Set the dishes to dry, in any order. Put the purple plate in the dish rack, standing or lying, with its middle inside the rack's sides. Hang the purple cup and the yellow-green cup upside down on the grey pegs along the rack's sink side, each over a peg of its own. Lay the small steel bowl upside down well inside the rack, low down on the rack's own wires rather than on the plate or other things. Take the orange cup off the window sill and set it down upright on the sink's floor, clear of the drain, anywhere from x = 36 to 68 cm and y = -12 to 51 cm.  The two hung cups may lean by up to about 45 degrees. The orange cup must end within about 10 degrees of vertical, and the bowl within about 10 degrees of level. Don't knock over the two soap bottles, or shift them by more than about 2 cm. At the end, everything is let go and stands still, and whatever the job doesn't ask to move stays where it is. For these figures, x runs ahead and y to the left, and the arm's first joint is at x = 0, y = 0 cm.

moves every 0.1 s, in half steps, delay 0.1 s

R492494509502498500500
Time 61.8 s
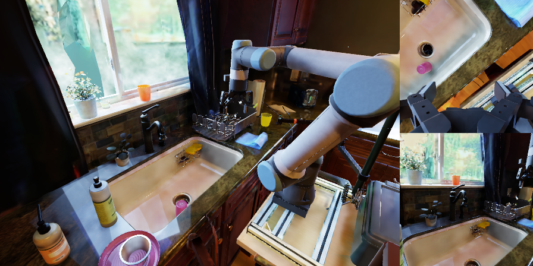C528 R540585467499600500599501513085

R469476535506492503500
R434454573513482506500
R393432611519474509500
R353422638524466513500
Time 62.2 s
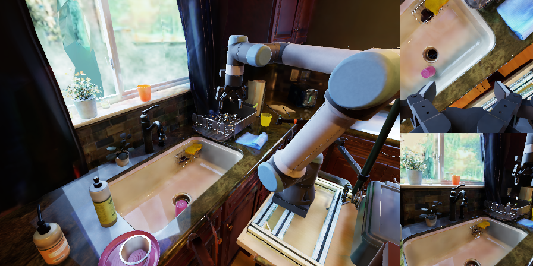C528 R532580475496600505598503520085

R318418654528462515500
R288424659532458516500
R263434652533456518500
R247450637533454518500
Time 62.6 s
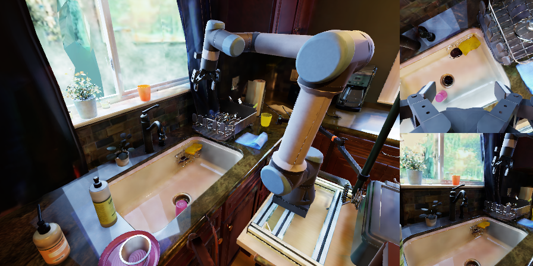C528 R499565503484596521590506544085

R243468616531456518500
R252484589530460516500
R273498564528464515500
R308508540524470513500
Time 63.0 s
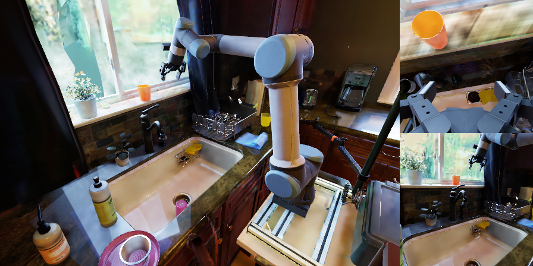C528 R458559522468589532576504565085

R351514524519478509500
R409514510511486506500
R459510503504494503500
R490506500
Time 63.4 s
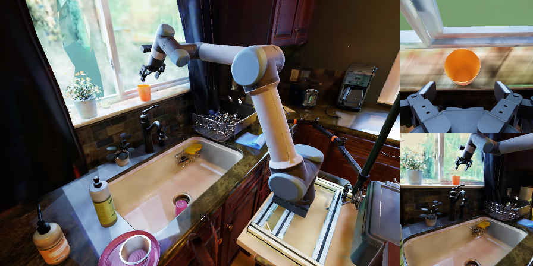C528 R429560528457582537565500576085

R498504500
R500506500
R500506500
R500506500
R500506500
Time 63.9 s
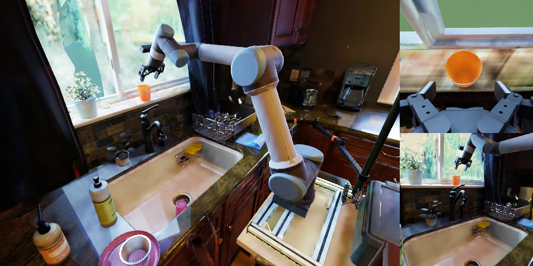C528 R428560528456582537565500576085

hold
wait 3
R491518506
R472546517
R465558522
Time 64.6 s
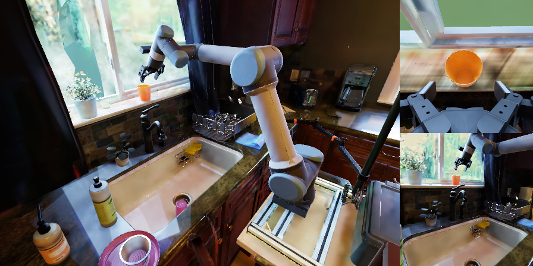C528 R427562528456582537565500576085

R475538516
R491510506
R498496502
R500494500
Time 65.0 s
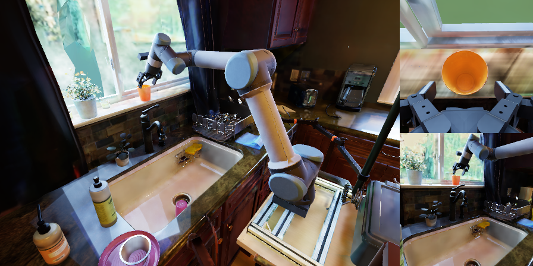C528 R423569531456582536564500576085

R500494500
R500496500
R500496500
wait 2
R488520510
R464562530
R454582538
R469556525
R490520508
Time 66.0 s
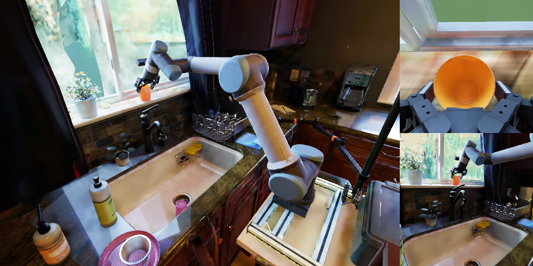C528 R418578535456582537565500576085

hold
hold
hold
R500502500500500500460
R500500500500500500460
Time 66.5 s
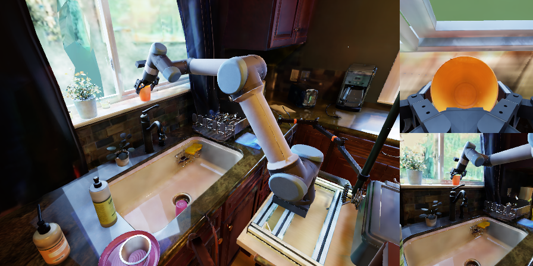C528 R417579536456582537565500576084

R500500500500500500460
R500500500500500500460
R500500500500500500460
R500500500500500500460
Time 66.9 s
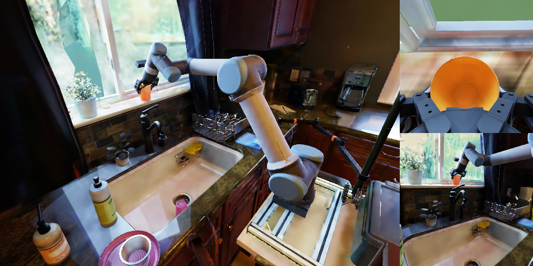C528 R417579536456582537565500576068

R505480497
R509460494
R526434468500494498490
R540420446500490498490
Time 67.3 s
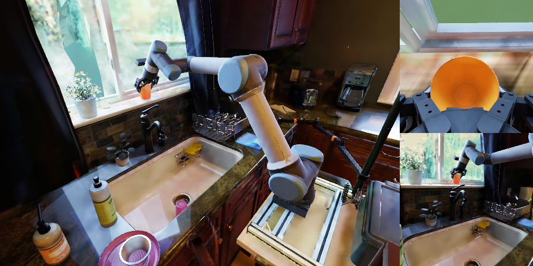C528 R418577535456582537565500576068

R552414426500488498490
R555418423500490500490
R555424419500488500490
R556424417500488498490
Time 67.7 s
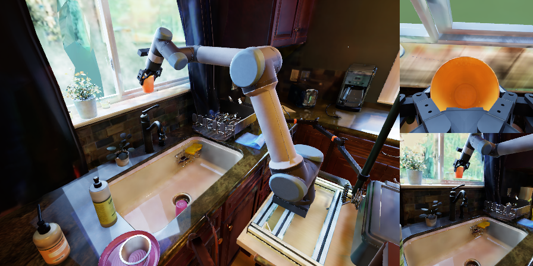C528 R425564525455583534560500580068

R536448446500492498490
R517474473
R503494496
R501496496
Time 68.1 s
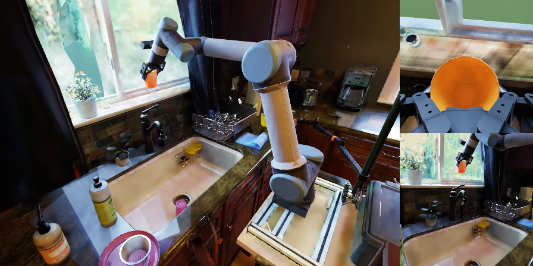C528 R432555515455583532556499583068

R502494498
R502494498
R502496498
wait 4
R494508489500498500490
R477534459500492500490
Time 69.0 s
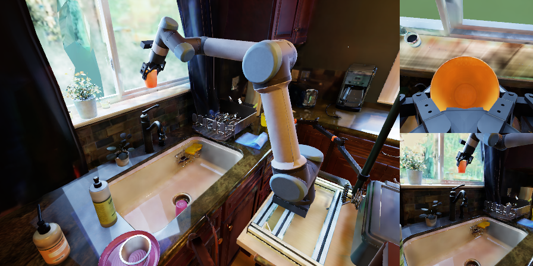C528 R433555514454583532556499583068

R457574413498484500490
R441612363498478500490
R439644318498472500490
R449664279500468498490
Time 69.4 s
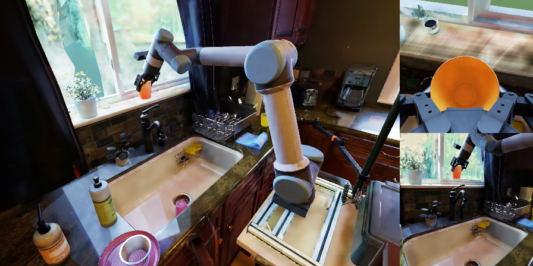C528 R426566502452584527549500587068

R470678251498464498490
R490616331500476498490
R509618325498474498490
R532626303500472498490
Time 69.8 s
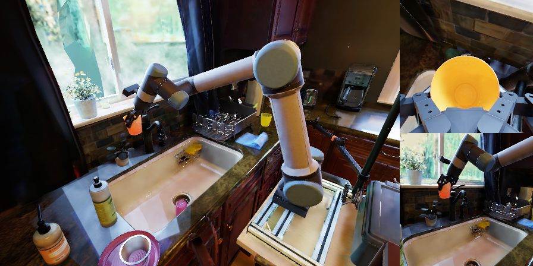C528 R420596460449584516530500595068

R530612325498476498490
R548600334500476500490
R567602331500474500490
R600630284500468498490
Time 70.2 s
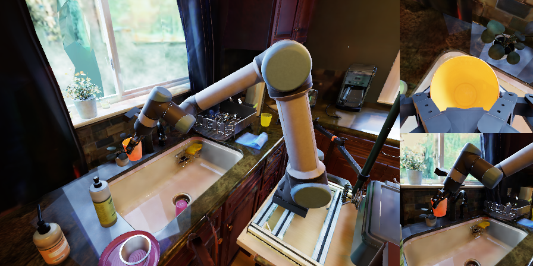C528 R425612434448585509518500598068

R597602324500474498490
R584574371500480498490
R557544423500486500490
R524518466
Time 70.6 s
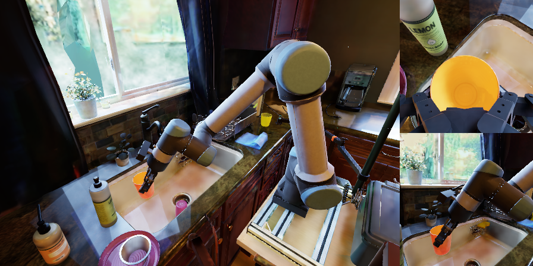C528 R444634399448586499499500600068

R506502491
R500500500
R500500500
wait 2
R493510505
R480532521500494498490
R460564542501484496490
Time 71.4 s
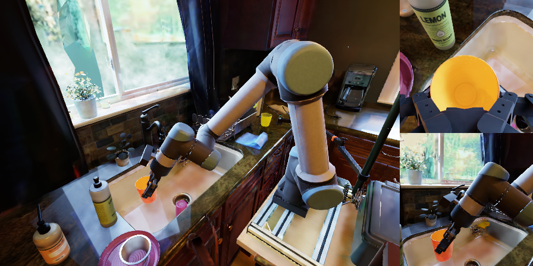C528 R445636396448585498496500600068

R444596563499476496490
R437624580499470496490
R438646596498466498490
R446662606498464502490
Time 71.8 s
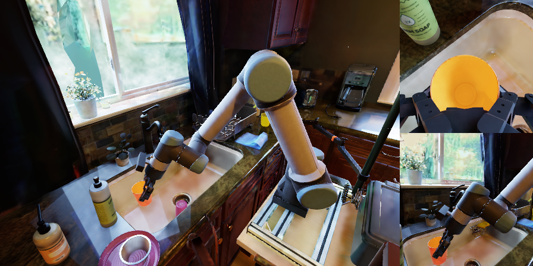C528 R436654408451587490481501598068

R458668610497464506490
R473666605497466508490
R486654597496470509490
R498634581496476511490
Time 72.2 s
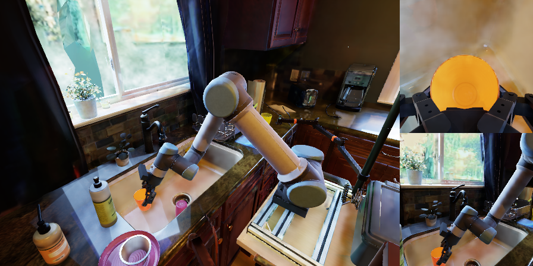C528 R429679425452585479462501593068

R505606562498482510490
R505568540499488506490
R503532519
R499510506
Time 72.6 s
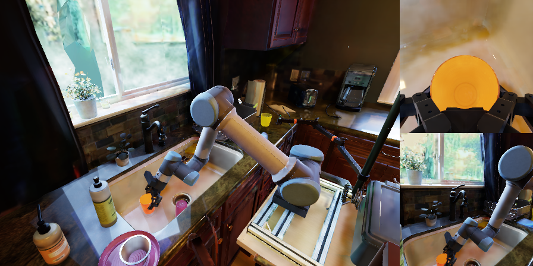C528 R429700437450582471450500587068

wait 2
R502504498
R502504498
R500504500
R500506500
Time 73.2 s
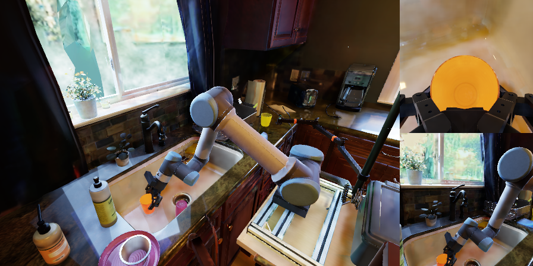C528 R429700437450582471450500587068

R500506500
R502506498
R500506500
R500506500
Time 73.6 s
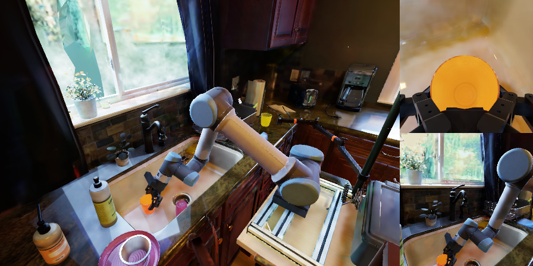C528 R429701437450582471450500587068

R500506500
R500504500
R500504500
R500504500
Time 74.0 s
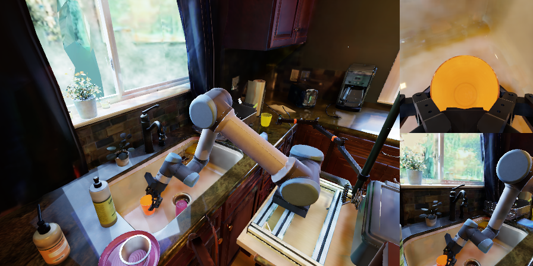C528 R429702437451582471450501587068

R500506500
R500506500
R500506500
R500504500
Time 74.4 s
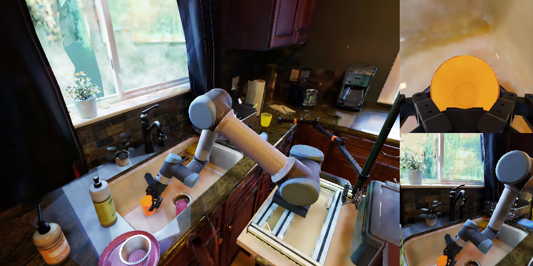C528 R429703437451582471450501587068

R500504500
R500504500
R500506500
R500500500
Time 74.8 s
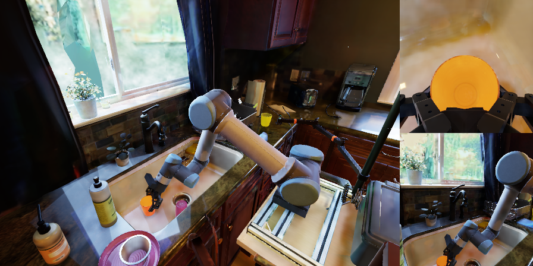C528 R429704437450582471450500587068

hold
R502498500
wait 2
R502498500500500500517
R502498500500500500517
R500498500500500500517
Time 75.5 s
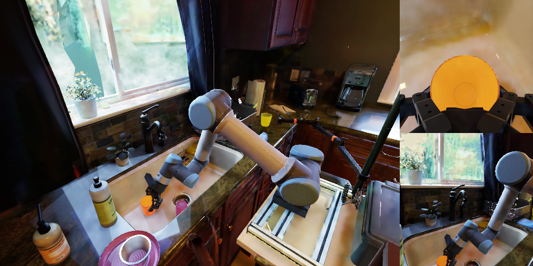C528 R429704437450582471450500587070

R500498500500500500512
R511482506
R522466512
R535434523498504498500
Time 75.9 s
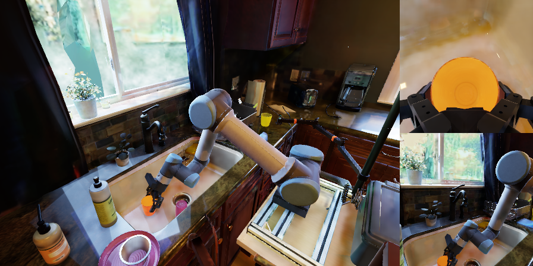C528 R430704437451582471450501587085

R538416527499506496500
R527436519499506496500
R511470508
hold
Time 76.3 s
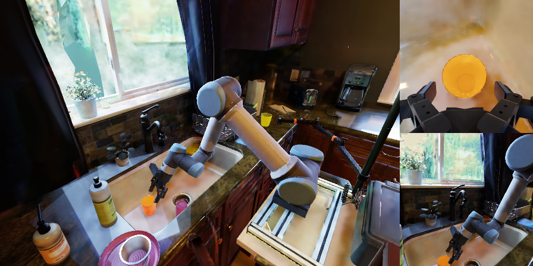C528 R436691441452583472453502588085

hold
R500498500
R507498497497506495500
R515498495494516487500
R524496492492526478500
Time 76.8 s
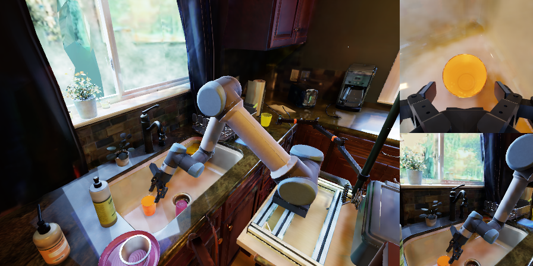C528 R437691441452583472455504589085

R530494489492532474500
R539492487491538470500
R548490484492544468500
R554488483492550464500
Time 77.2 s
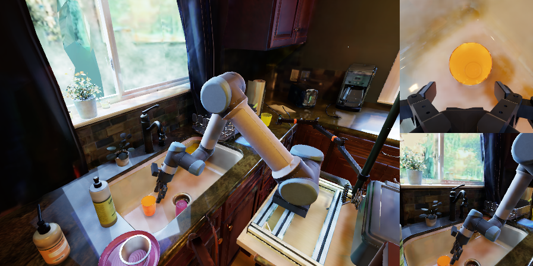C528 R443690440462589476476515596085

R560486482496554465500
R564484483499556463500
R568482484500556465500
R570480486502554468500
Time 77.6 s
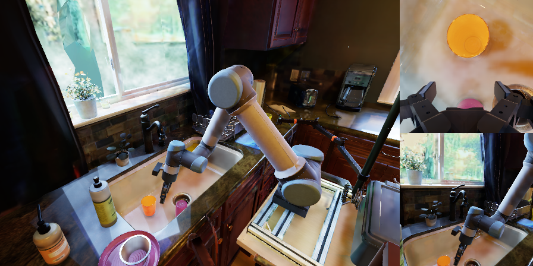C528 R454688437476596485513519597085

R570480486505552470500
R567480488509550473500
R561480491508546477500
R554482494509540481500
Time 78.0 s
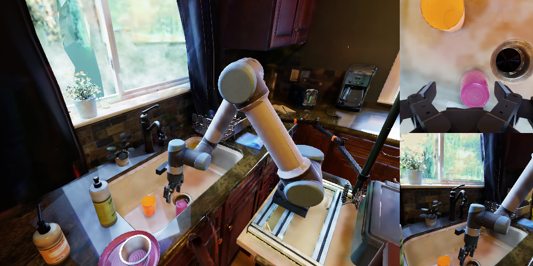C528 R466684435491599494547510588085

R544484494509532485500
R534486494508524489500
R521490496503514492500
R511496498501506496500
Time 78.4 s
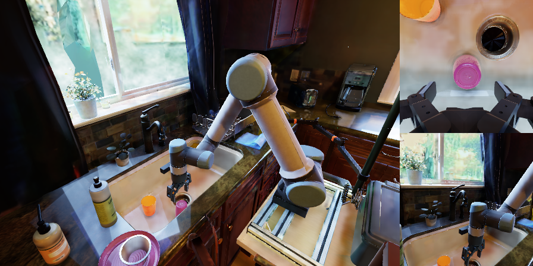C528 R474682434499600500563501577085

hold
hold
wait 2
R495538503
R495612505
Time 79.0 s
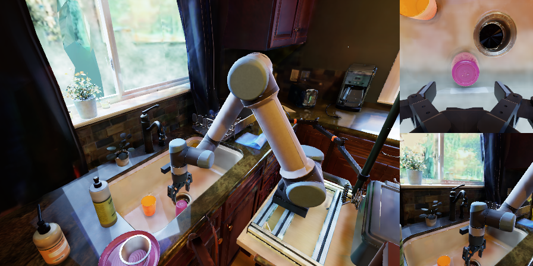C528 R475682434501600500564500576085

R499644504
R504598503
R502532500
hold
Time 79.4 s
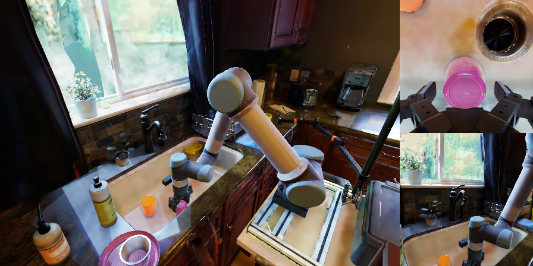C528 R475700434500600500564500576085

hold
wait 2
R500500502500500500460
R500500502500500500460
R500500500500500500460
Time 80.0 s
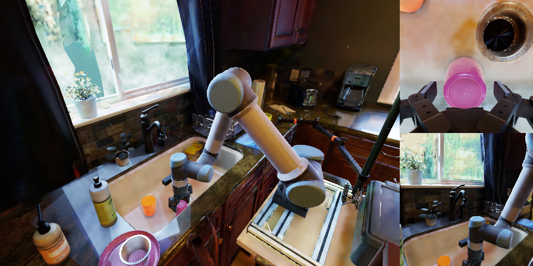C528 R475700434500600500564500576075

R500500500500500500460
R500498500500500500460
R500498500500500500460
R502474500500500500460
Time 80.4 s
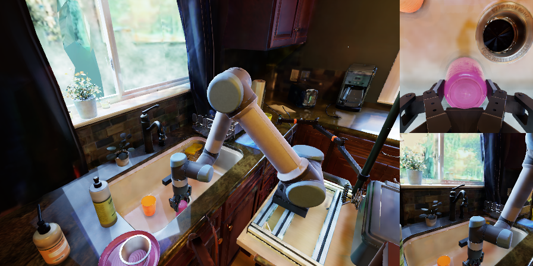C528 R474700434500600500564500576058

R502450500
R507414518
R512396535
R520388560
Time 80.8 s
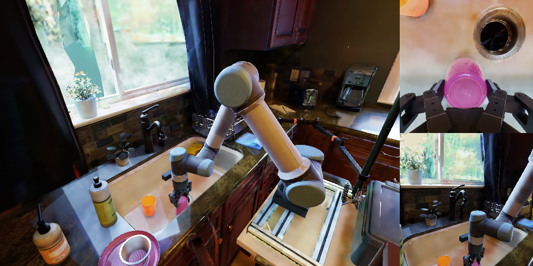C528 R475693435501600500564500576058

R523396573
R527404586
R529406587
R531408589
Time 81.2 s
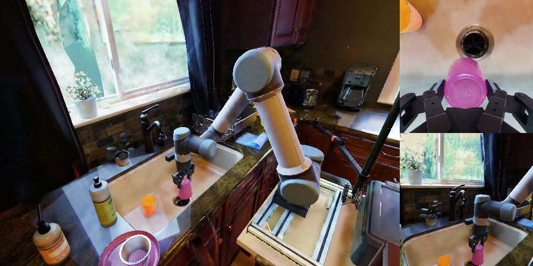C528 R479672449501600500564500576058

R528408591
R528408592
R528408592502502502490
R528408592
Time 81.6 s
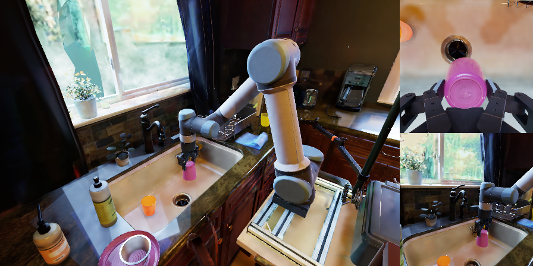C528 R485656465501600499565500576058

R528408592
R526408592
R528408592
R528408592
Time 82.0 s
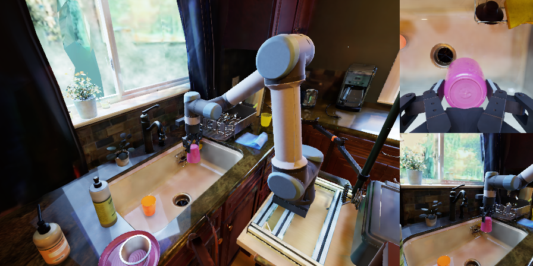C528 R489642480500600500565500576058

R528408592
R528408592
R528408592
R528408592
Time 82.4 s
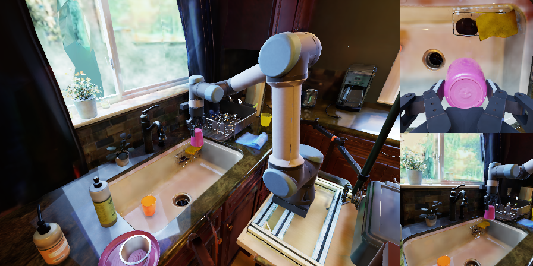C528 R495625499500600500565500576058

R528408591502500502490
R528408591
R528408591
R518440558
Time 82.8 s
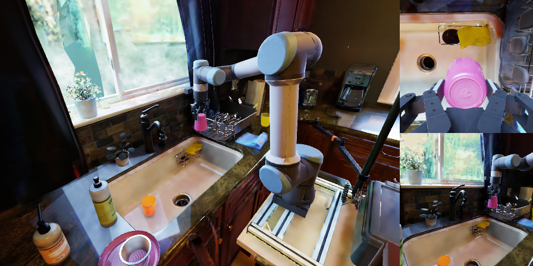C528 R500609515499600500565500576058

R508474526
hold
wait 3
R509496542502502500490
R533488622506504499490
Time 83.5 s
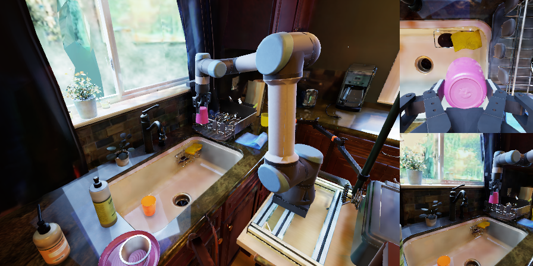C528 R502603521499600501565500576058

R547486655506506499490
R534490604
R512498533
hold
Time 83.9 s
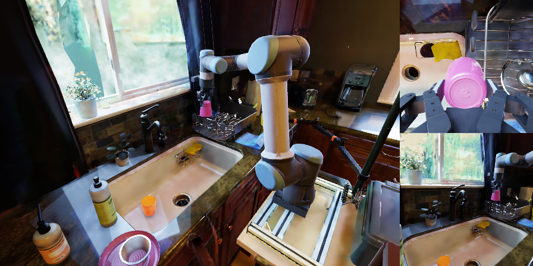C528 R507601541499600504567498574058

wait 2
R499534504
R495608507
R495674505
R498662500500502500490
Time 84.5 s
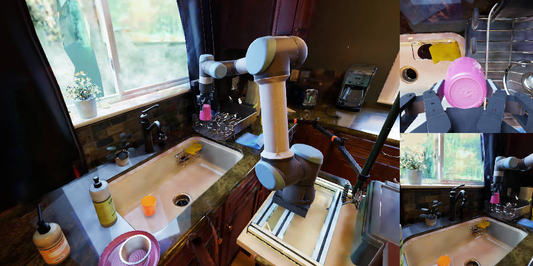C528 R507612542499600504567498574058

R501588496
R501526496
R500504498
hold
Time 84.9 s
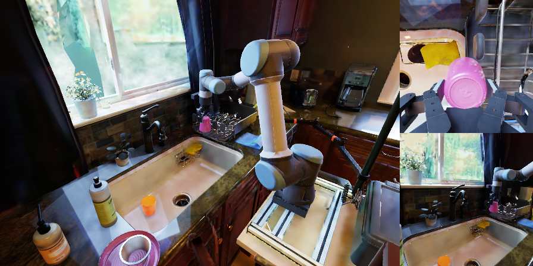C528 R507628542499600504568498573058

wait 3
R500500498500500500527
R500500498500500500527
R500498498500500498527
R500498500500500500520
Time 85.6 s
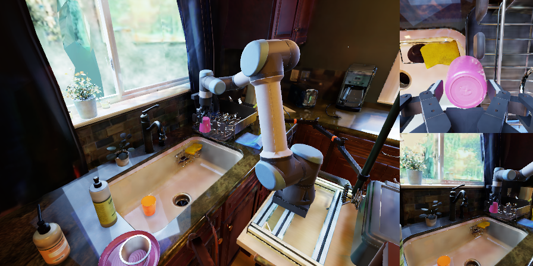C528 R507628542499600504568498573072

R500472500500500500507
R502446500
R526414515498494510500
R548404527498486522500
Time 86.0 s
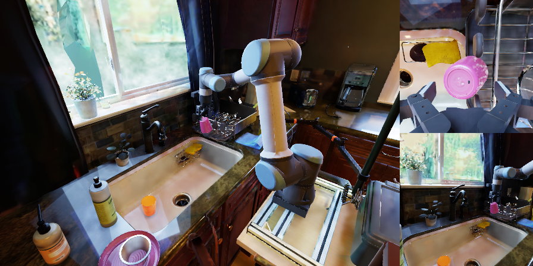C528 R507624541500600503568498573085

R574402542496478532500
R581410545496476536500
R589416549495476538500
R591418549495476538500
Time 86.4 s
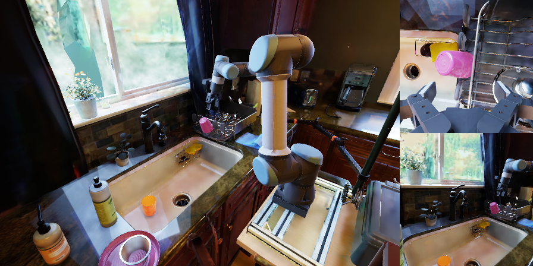C528 R520607548481598498557513581085

R591416549495476538500
R591416549496476536500
R591418549495476538500
R591420549496476536500
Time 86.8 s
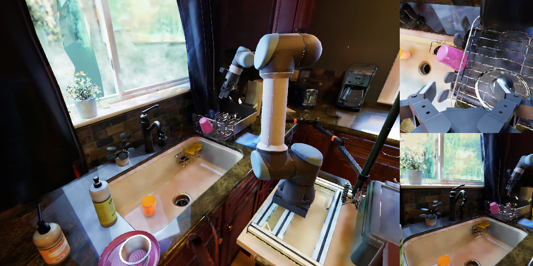C528 R534595556461592491542526587085

R590422551495476538500
R590422551495476538500
R559450533498484524500
R528478515500494510500
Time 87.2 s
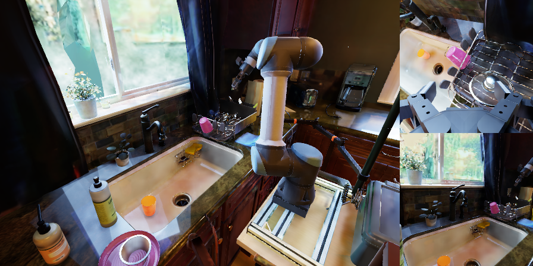C528 R550581565443580481521536591085

hold
hold
R500494500
R500494500
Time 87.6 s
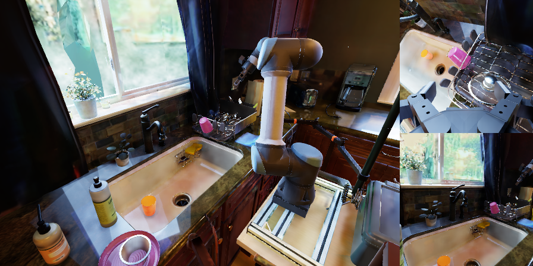C528 R554579567440578479517537591085

R500496500
hold
R507502505
R529520518503500505500
R562544538506498511500
R598572554509498518500
R629594564512500523500
R653610562516502525500
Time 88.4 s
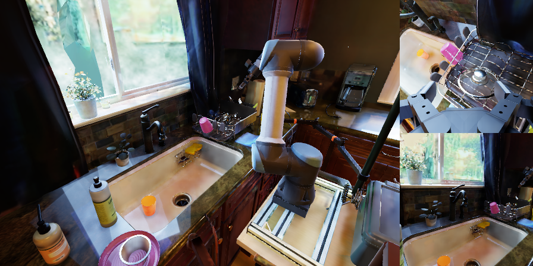C528 R566587573435574482513534593085

R672622558522502526500
R684630548524504527500
R689632534528506525500
R686630519528508523500
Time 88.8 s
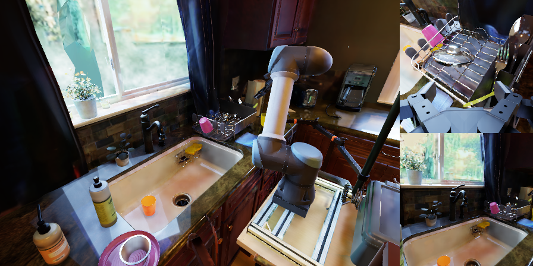C528 R593604583425565491510525596085

R675622507529510521500
R657612498527510517500
R632596489524510514500
R598576487519508509500
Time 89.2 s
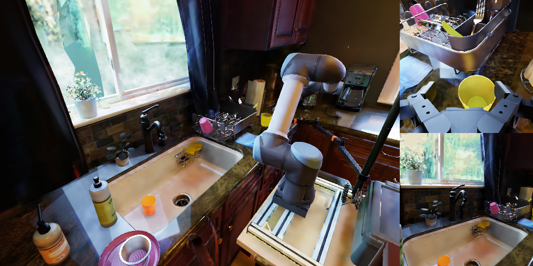C528 R628627585416554509515506599085

R561550489511506506500
R525526494506502503500
R505512497
R498508500
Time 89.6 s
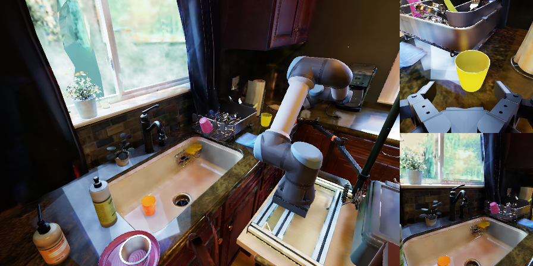C528 R639635583415550515518500598085

R498508500
R498506500
R498506500
R500504500
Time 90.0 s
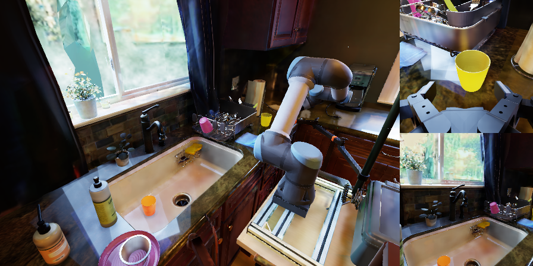C528 R638635583415550515517500598085

R500504500
hold
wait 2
R475518512
R423554535
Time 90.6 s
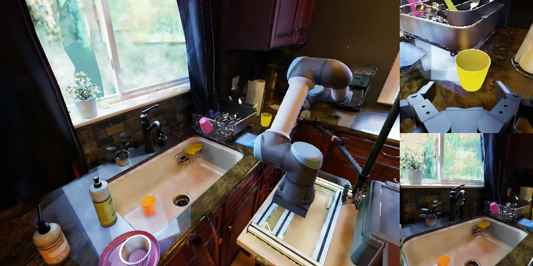C528 R638636583415550515517500598085

R373584552
R376576545
R431540522
R481510505
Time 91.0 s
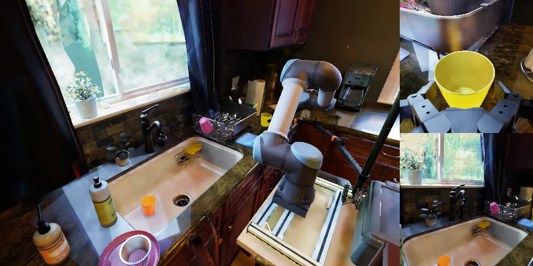C528 R620648591415550515517500598085

hold
hold
hold
R500500500500500500460
R500500500500500500460
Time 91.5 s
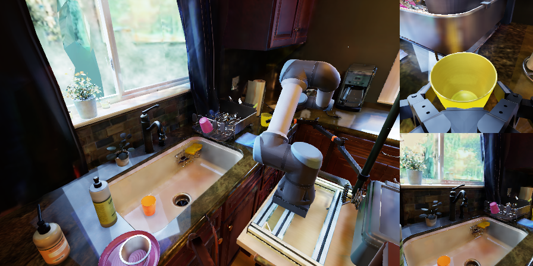C528 R619648591415550515517500598084

R500500500500500500460
R500500500500500500460
R500498500500500500460
R500498500500500500460
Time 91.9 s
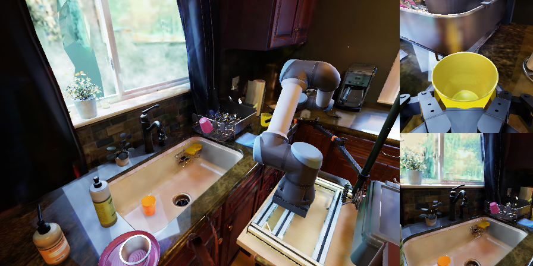C528 R619648591415550515517500598067

R500472498
R502444498
R499414492493496493490
R494402487486492487490
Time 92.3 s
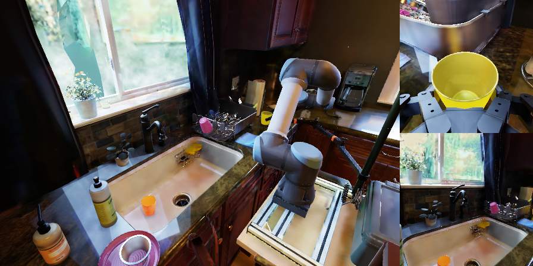C528 R618645591414550515517500598067

R488402477476484477490
R483408470472482475490
R480414466470480472490
R478414464472480473490
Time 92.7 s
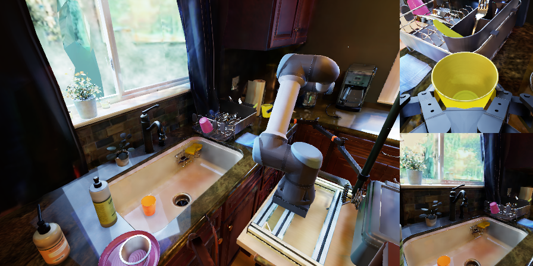C528 R616627586421561498509514599067

R478414464472480473490
R479414462470480472490
R479414462470480472490
R479414462470478472490
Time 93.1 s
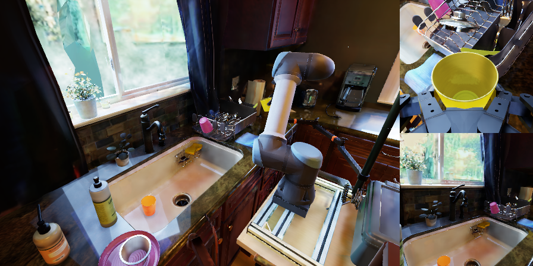C528 R613613579434571476501532595067

R479416462472480473490
R479420462470480474490
R479420462470480474490
R479422462470480474490
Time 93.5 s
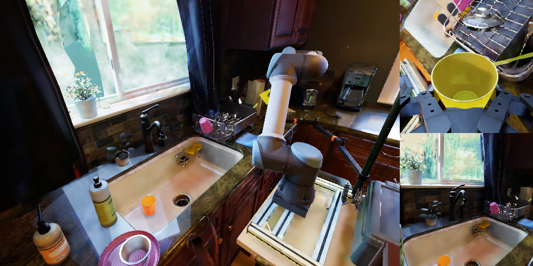C528 R609600573448575458496547588067

R486450475481488482490
R494480491491494492490
hold
hold
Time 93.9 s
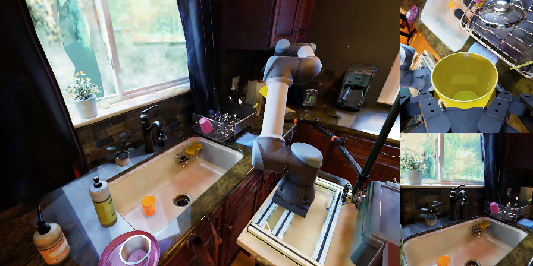C528 R607590568461573444495559580067

hold
hold
R493500495499498496490
R472504477490492486490
R444508449481482472490
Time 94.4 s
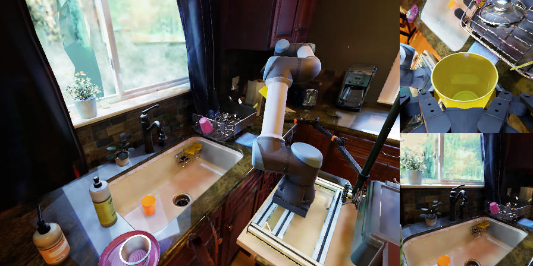C528 R606590568462573443494560580067

R421506423473472457490
R408502404472464442490
R406496393476456431490
R408492390484450422490
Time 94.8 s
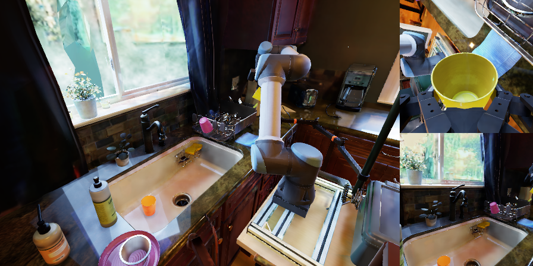C528 R592593554495568427500573568067

R416484393493444417490
R421478406505440418490
R429472422516436422490
R434470437525436431490
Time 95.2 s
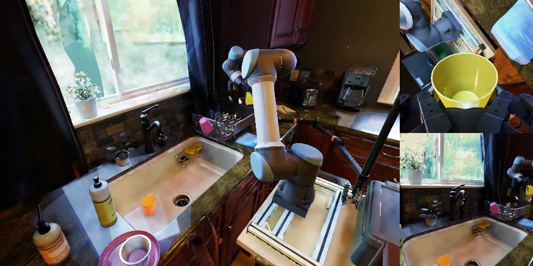C528 R577591536553553434514572568067

R438472450529440442490
R444474463528448456490
R454480473524458470490
R473486483515474482490
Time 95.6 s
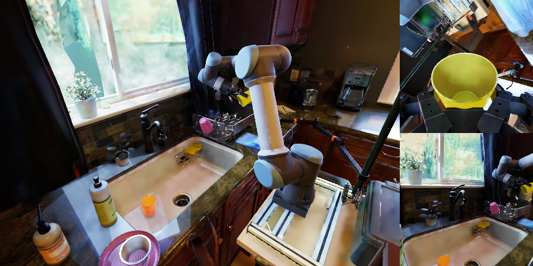C528 R566586528587536467509555583067

R490492490507488493490
R499494496
R500494498
R500496498
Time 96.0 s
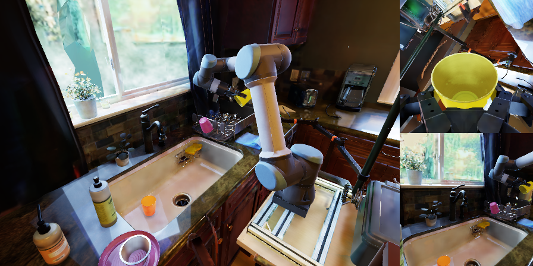C528 R563586526591533476504550586067

R500496498
R500496498
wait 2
R500500502500498498490
R503508507505492497490
R503518517510484492490
R506530525514476488490
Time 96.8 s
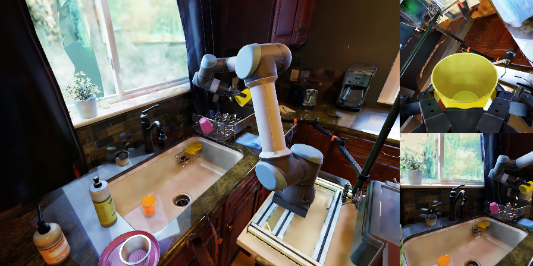C528 R563586527593532480502548587067

R502536535519468483490
R499542538524460482490
R491542541528454481490
R483542540530448481490
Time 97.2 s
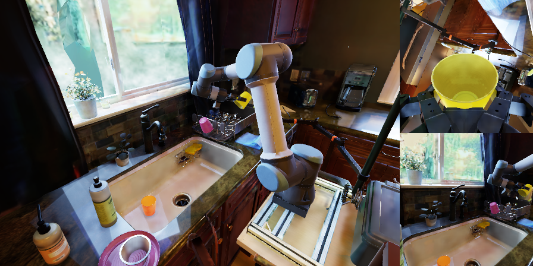C528 R564592533597524503488538592067

R471542535532444481490
R462540530533440484490
R451538522535440486490
R443532510537438488490
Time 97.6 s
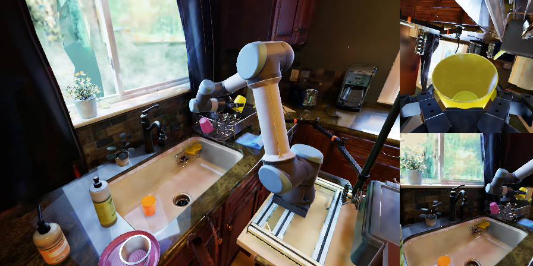C528 R558600539591508541458522588067

R435528498534438490490
R431524486532436494490
R430520473529440495490
R431516465527442497490
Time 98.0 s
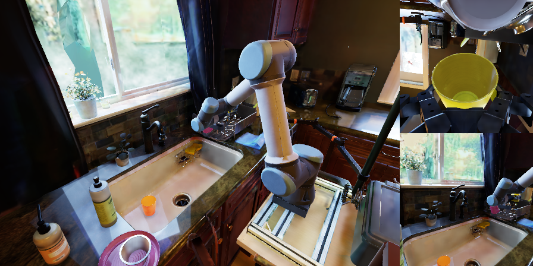C528 R548604539572493569431510572067

R436512458523450496490
R445508457518454499490
R455506459514464501490
R468504466510472500490
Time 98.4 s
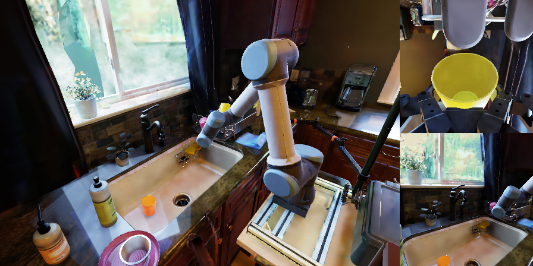C528 R536607533545480587411503546067

R480502478506484499490
R492500490504492501490
hold
hold
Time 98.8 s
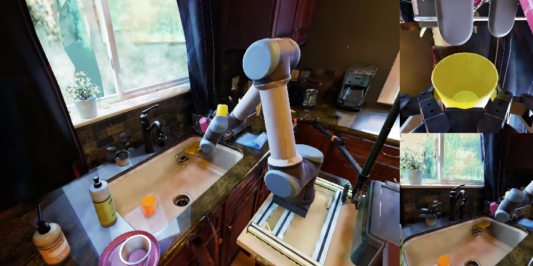C528 R532607528533476591406500534067

hold
hold
R500518500
R496556499
R497602495
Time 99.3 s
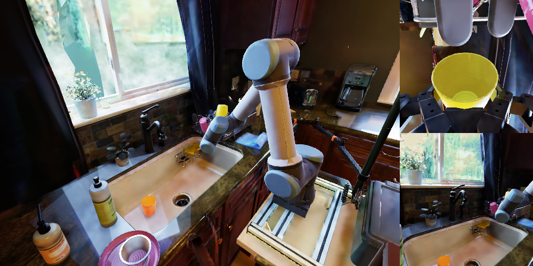C528 R532609528533476591406500534067

R498632489
R505628485
R505594485
R504546491
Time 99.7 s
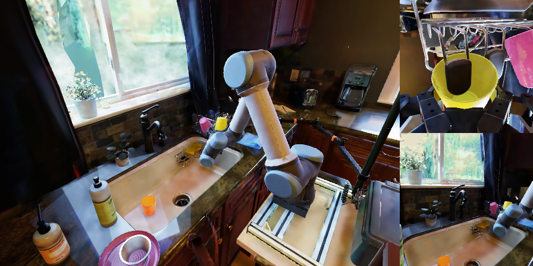C528 R532629526533475591406499534067

R501514496
hold
hold
hold
R500502500498500500518
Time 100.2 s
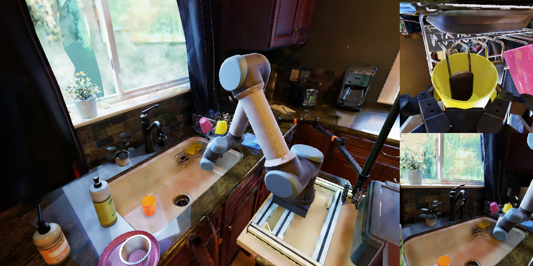C528 R532632525533476591406500534067

R500502500498500500518
R500500500500500500518
R500496500502500500512
R495482485
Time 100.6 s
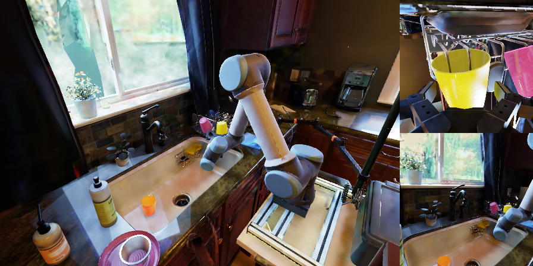C528 R532633525533476591406500534085

R489470470
R476444443490508500500
R468430427480514498500
R458418417470520499500
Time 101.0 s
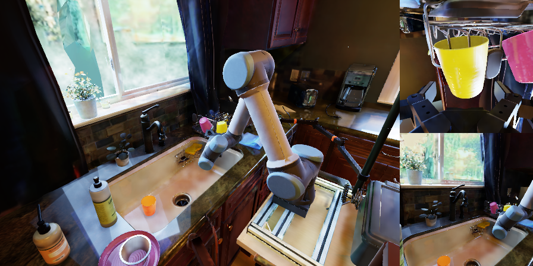C528 R529627519535479591407502536085

R456418417468520498500
R469446448480514500500
R488474477492506501500
hold
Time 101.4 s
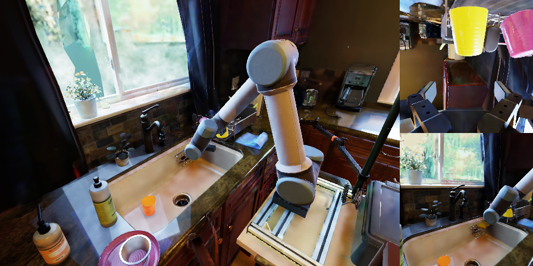C528 R523615506544493589411509545085

hold
hold
hold
R483468472489510502460
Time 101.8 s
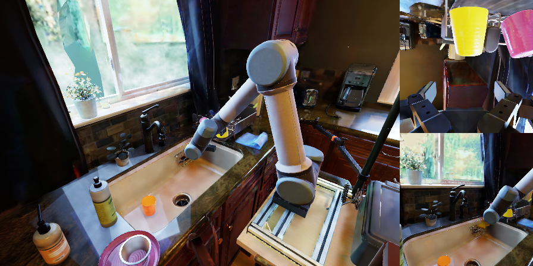C528 R523615506544493589411509545085

R466438441479518502460
R452416416469524501460
R455422415468522498461
R454424416466522498477
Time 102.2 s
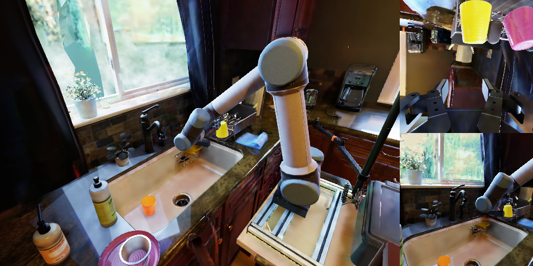C528 R517605496554505584416515553046

R455422415465522500486
R471450446478514500500
R488478475490506500500
hold
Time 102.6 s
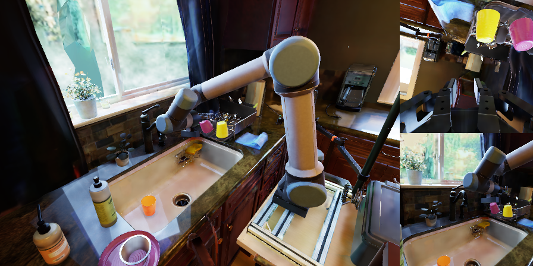C528 R510593484563519575423525558028

hold
R500502498
R500508490496502499500
R498516477490502500500
R494528464482504501500
R491538452475504502500
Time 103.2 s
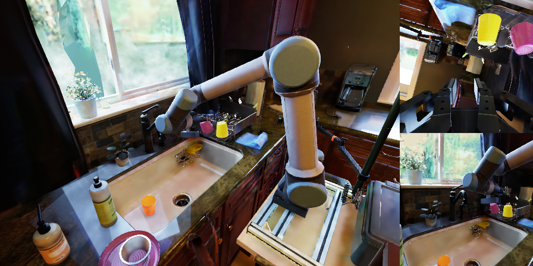C528 R510595482564522574423528558028

R486548441469504501500
R480556429463502501500
R474566418457500504500
R466574406450496505500
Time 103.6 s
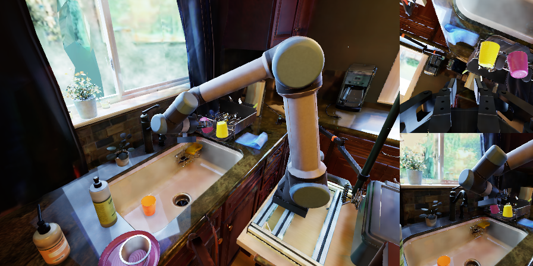C528 R508602473565534568424536554028

R456580396446490506500
R447582387441484510500
R439582377437478513500
R431580367434472515500
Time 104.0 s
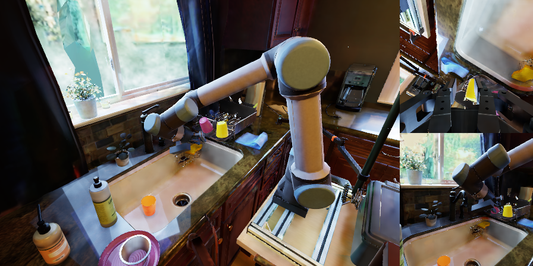C528 R499617452558561554419548533028

R420574359434464516500
R415566352436458519500
R412556346435452521500
R411546342439446523500
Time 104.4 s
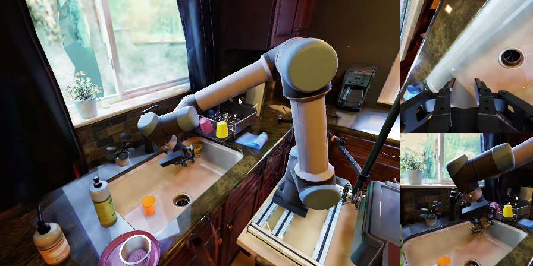C528 R486628430542583537411545499028

R413534340440442528500
R417520339446440529500
R425508342450440530500
R433498345454440530500
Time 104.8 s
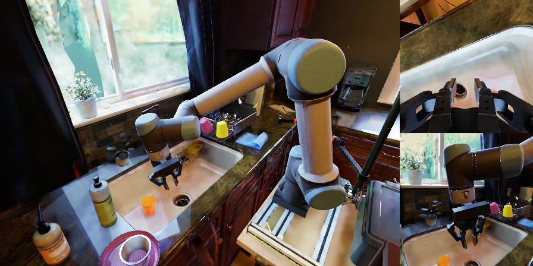C528 R468634398514598510415517450028

R443490355458442531500
R453484365464446530500
R465482382471452527500
R474482398475458524500
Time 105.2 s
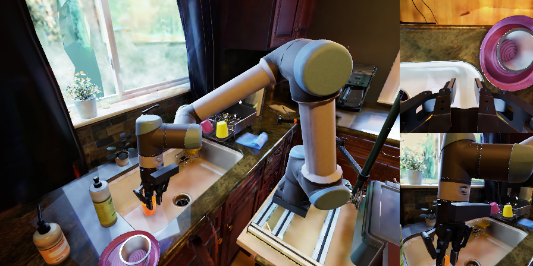C528 R458631372495599486438486423028

R482484418480464519500
R489488439487474516500
R495494462492484509500
R499500484497494504500
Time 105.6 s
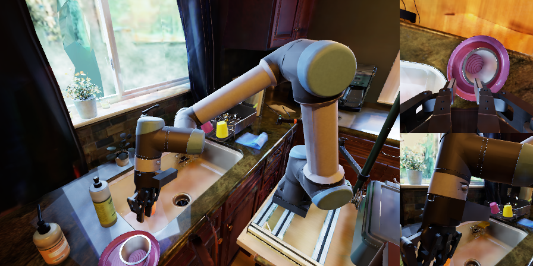C528 R454627358487595473458470414028

R501504494
R502506498
R502504498
R502504498
R502504498
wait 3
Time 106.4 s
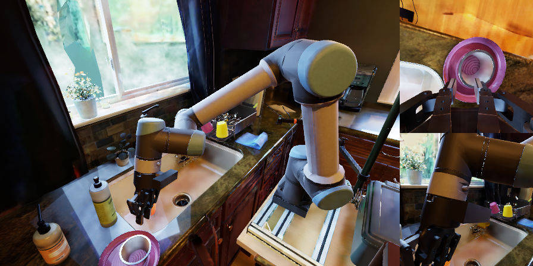C528 R454627357487595472460469414028

hold
R497528495
R491586484
R492636474
R498628475
R503570486
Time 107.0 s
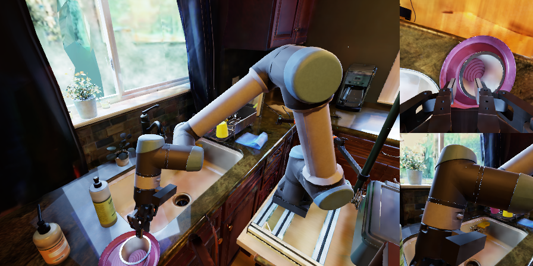C528 R453643354487595472460469414028

R501520496
hold
hold
hold
R500500500500502500472
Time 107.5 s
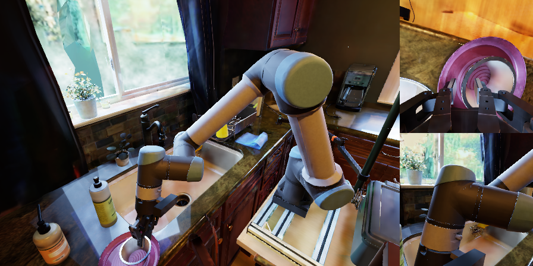C528 R453648353487595472460469414028

R500498500500502500472
R500498500500502500474
R500498500500500500490
R500498500
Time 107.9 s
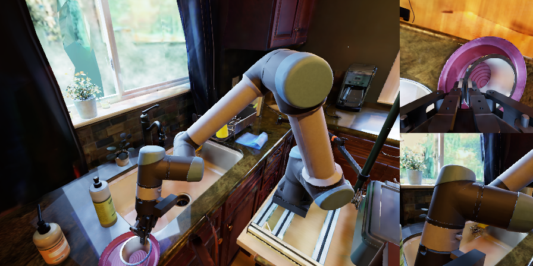C528 R453648353487595472459469414004

R500496500
R500472500
R500448500
R515422517509504494496
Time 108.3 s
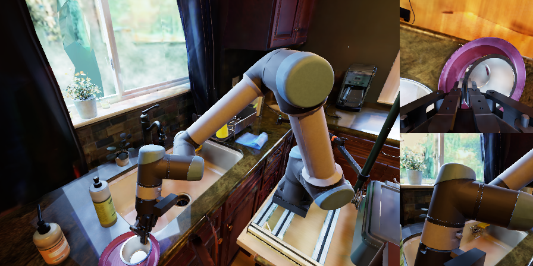C528 R454648353487595472459470414004

R529414532519508485496
R546416549528512479496
R551426554531512477496
R558434559533512475496
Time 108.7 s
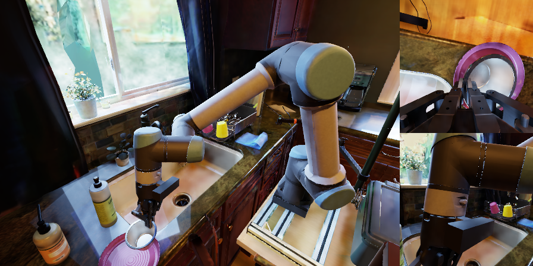C528 R460633359496599485452485414004

R558434559533512475496
R560434562533514475496
R558434561533514477496
R536456539521508486496
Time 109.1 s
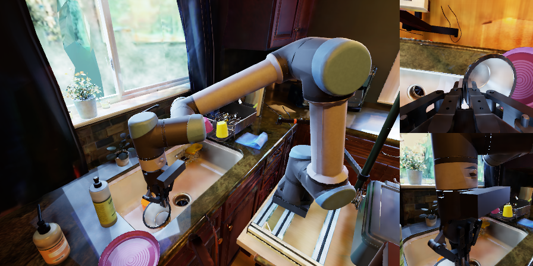C528 R471622370512599505445511417004

R514478515509502496496
R498496500
R498496498
hold
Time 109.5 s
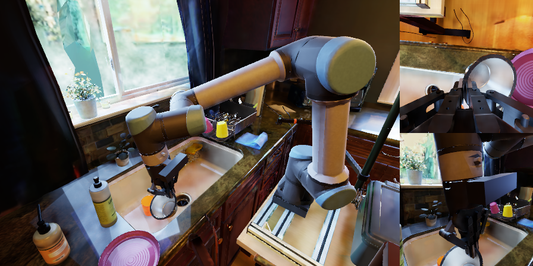C528 R474618373517598512444519419004

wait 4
R510508514505502497496
R538532550516506491496
R578560596534510480496
R618578635548510472496
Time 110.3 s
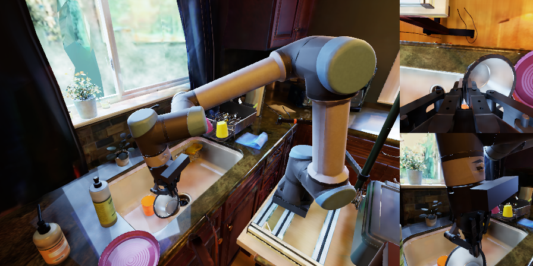C528 R476619376519597514443522421004

R641578654557508468496
R651566653557506468496
R642548636552502471496
R619530607541500475496
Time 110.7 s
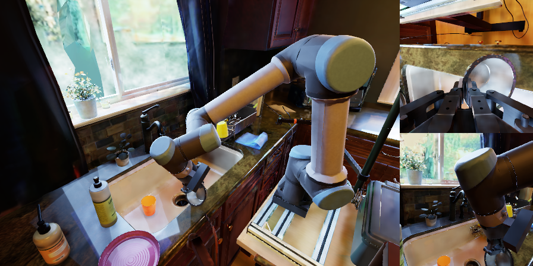C528 R499633401537583543447556437004

R577516569528498483496
R537506533514498492496
R510502510
R504502501
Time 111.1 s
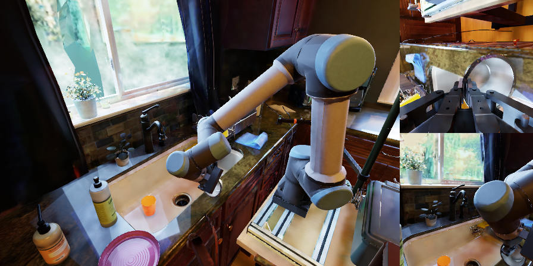C528 R515637416545568558455573449004

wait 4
R502504500
R502506500
R502506500
R502506500
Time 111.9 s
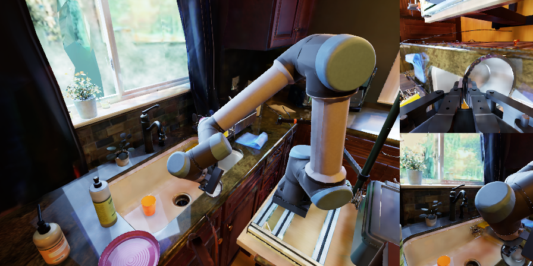C528 R515637416545568558455573449004

R500506500
R500508500
R500508500
R500506502
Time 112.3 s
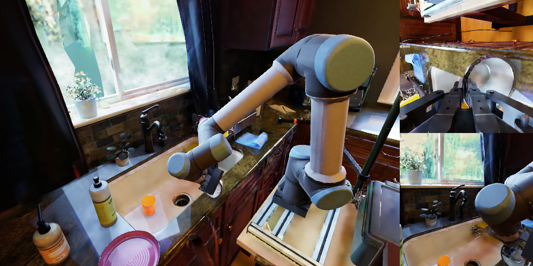C528 R515638416545568558455573449004

R500506502
R500506500500502498496
R500508500
R500506500
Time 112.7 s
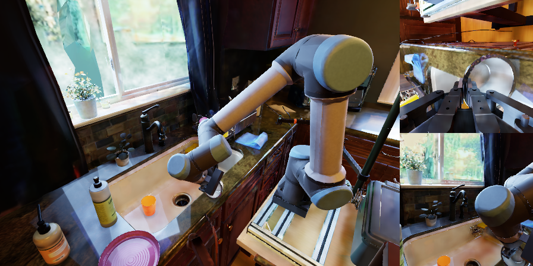C528 R515639416545567558455574450004

R500506500
R500506500
R500508500
R500508500
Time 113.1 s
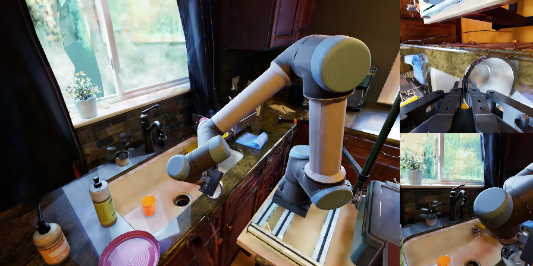C528 R516640416546567558455574450004

R500508500
R500506500
R500500500
hold
R500498500
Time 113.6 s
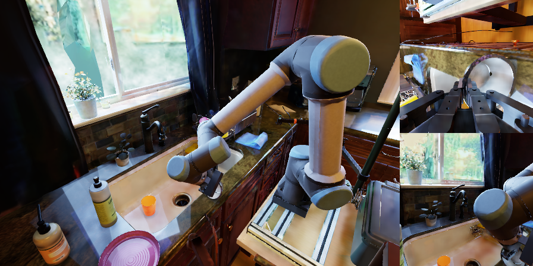C528 R515640416546567558455574450004

hold
hold
R498500500500500500540
R498498500500500500540
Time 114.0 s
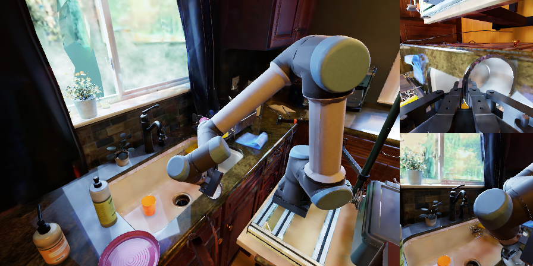C528 R516640416546567558455574450005

R498498500500500500540
R500498500500500500540
R488482486500500502540
R477466471500500502540
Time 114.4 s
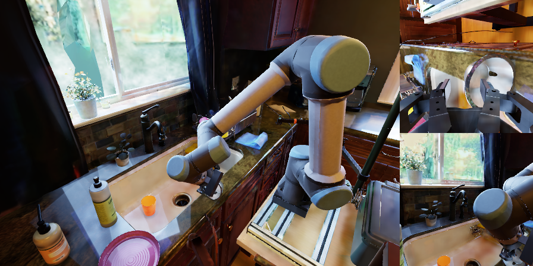C528 R515640416546567558455574450051

R474452475492510499527
R479452490482522497514
R492458511475532493500
R498466520472534495500
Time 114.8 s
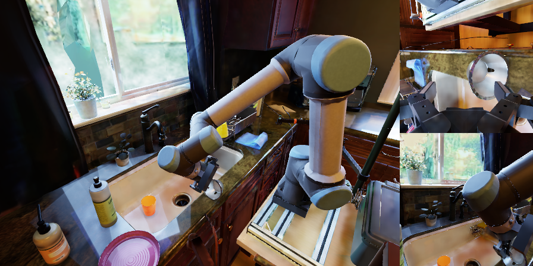C528 R512632413551570550452571449084

R503470529473534493500
R503472529472534495500
R503472531472534495500
R505472529472534495500
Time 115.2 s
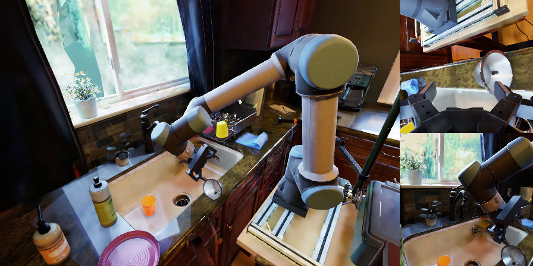C528 R512628417561574528445565448084

R503472531472534495500
R503472529472534495500
R503472529470536495500
R503472529471536493500
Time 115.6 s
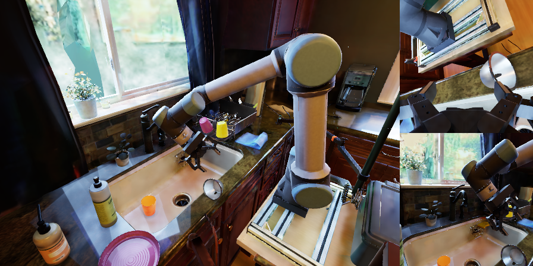C528 R513622423567574497435558451084

R503484519481522494500
R500494510492508499500
hold
hold
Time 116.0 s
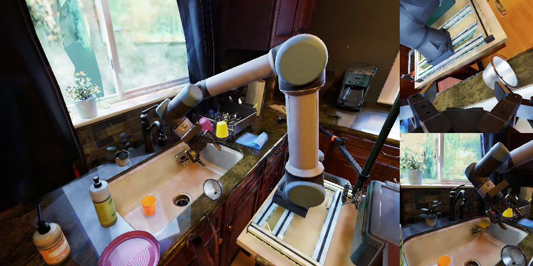C528 R513619426568571481430554454084

hold
R506504501498504500500
R517516505492512501500
R535534510481526503500
R548550513471540505500
R559560511464554510500
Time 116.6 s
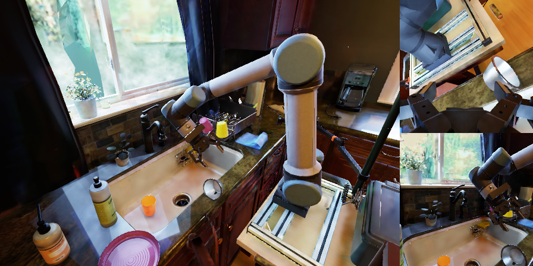C528 R516622427566570473427552456084

R560564507461564515500
R555562500460572521500
R543558496459578527500
R528550493462582532500
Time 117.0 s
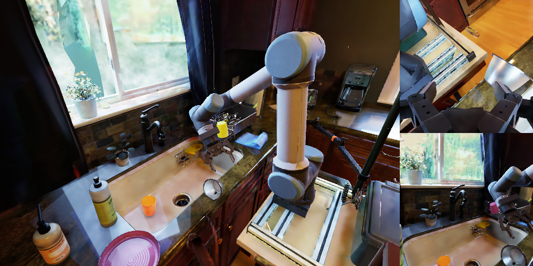C528 R526633428543564436410536476084

R513544494467584535500
R498534498475582536500
R489524504481578535500
R484516511488570532500
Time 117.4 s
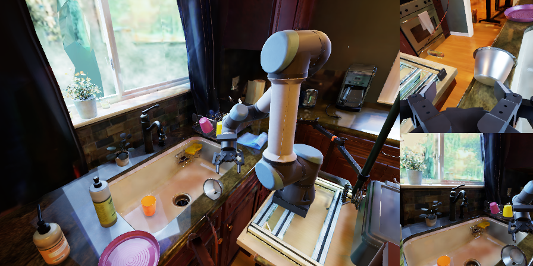C528 R530642427490550414403516521084

R483510515491560527500
R485506516496546522500
R488502510497528514500
R495500505499512506500
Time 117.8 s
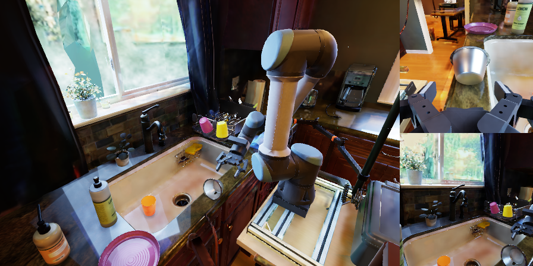C528 R526644430447538424418501558084

hold
hold
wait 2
R491506492
R474520475502500498500
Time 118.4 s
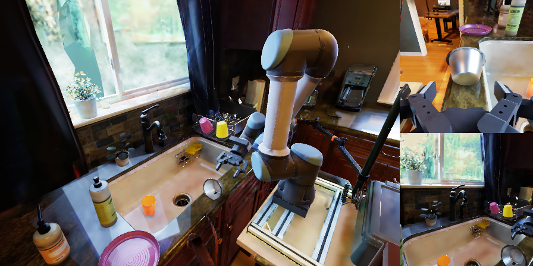C528 R526644430444537426420500560084

R452536451502498498500
R443542431
R446536427498496502500
R464522443
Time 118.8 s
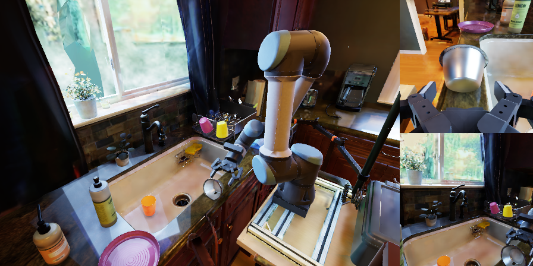C528 R518650421445538426420500560084

R483510470
R496502491
hold
hold
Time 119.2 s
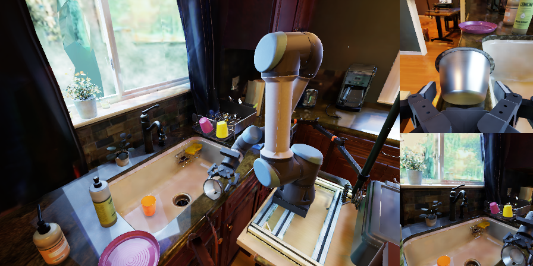C528 R515652416445537425419500559084

hold
R500500498500500500460
R500500500500500500460
R500498500500500500460
R500494500500500500460
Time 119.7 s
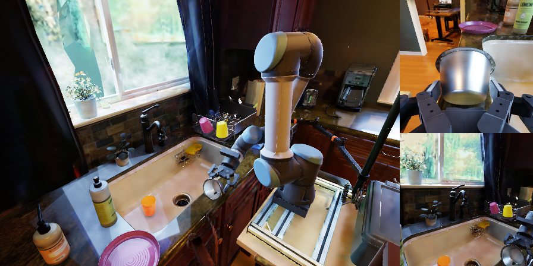C528 R515652416445537425419500559070

R500496500500500500460
R500496502500500500460
R501476504
R503452507
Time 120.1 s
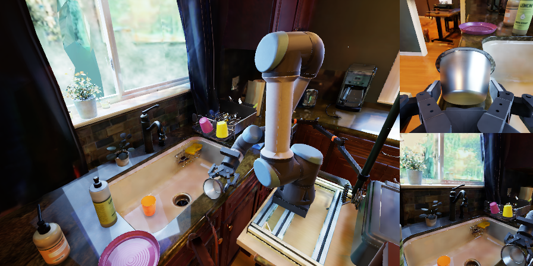C528 R515651416445537425419500559070

R522428536514496492490
R537420564527494485490
R551420589538490479490
R553424591539492477490
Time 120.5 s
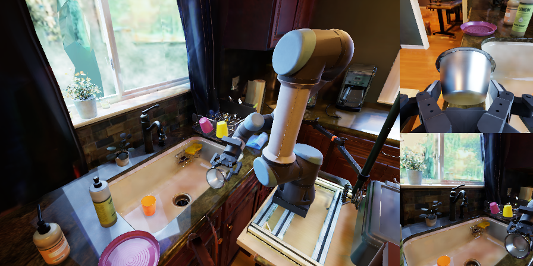C528 R519639423450547428418499557071

R554428595537490476490
R556428596537492476490
R556428596536490478490
R556428596538492479490
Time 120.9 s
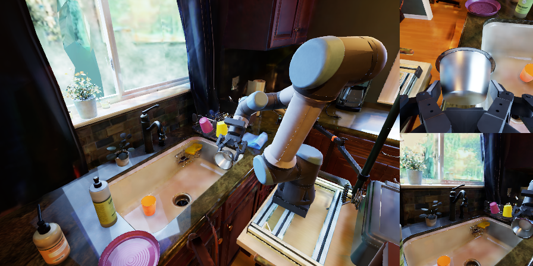C528 R527627437461567437415499552071

R556428596538492479490
R556428596539492477490
R558428596539492477490
R557428598539492477490
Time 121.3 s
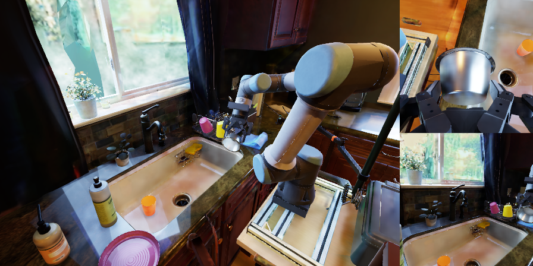C528 R539613457476586456412500547071

R557428598538492479490
R555426597536490478490
R556426596537490476490
R557426598539490477490
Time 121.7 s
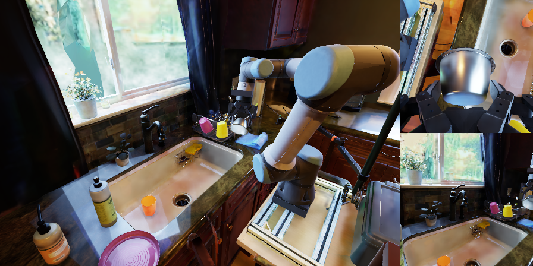C528 R549601474491597476409502542071

R557426598539492477490
R557424598538492479490
R536450561525494486490
R515478527511498494490
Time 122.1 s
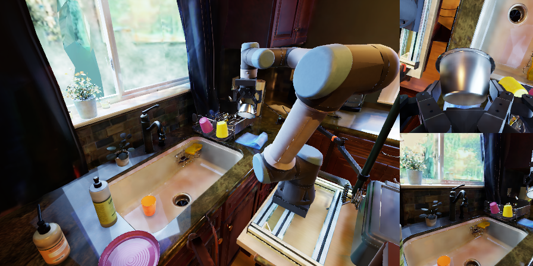C528 R558589489505600496408506538071

hold
hold
hold
hold
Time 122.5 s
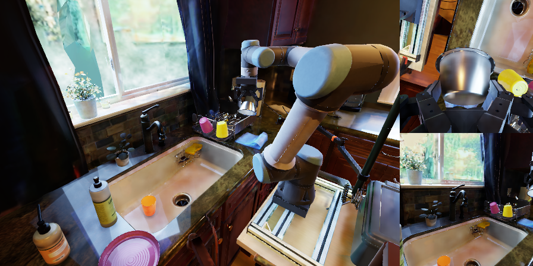C528 R560587492507600501408507538070

hold
R502498513502500498490
R500498545507500497490
R499500593514502492490
R494506643518504489490
R491516683523506484490
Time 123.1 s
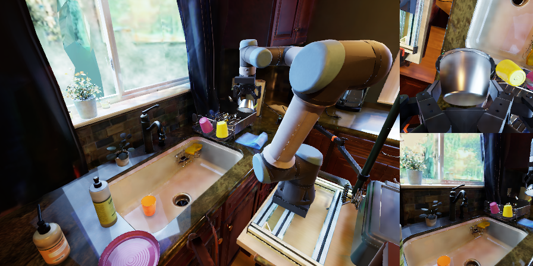C528 R560587503510599506408507539070

R486528713528508483490
R483542731534510482490
R477558738536512482490
R472574733538512482490
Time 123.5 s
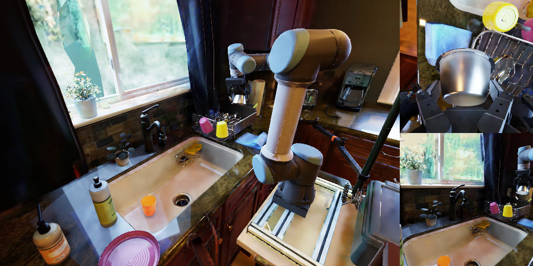C528 R557592541522595523411509545071

R468588720537512484490
R468598699537512486490
R471604672532514490490
R473602639530512491490
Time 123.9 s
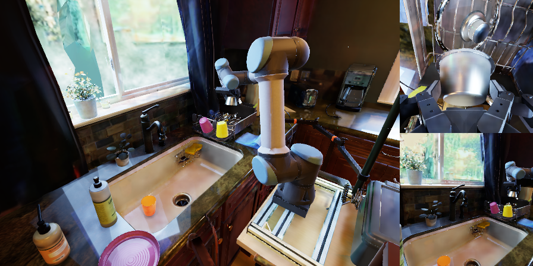C528 R553605576532586541415506552071

R478592608526510492490
R482574576519508493490
R490550545511506496490
R495526517
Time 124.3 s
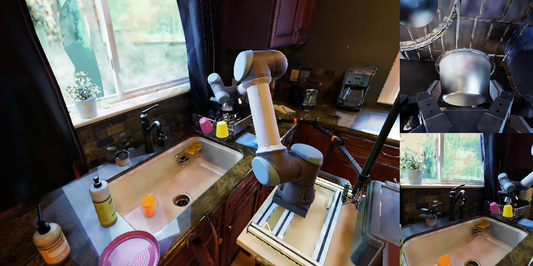C528 R548622599540575553419501559071

R497510504
hold
hold
R500504500
R500504500
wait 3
R503524505
R512568510
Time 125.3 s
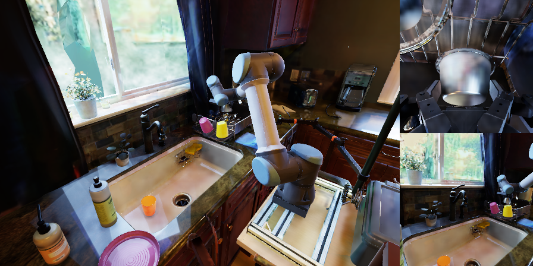C528 R548624601540575553420501560071

R516588513
R513560506
R506520501
R502502498
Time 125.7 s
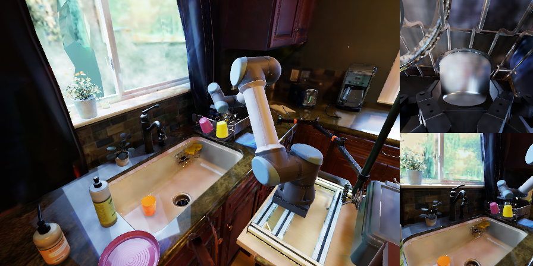C528 R550636602540574553420501560071

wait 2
R502504498
R502504500
R500506500
R500504500
R500506500
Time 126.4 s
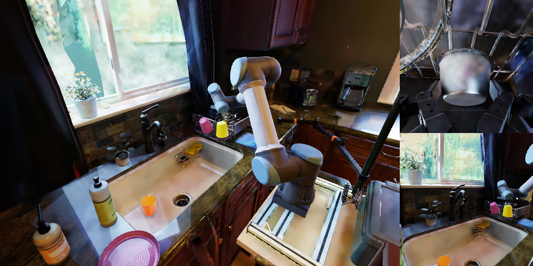C528 R550636602540575553420501560071

R500506500502498502490
R500508500
R500506500
R500504500
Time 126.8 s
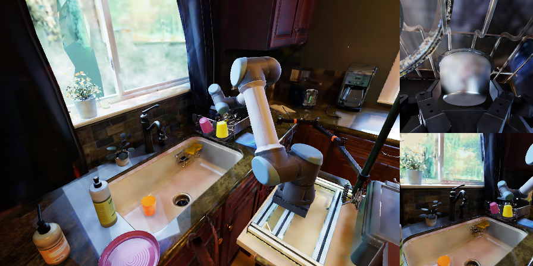C528 R550637602539575554419500559071

R500506500
R500508500
R502506500
R502506498
R500508498
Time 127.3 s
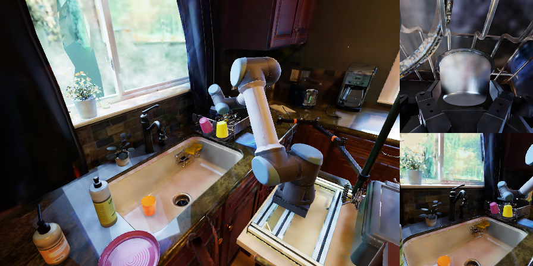C528 R550638602539575554419499559071

R500508498
R500506500
R500500500
hold
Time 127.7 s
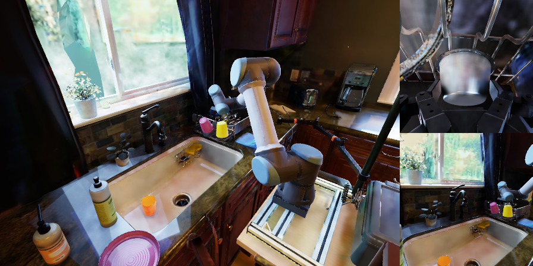C528 R550639602539575554419499559071

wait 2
R500500500500500500514
R500498500500500500514
R500498500500500500514
R500498500500500500509
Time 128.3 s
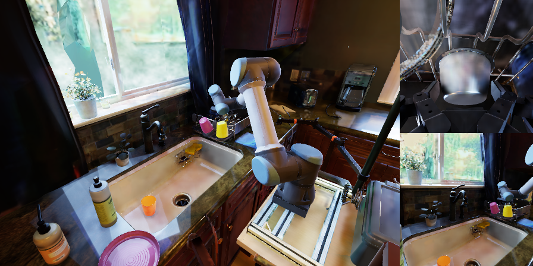C528 R550639602539575554419500559080

R495474493
R488448486
R482422456500494500500
R478412429498488498500
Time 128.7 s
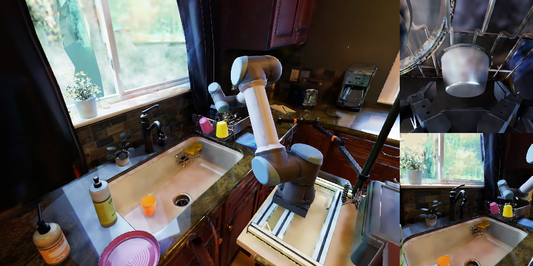C528 R550635601539575554419500559085

R486438443498488498500
R492470474
R500496500
hold
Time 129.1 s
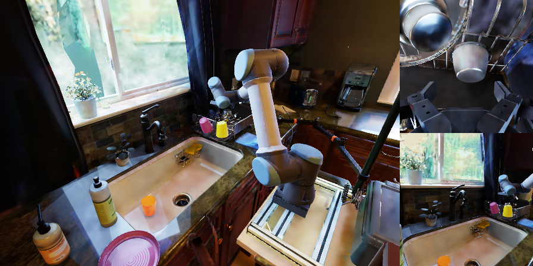C528 R547624592537575555416501554085

R493470462500492500460
R485440424498486500460
R480420395496478497460
R480422397496478497460
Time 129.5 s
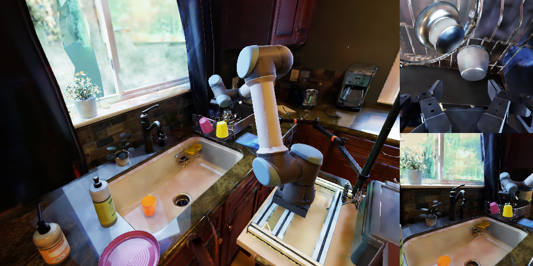C528 R546618584534575557413502550059

R480426395496476497473
R480426395496478497482
R481426393496478497500
R481426393496478497500
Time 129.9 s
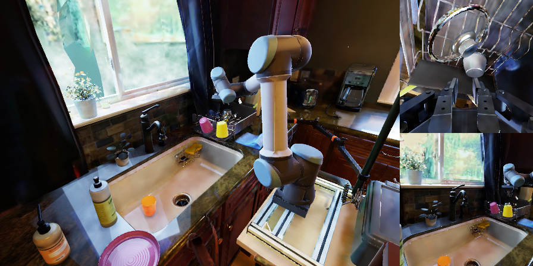C528 R543607568528576559408504538023

R481426393494478497500
R481428393495478495500
R481428393495478495500
R481428393496476497500
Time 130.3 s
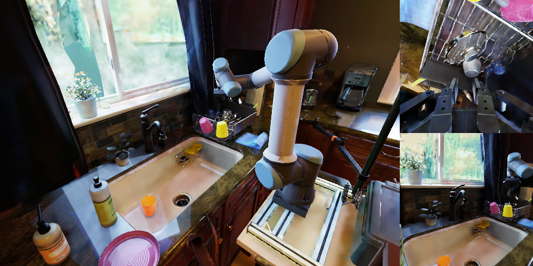C528 R539592546521577560403508524023

R483428393496476497500
R483428393496476497500
R483430393496478497500
R481428393494478497500
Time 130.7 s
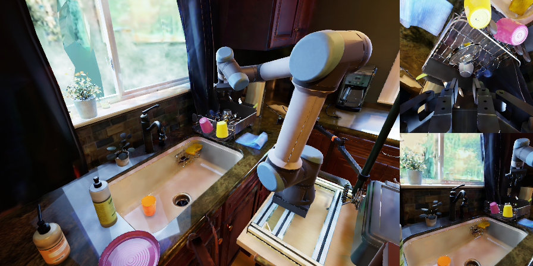C528 R536579527513578561401510509023

R481430393494478497500
R481428393495478495500
R488454431498486498500
R493478470500494500500
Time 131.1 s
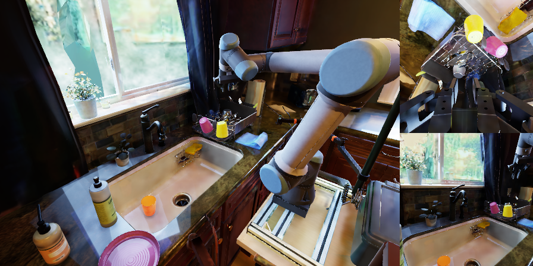C528 R533568510508580559401512497023

hold
hold
R492502499500496500500
R469512490498484498500
R433530478497468495500
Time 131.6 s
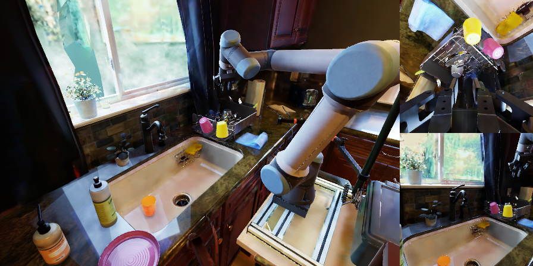C528 R531565506505580560401512493023

R394550458496452491500
R363566437494438489500
R340580410494424489500
R325592379496412487500
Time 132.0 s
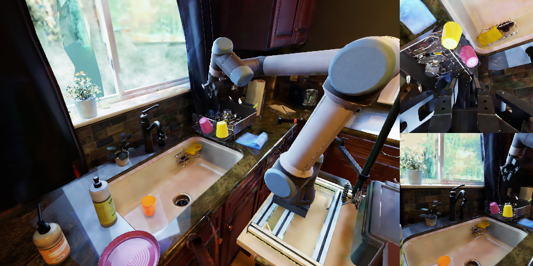C528 R512574498491582557409516463023

R319602345498402487500
R321610311501394486500
R335614279503388486500
R355618248506384487500
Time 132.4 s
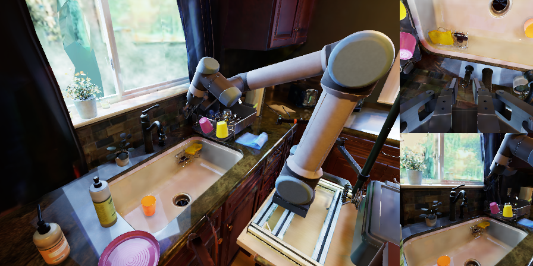C528 R480591469466584543449522417023

R417576330505426493500
R436576318505424495500
R451582288507416497500
R459574310507424497500
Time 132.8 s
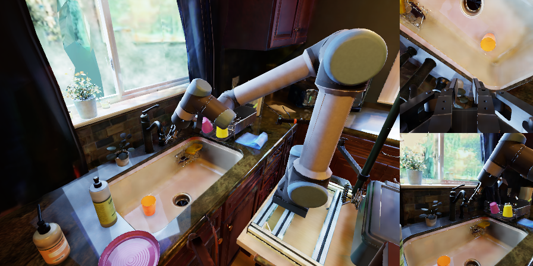C528 R463607433452585523501526404023

R482570310506428499500
R499572292508420501500
R516596220512394502500
R542586243511402506500
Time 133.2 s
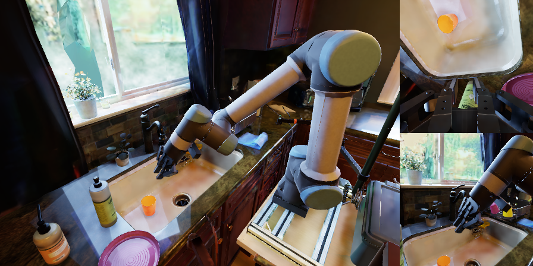C528 R459620394446584499550531419023

R560576273509414508500
R568564307507426507500
R567550345505440507500
R557538388505454505500
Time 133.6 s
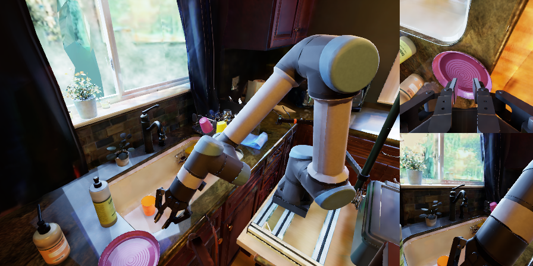C528 R469633354449582475582538457023

R538524434503472505500
R518514471502488500500
R505506493
R500504498
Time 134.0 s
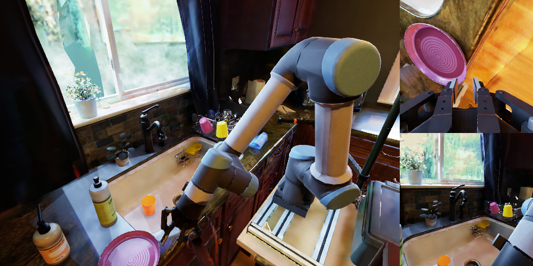C528 R475637342451581468587541471023

hold
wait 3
R485522491
R454566471500506500500
R429612453500510500500
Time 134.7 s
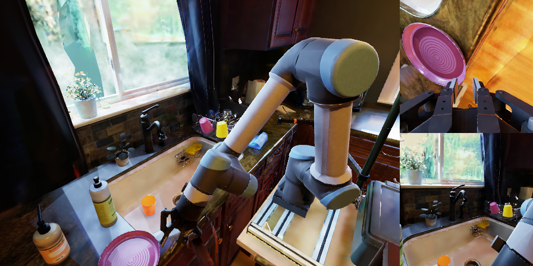C528 R473639341452582468587540471023

R437608454500510500500
R468562476
R491516494
hold
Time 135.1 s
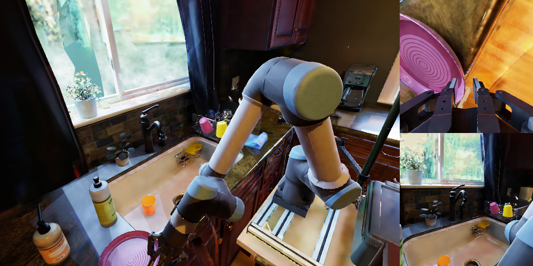C528 R464655335451582471586540467023

hold
hold
R498498500500500502476
R498498500500500502476
R500498500500500500478
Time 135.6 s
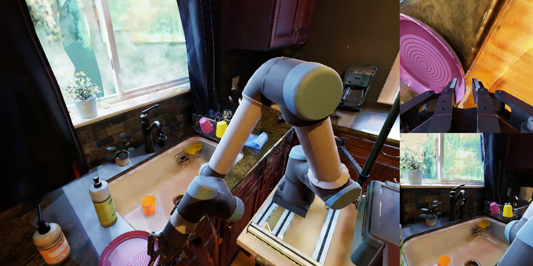C528 R464655335450582471586540467022

R502500500500500500494
hold
hold
R507476505
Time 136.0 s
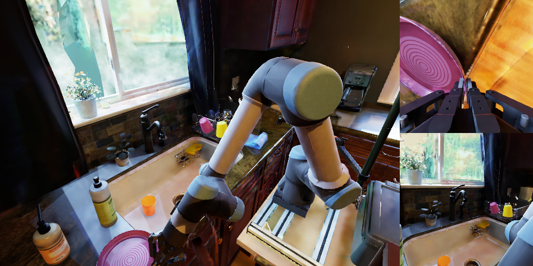C528 R464654335450581470585541467004

R512452510
R524422537494512501496
R532412561489522502496
R540410584483534503496
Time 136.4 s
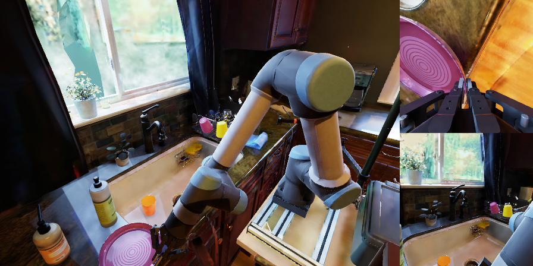C528 R467645338449581471584540463004

R540414591483538505496
R541420597481542505496
R541420597481542505496
R541424599481540505496
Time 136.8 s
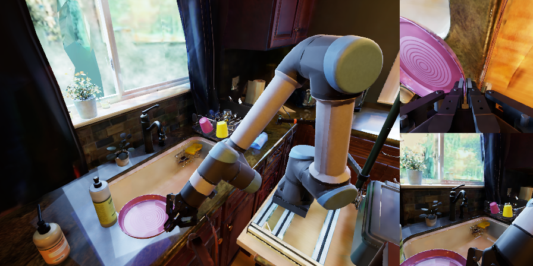C528 R474630355440577476571537440004

R541424599481540505496
R541426601481540505496
R541424599481540505496
R543426599481540505496
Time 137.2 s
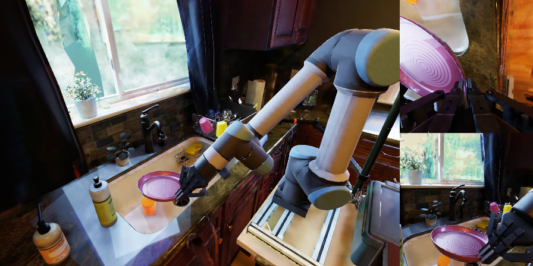C528 R481617373433573483553530420004

R543426599481540505496
R543428601481542505496
R541426599481542505496
R541426599481540505496
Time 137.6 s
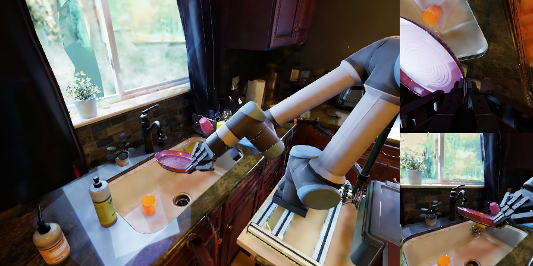C528 R489604391428569493529521407004

R543426599481540505496
R543428599481540505496
R543428599481542505496
R541426599481540505496
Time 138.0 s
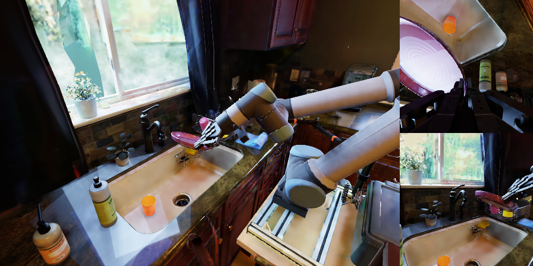C528 R496592407426567502507511401004

R541424601481540505496
R541424601481540505496
R541424601482540507496
R525450563489526504496
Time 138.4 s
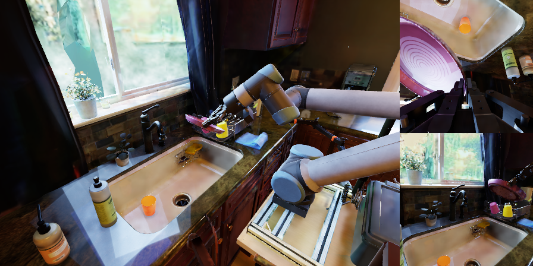C528 R504578428427567514478497402004

R511476526495512503496
R498496498
hold
hold
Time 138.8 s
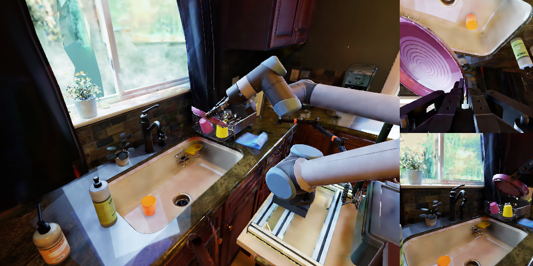C528 R506573433427566518470493405004

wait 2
R499496506
R494492521498506502496
R486484544493516503496
R477478571489526506496
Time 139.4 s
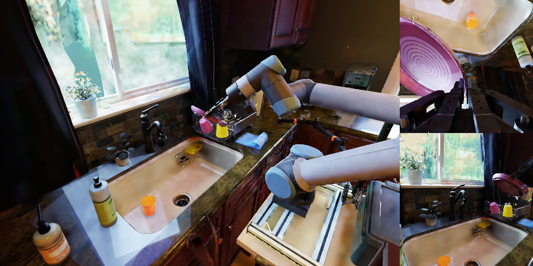C528 R506572436427566519468493405004

R472472599486534508496
R469468625484542511496
R468468645483548513496
R468470665481554517496
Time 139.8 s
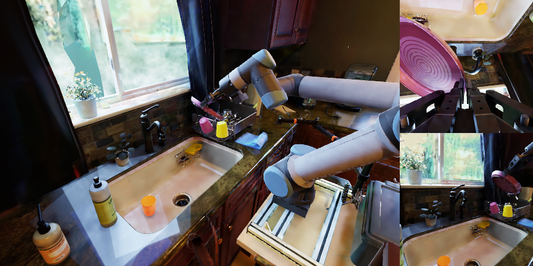C528 R501567454429564529449482416004

R471476684478558520496
R476480701477562526496
R484490713479562529496
R494500723478564531496
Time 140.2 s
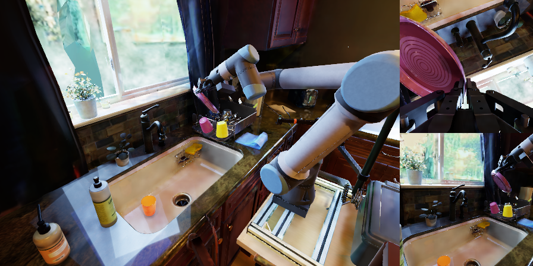C528 R495562487434559546427464442004

R506512727477564535496
R517522729479566537496
R529534723483564540496
R540544717485562540496
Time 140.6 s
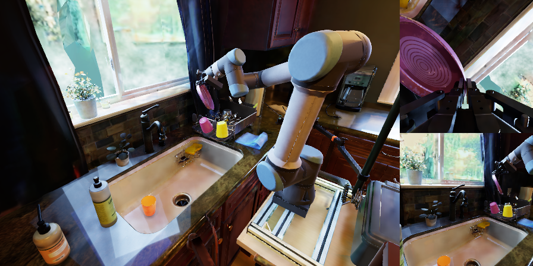C528 R496564528444553564421442480004

R550556704486558542496
R559562690489554541496
R565566670491550539496
R566566650493544537496
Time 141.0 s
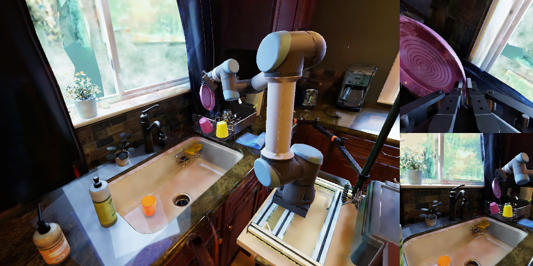C528 R505574564457546578438423511004

R564566629496538534496
R560560606497532530496
R552552585498528524496
R540540560499520518496
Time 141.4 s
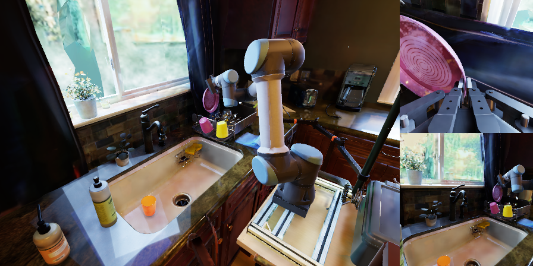C528 R516585586467540586460412526004

R526528537500512512496
R511514516499506506496
R503506505
hold
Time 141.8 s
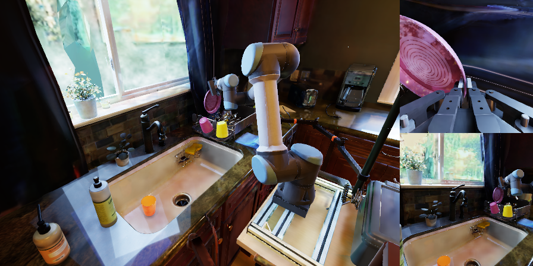C528 R521589593471538588468410529004

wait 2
R502510500500498500496
R504518501500496502496
R506520501
R504522499
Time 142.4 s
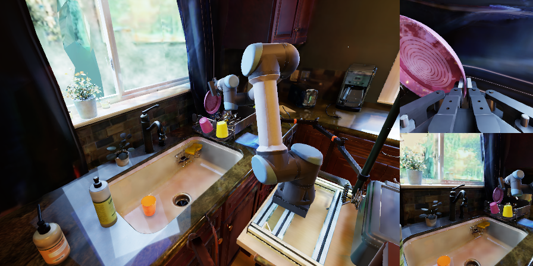C528 R521590593470538588468410529004

R502524498
R500522498
R505520497
R507520493
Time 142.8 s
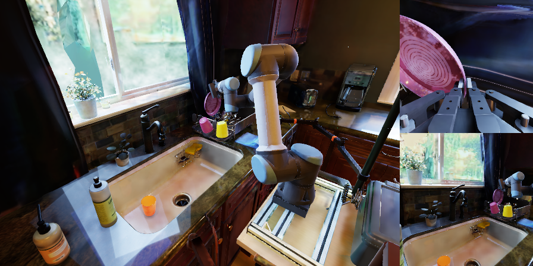C528 R521593593469538587469409528004

R507518493
R507518493
R507520493
R507520493
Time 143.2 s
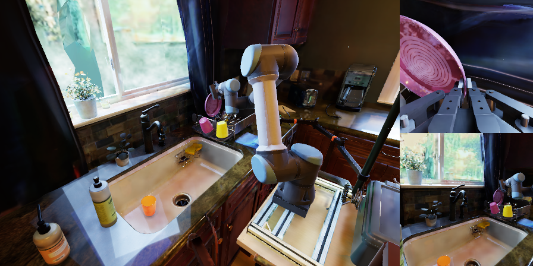C528 R522595592469538587469409528004

R505518495
R505518497
R502522498
R502520498
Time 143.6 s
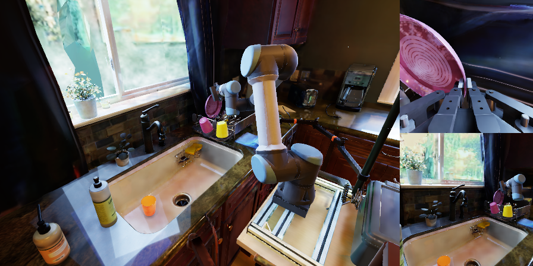C528 R523598591469538587469409528004

R502520498
R502518498
R500518500
R500516498
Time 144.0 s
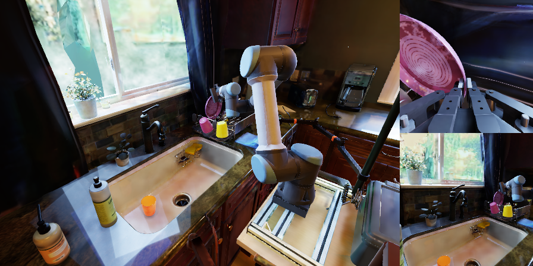C528 R523600591469538587469409528004

R502514498
R502514498
R502514500
R500512498
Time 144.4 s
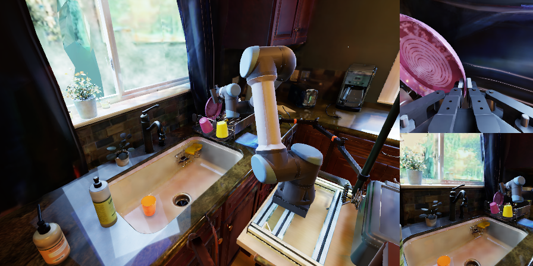C528 R523601591469538587469409528004

R500510498
R500510498
R500512500
R500512498
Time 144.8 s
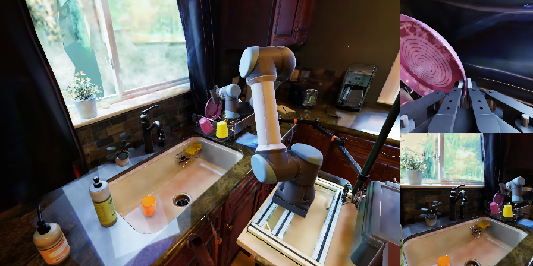C528 R523602591469538587469409528004

R500512498
R500510498
R500512500
R500512500
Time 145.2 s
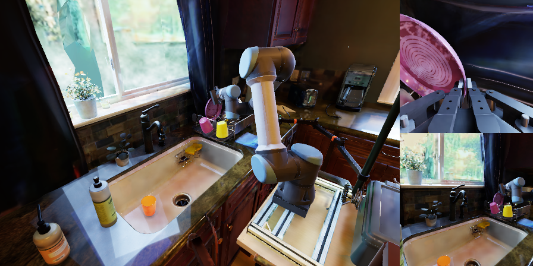C528 R523603591469538587469409528004

R500512498
R500510498
R500508498
R500508500
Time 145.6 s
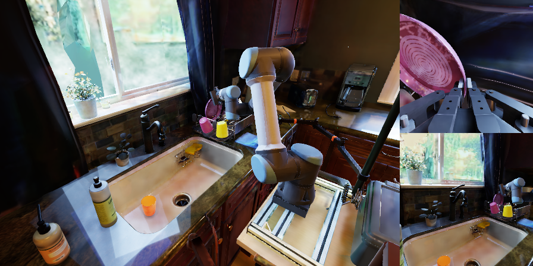C528 R523604591469538587469409528004

R500508500
R500508500
R502508498
R502508498
R502508498
R500508500
R500508500
R502508500498500500528
R502506500498500500528
R502506498498500500528
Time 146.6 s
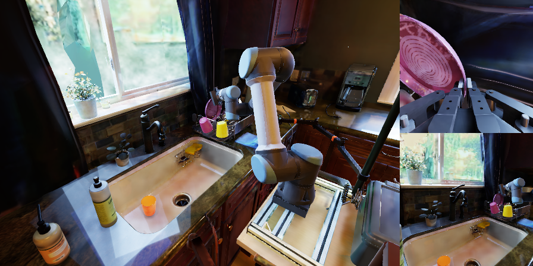C528 R523604591469538587469409528011

R500504498498500500515
R507490483
R512478468
R529446450
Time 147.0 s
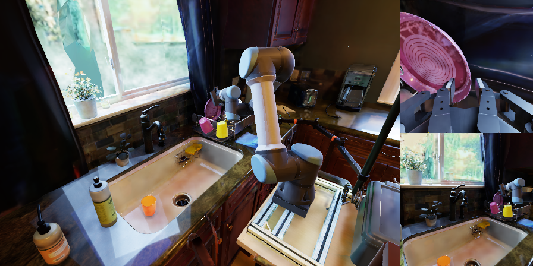C528 R524605589469539587468410529032

R540422446
R550402450
R551400456
R554400461
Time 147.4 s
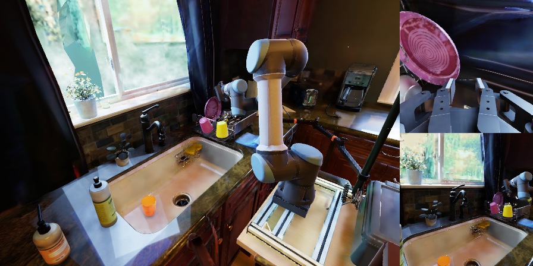C528 R531592580469539587468410530032

R554400459
R535434474
R515468486
R500494498
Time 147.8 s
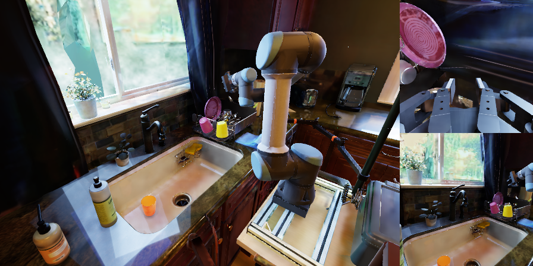C528 R539578575469539587469410529032

R500494498
R500494498
R500494498
R500494500
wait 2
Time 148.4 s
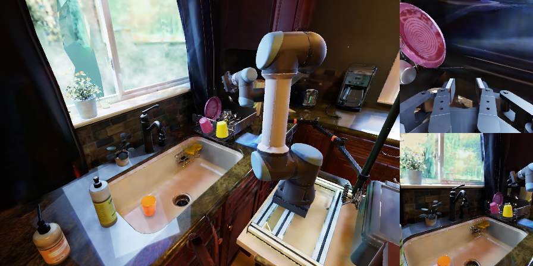C528 R539578575469539587469410529032

hold
hold
hold
hold
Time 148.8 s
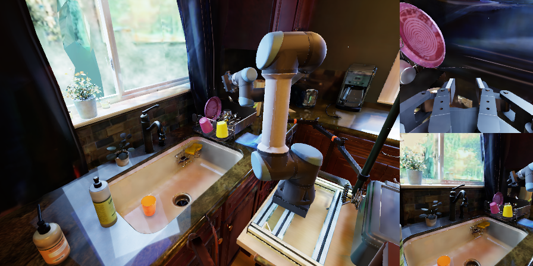C528 R539577575469539587469410529032

hold
hold
hold
hold
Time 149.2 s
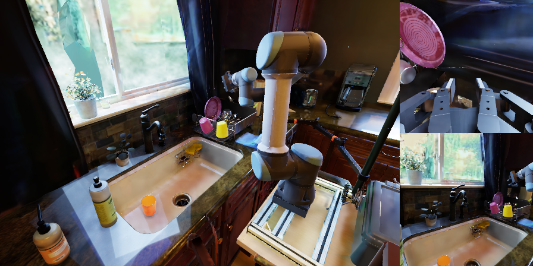C528 R539577575469539587469410529032

hold
hold
hold
hold
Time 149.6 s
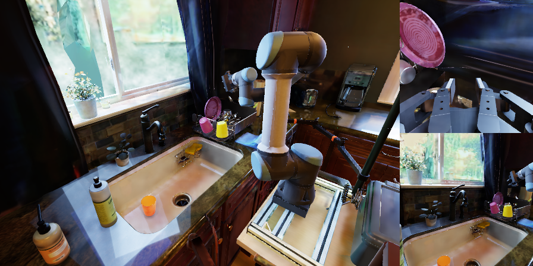C528 R539577575469539587469410529032

done
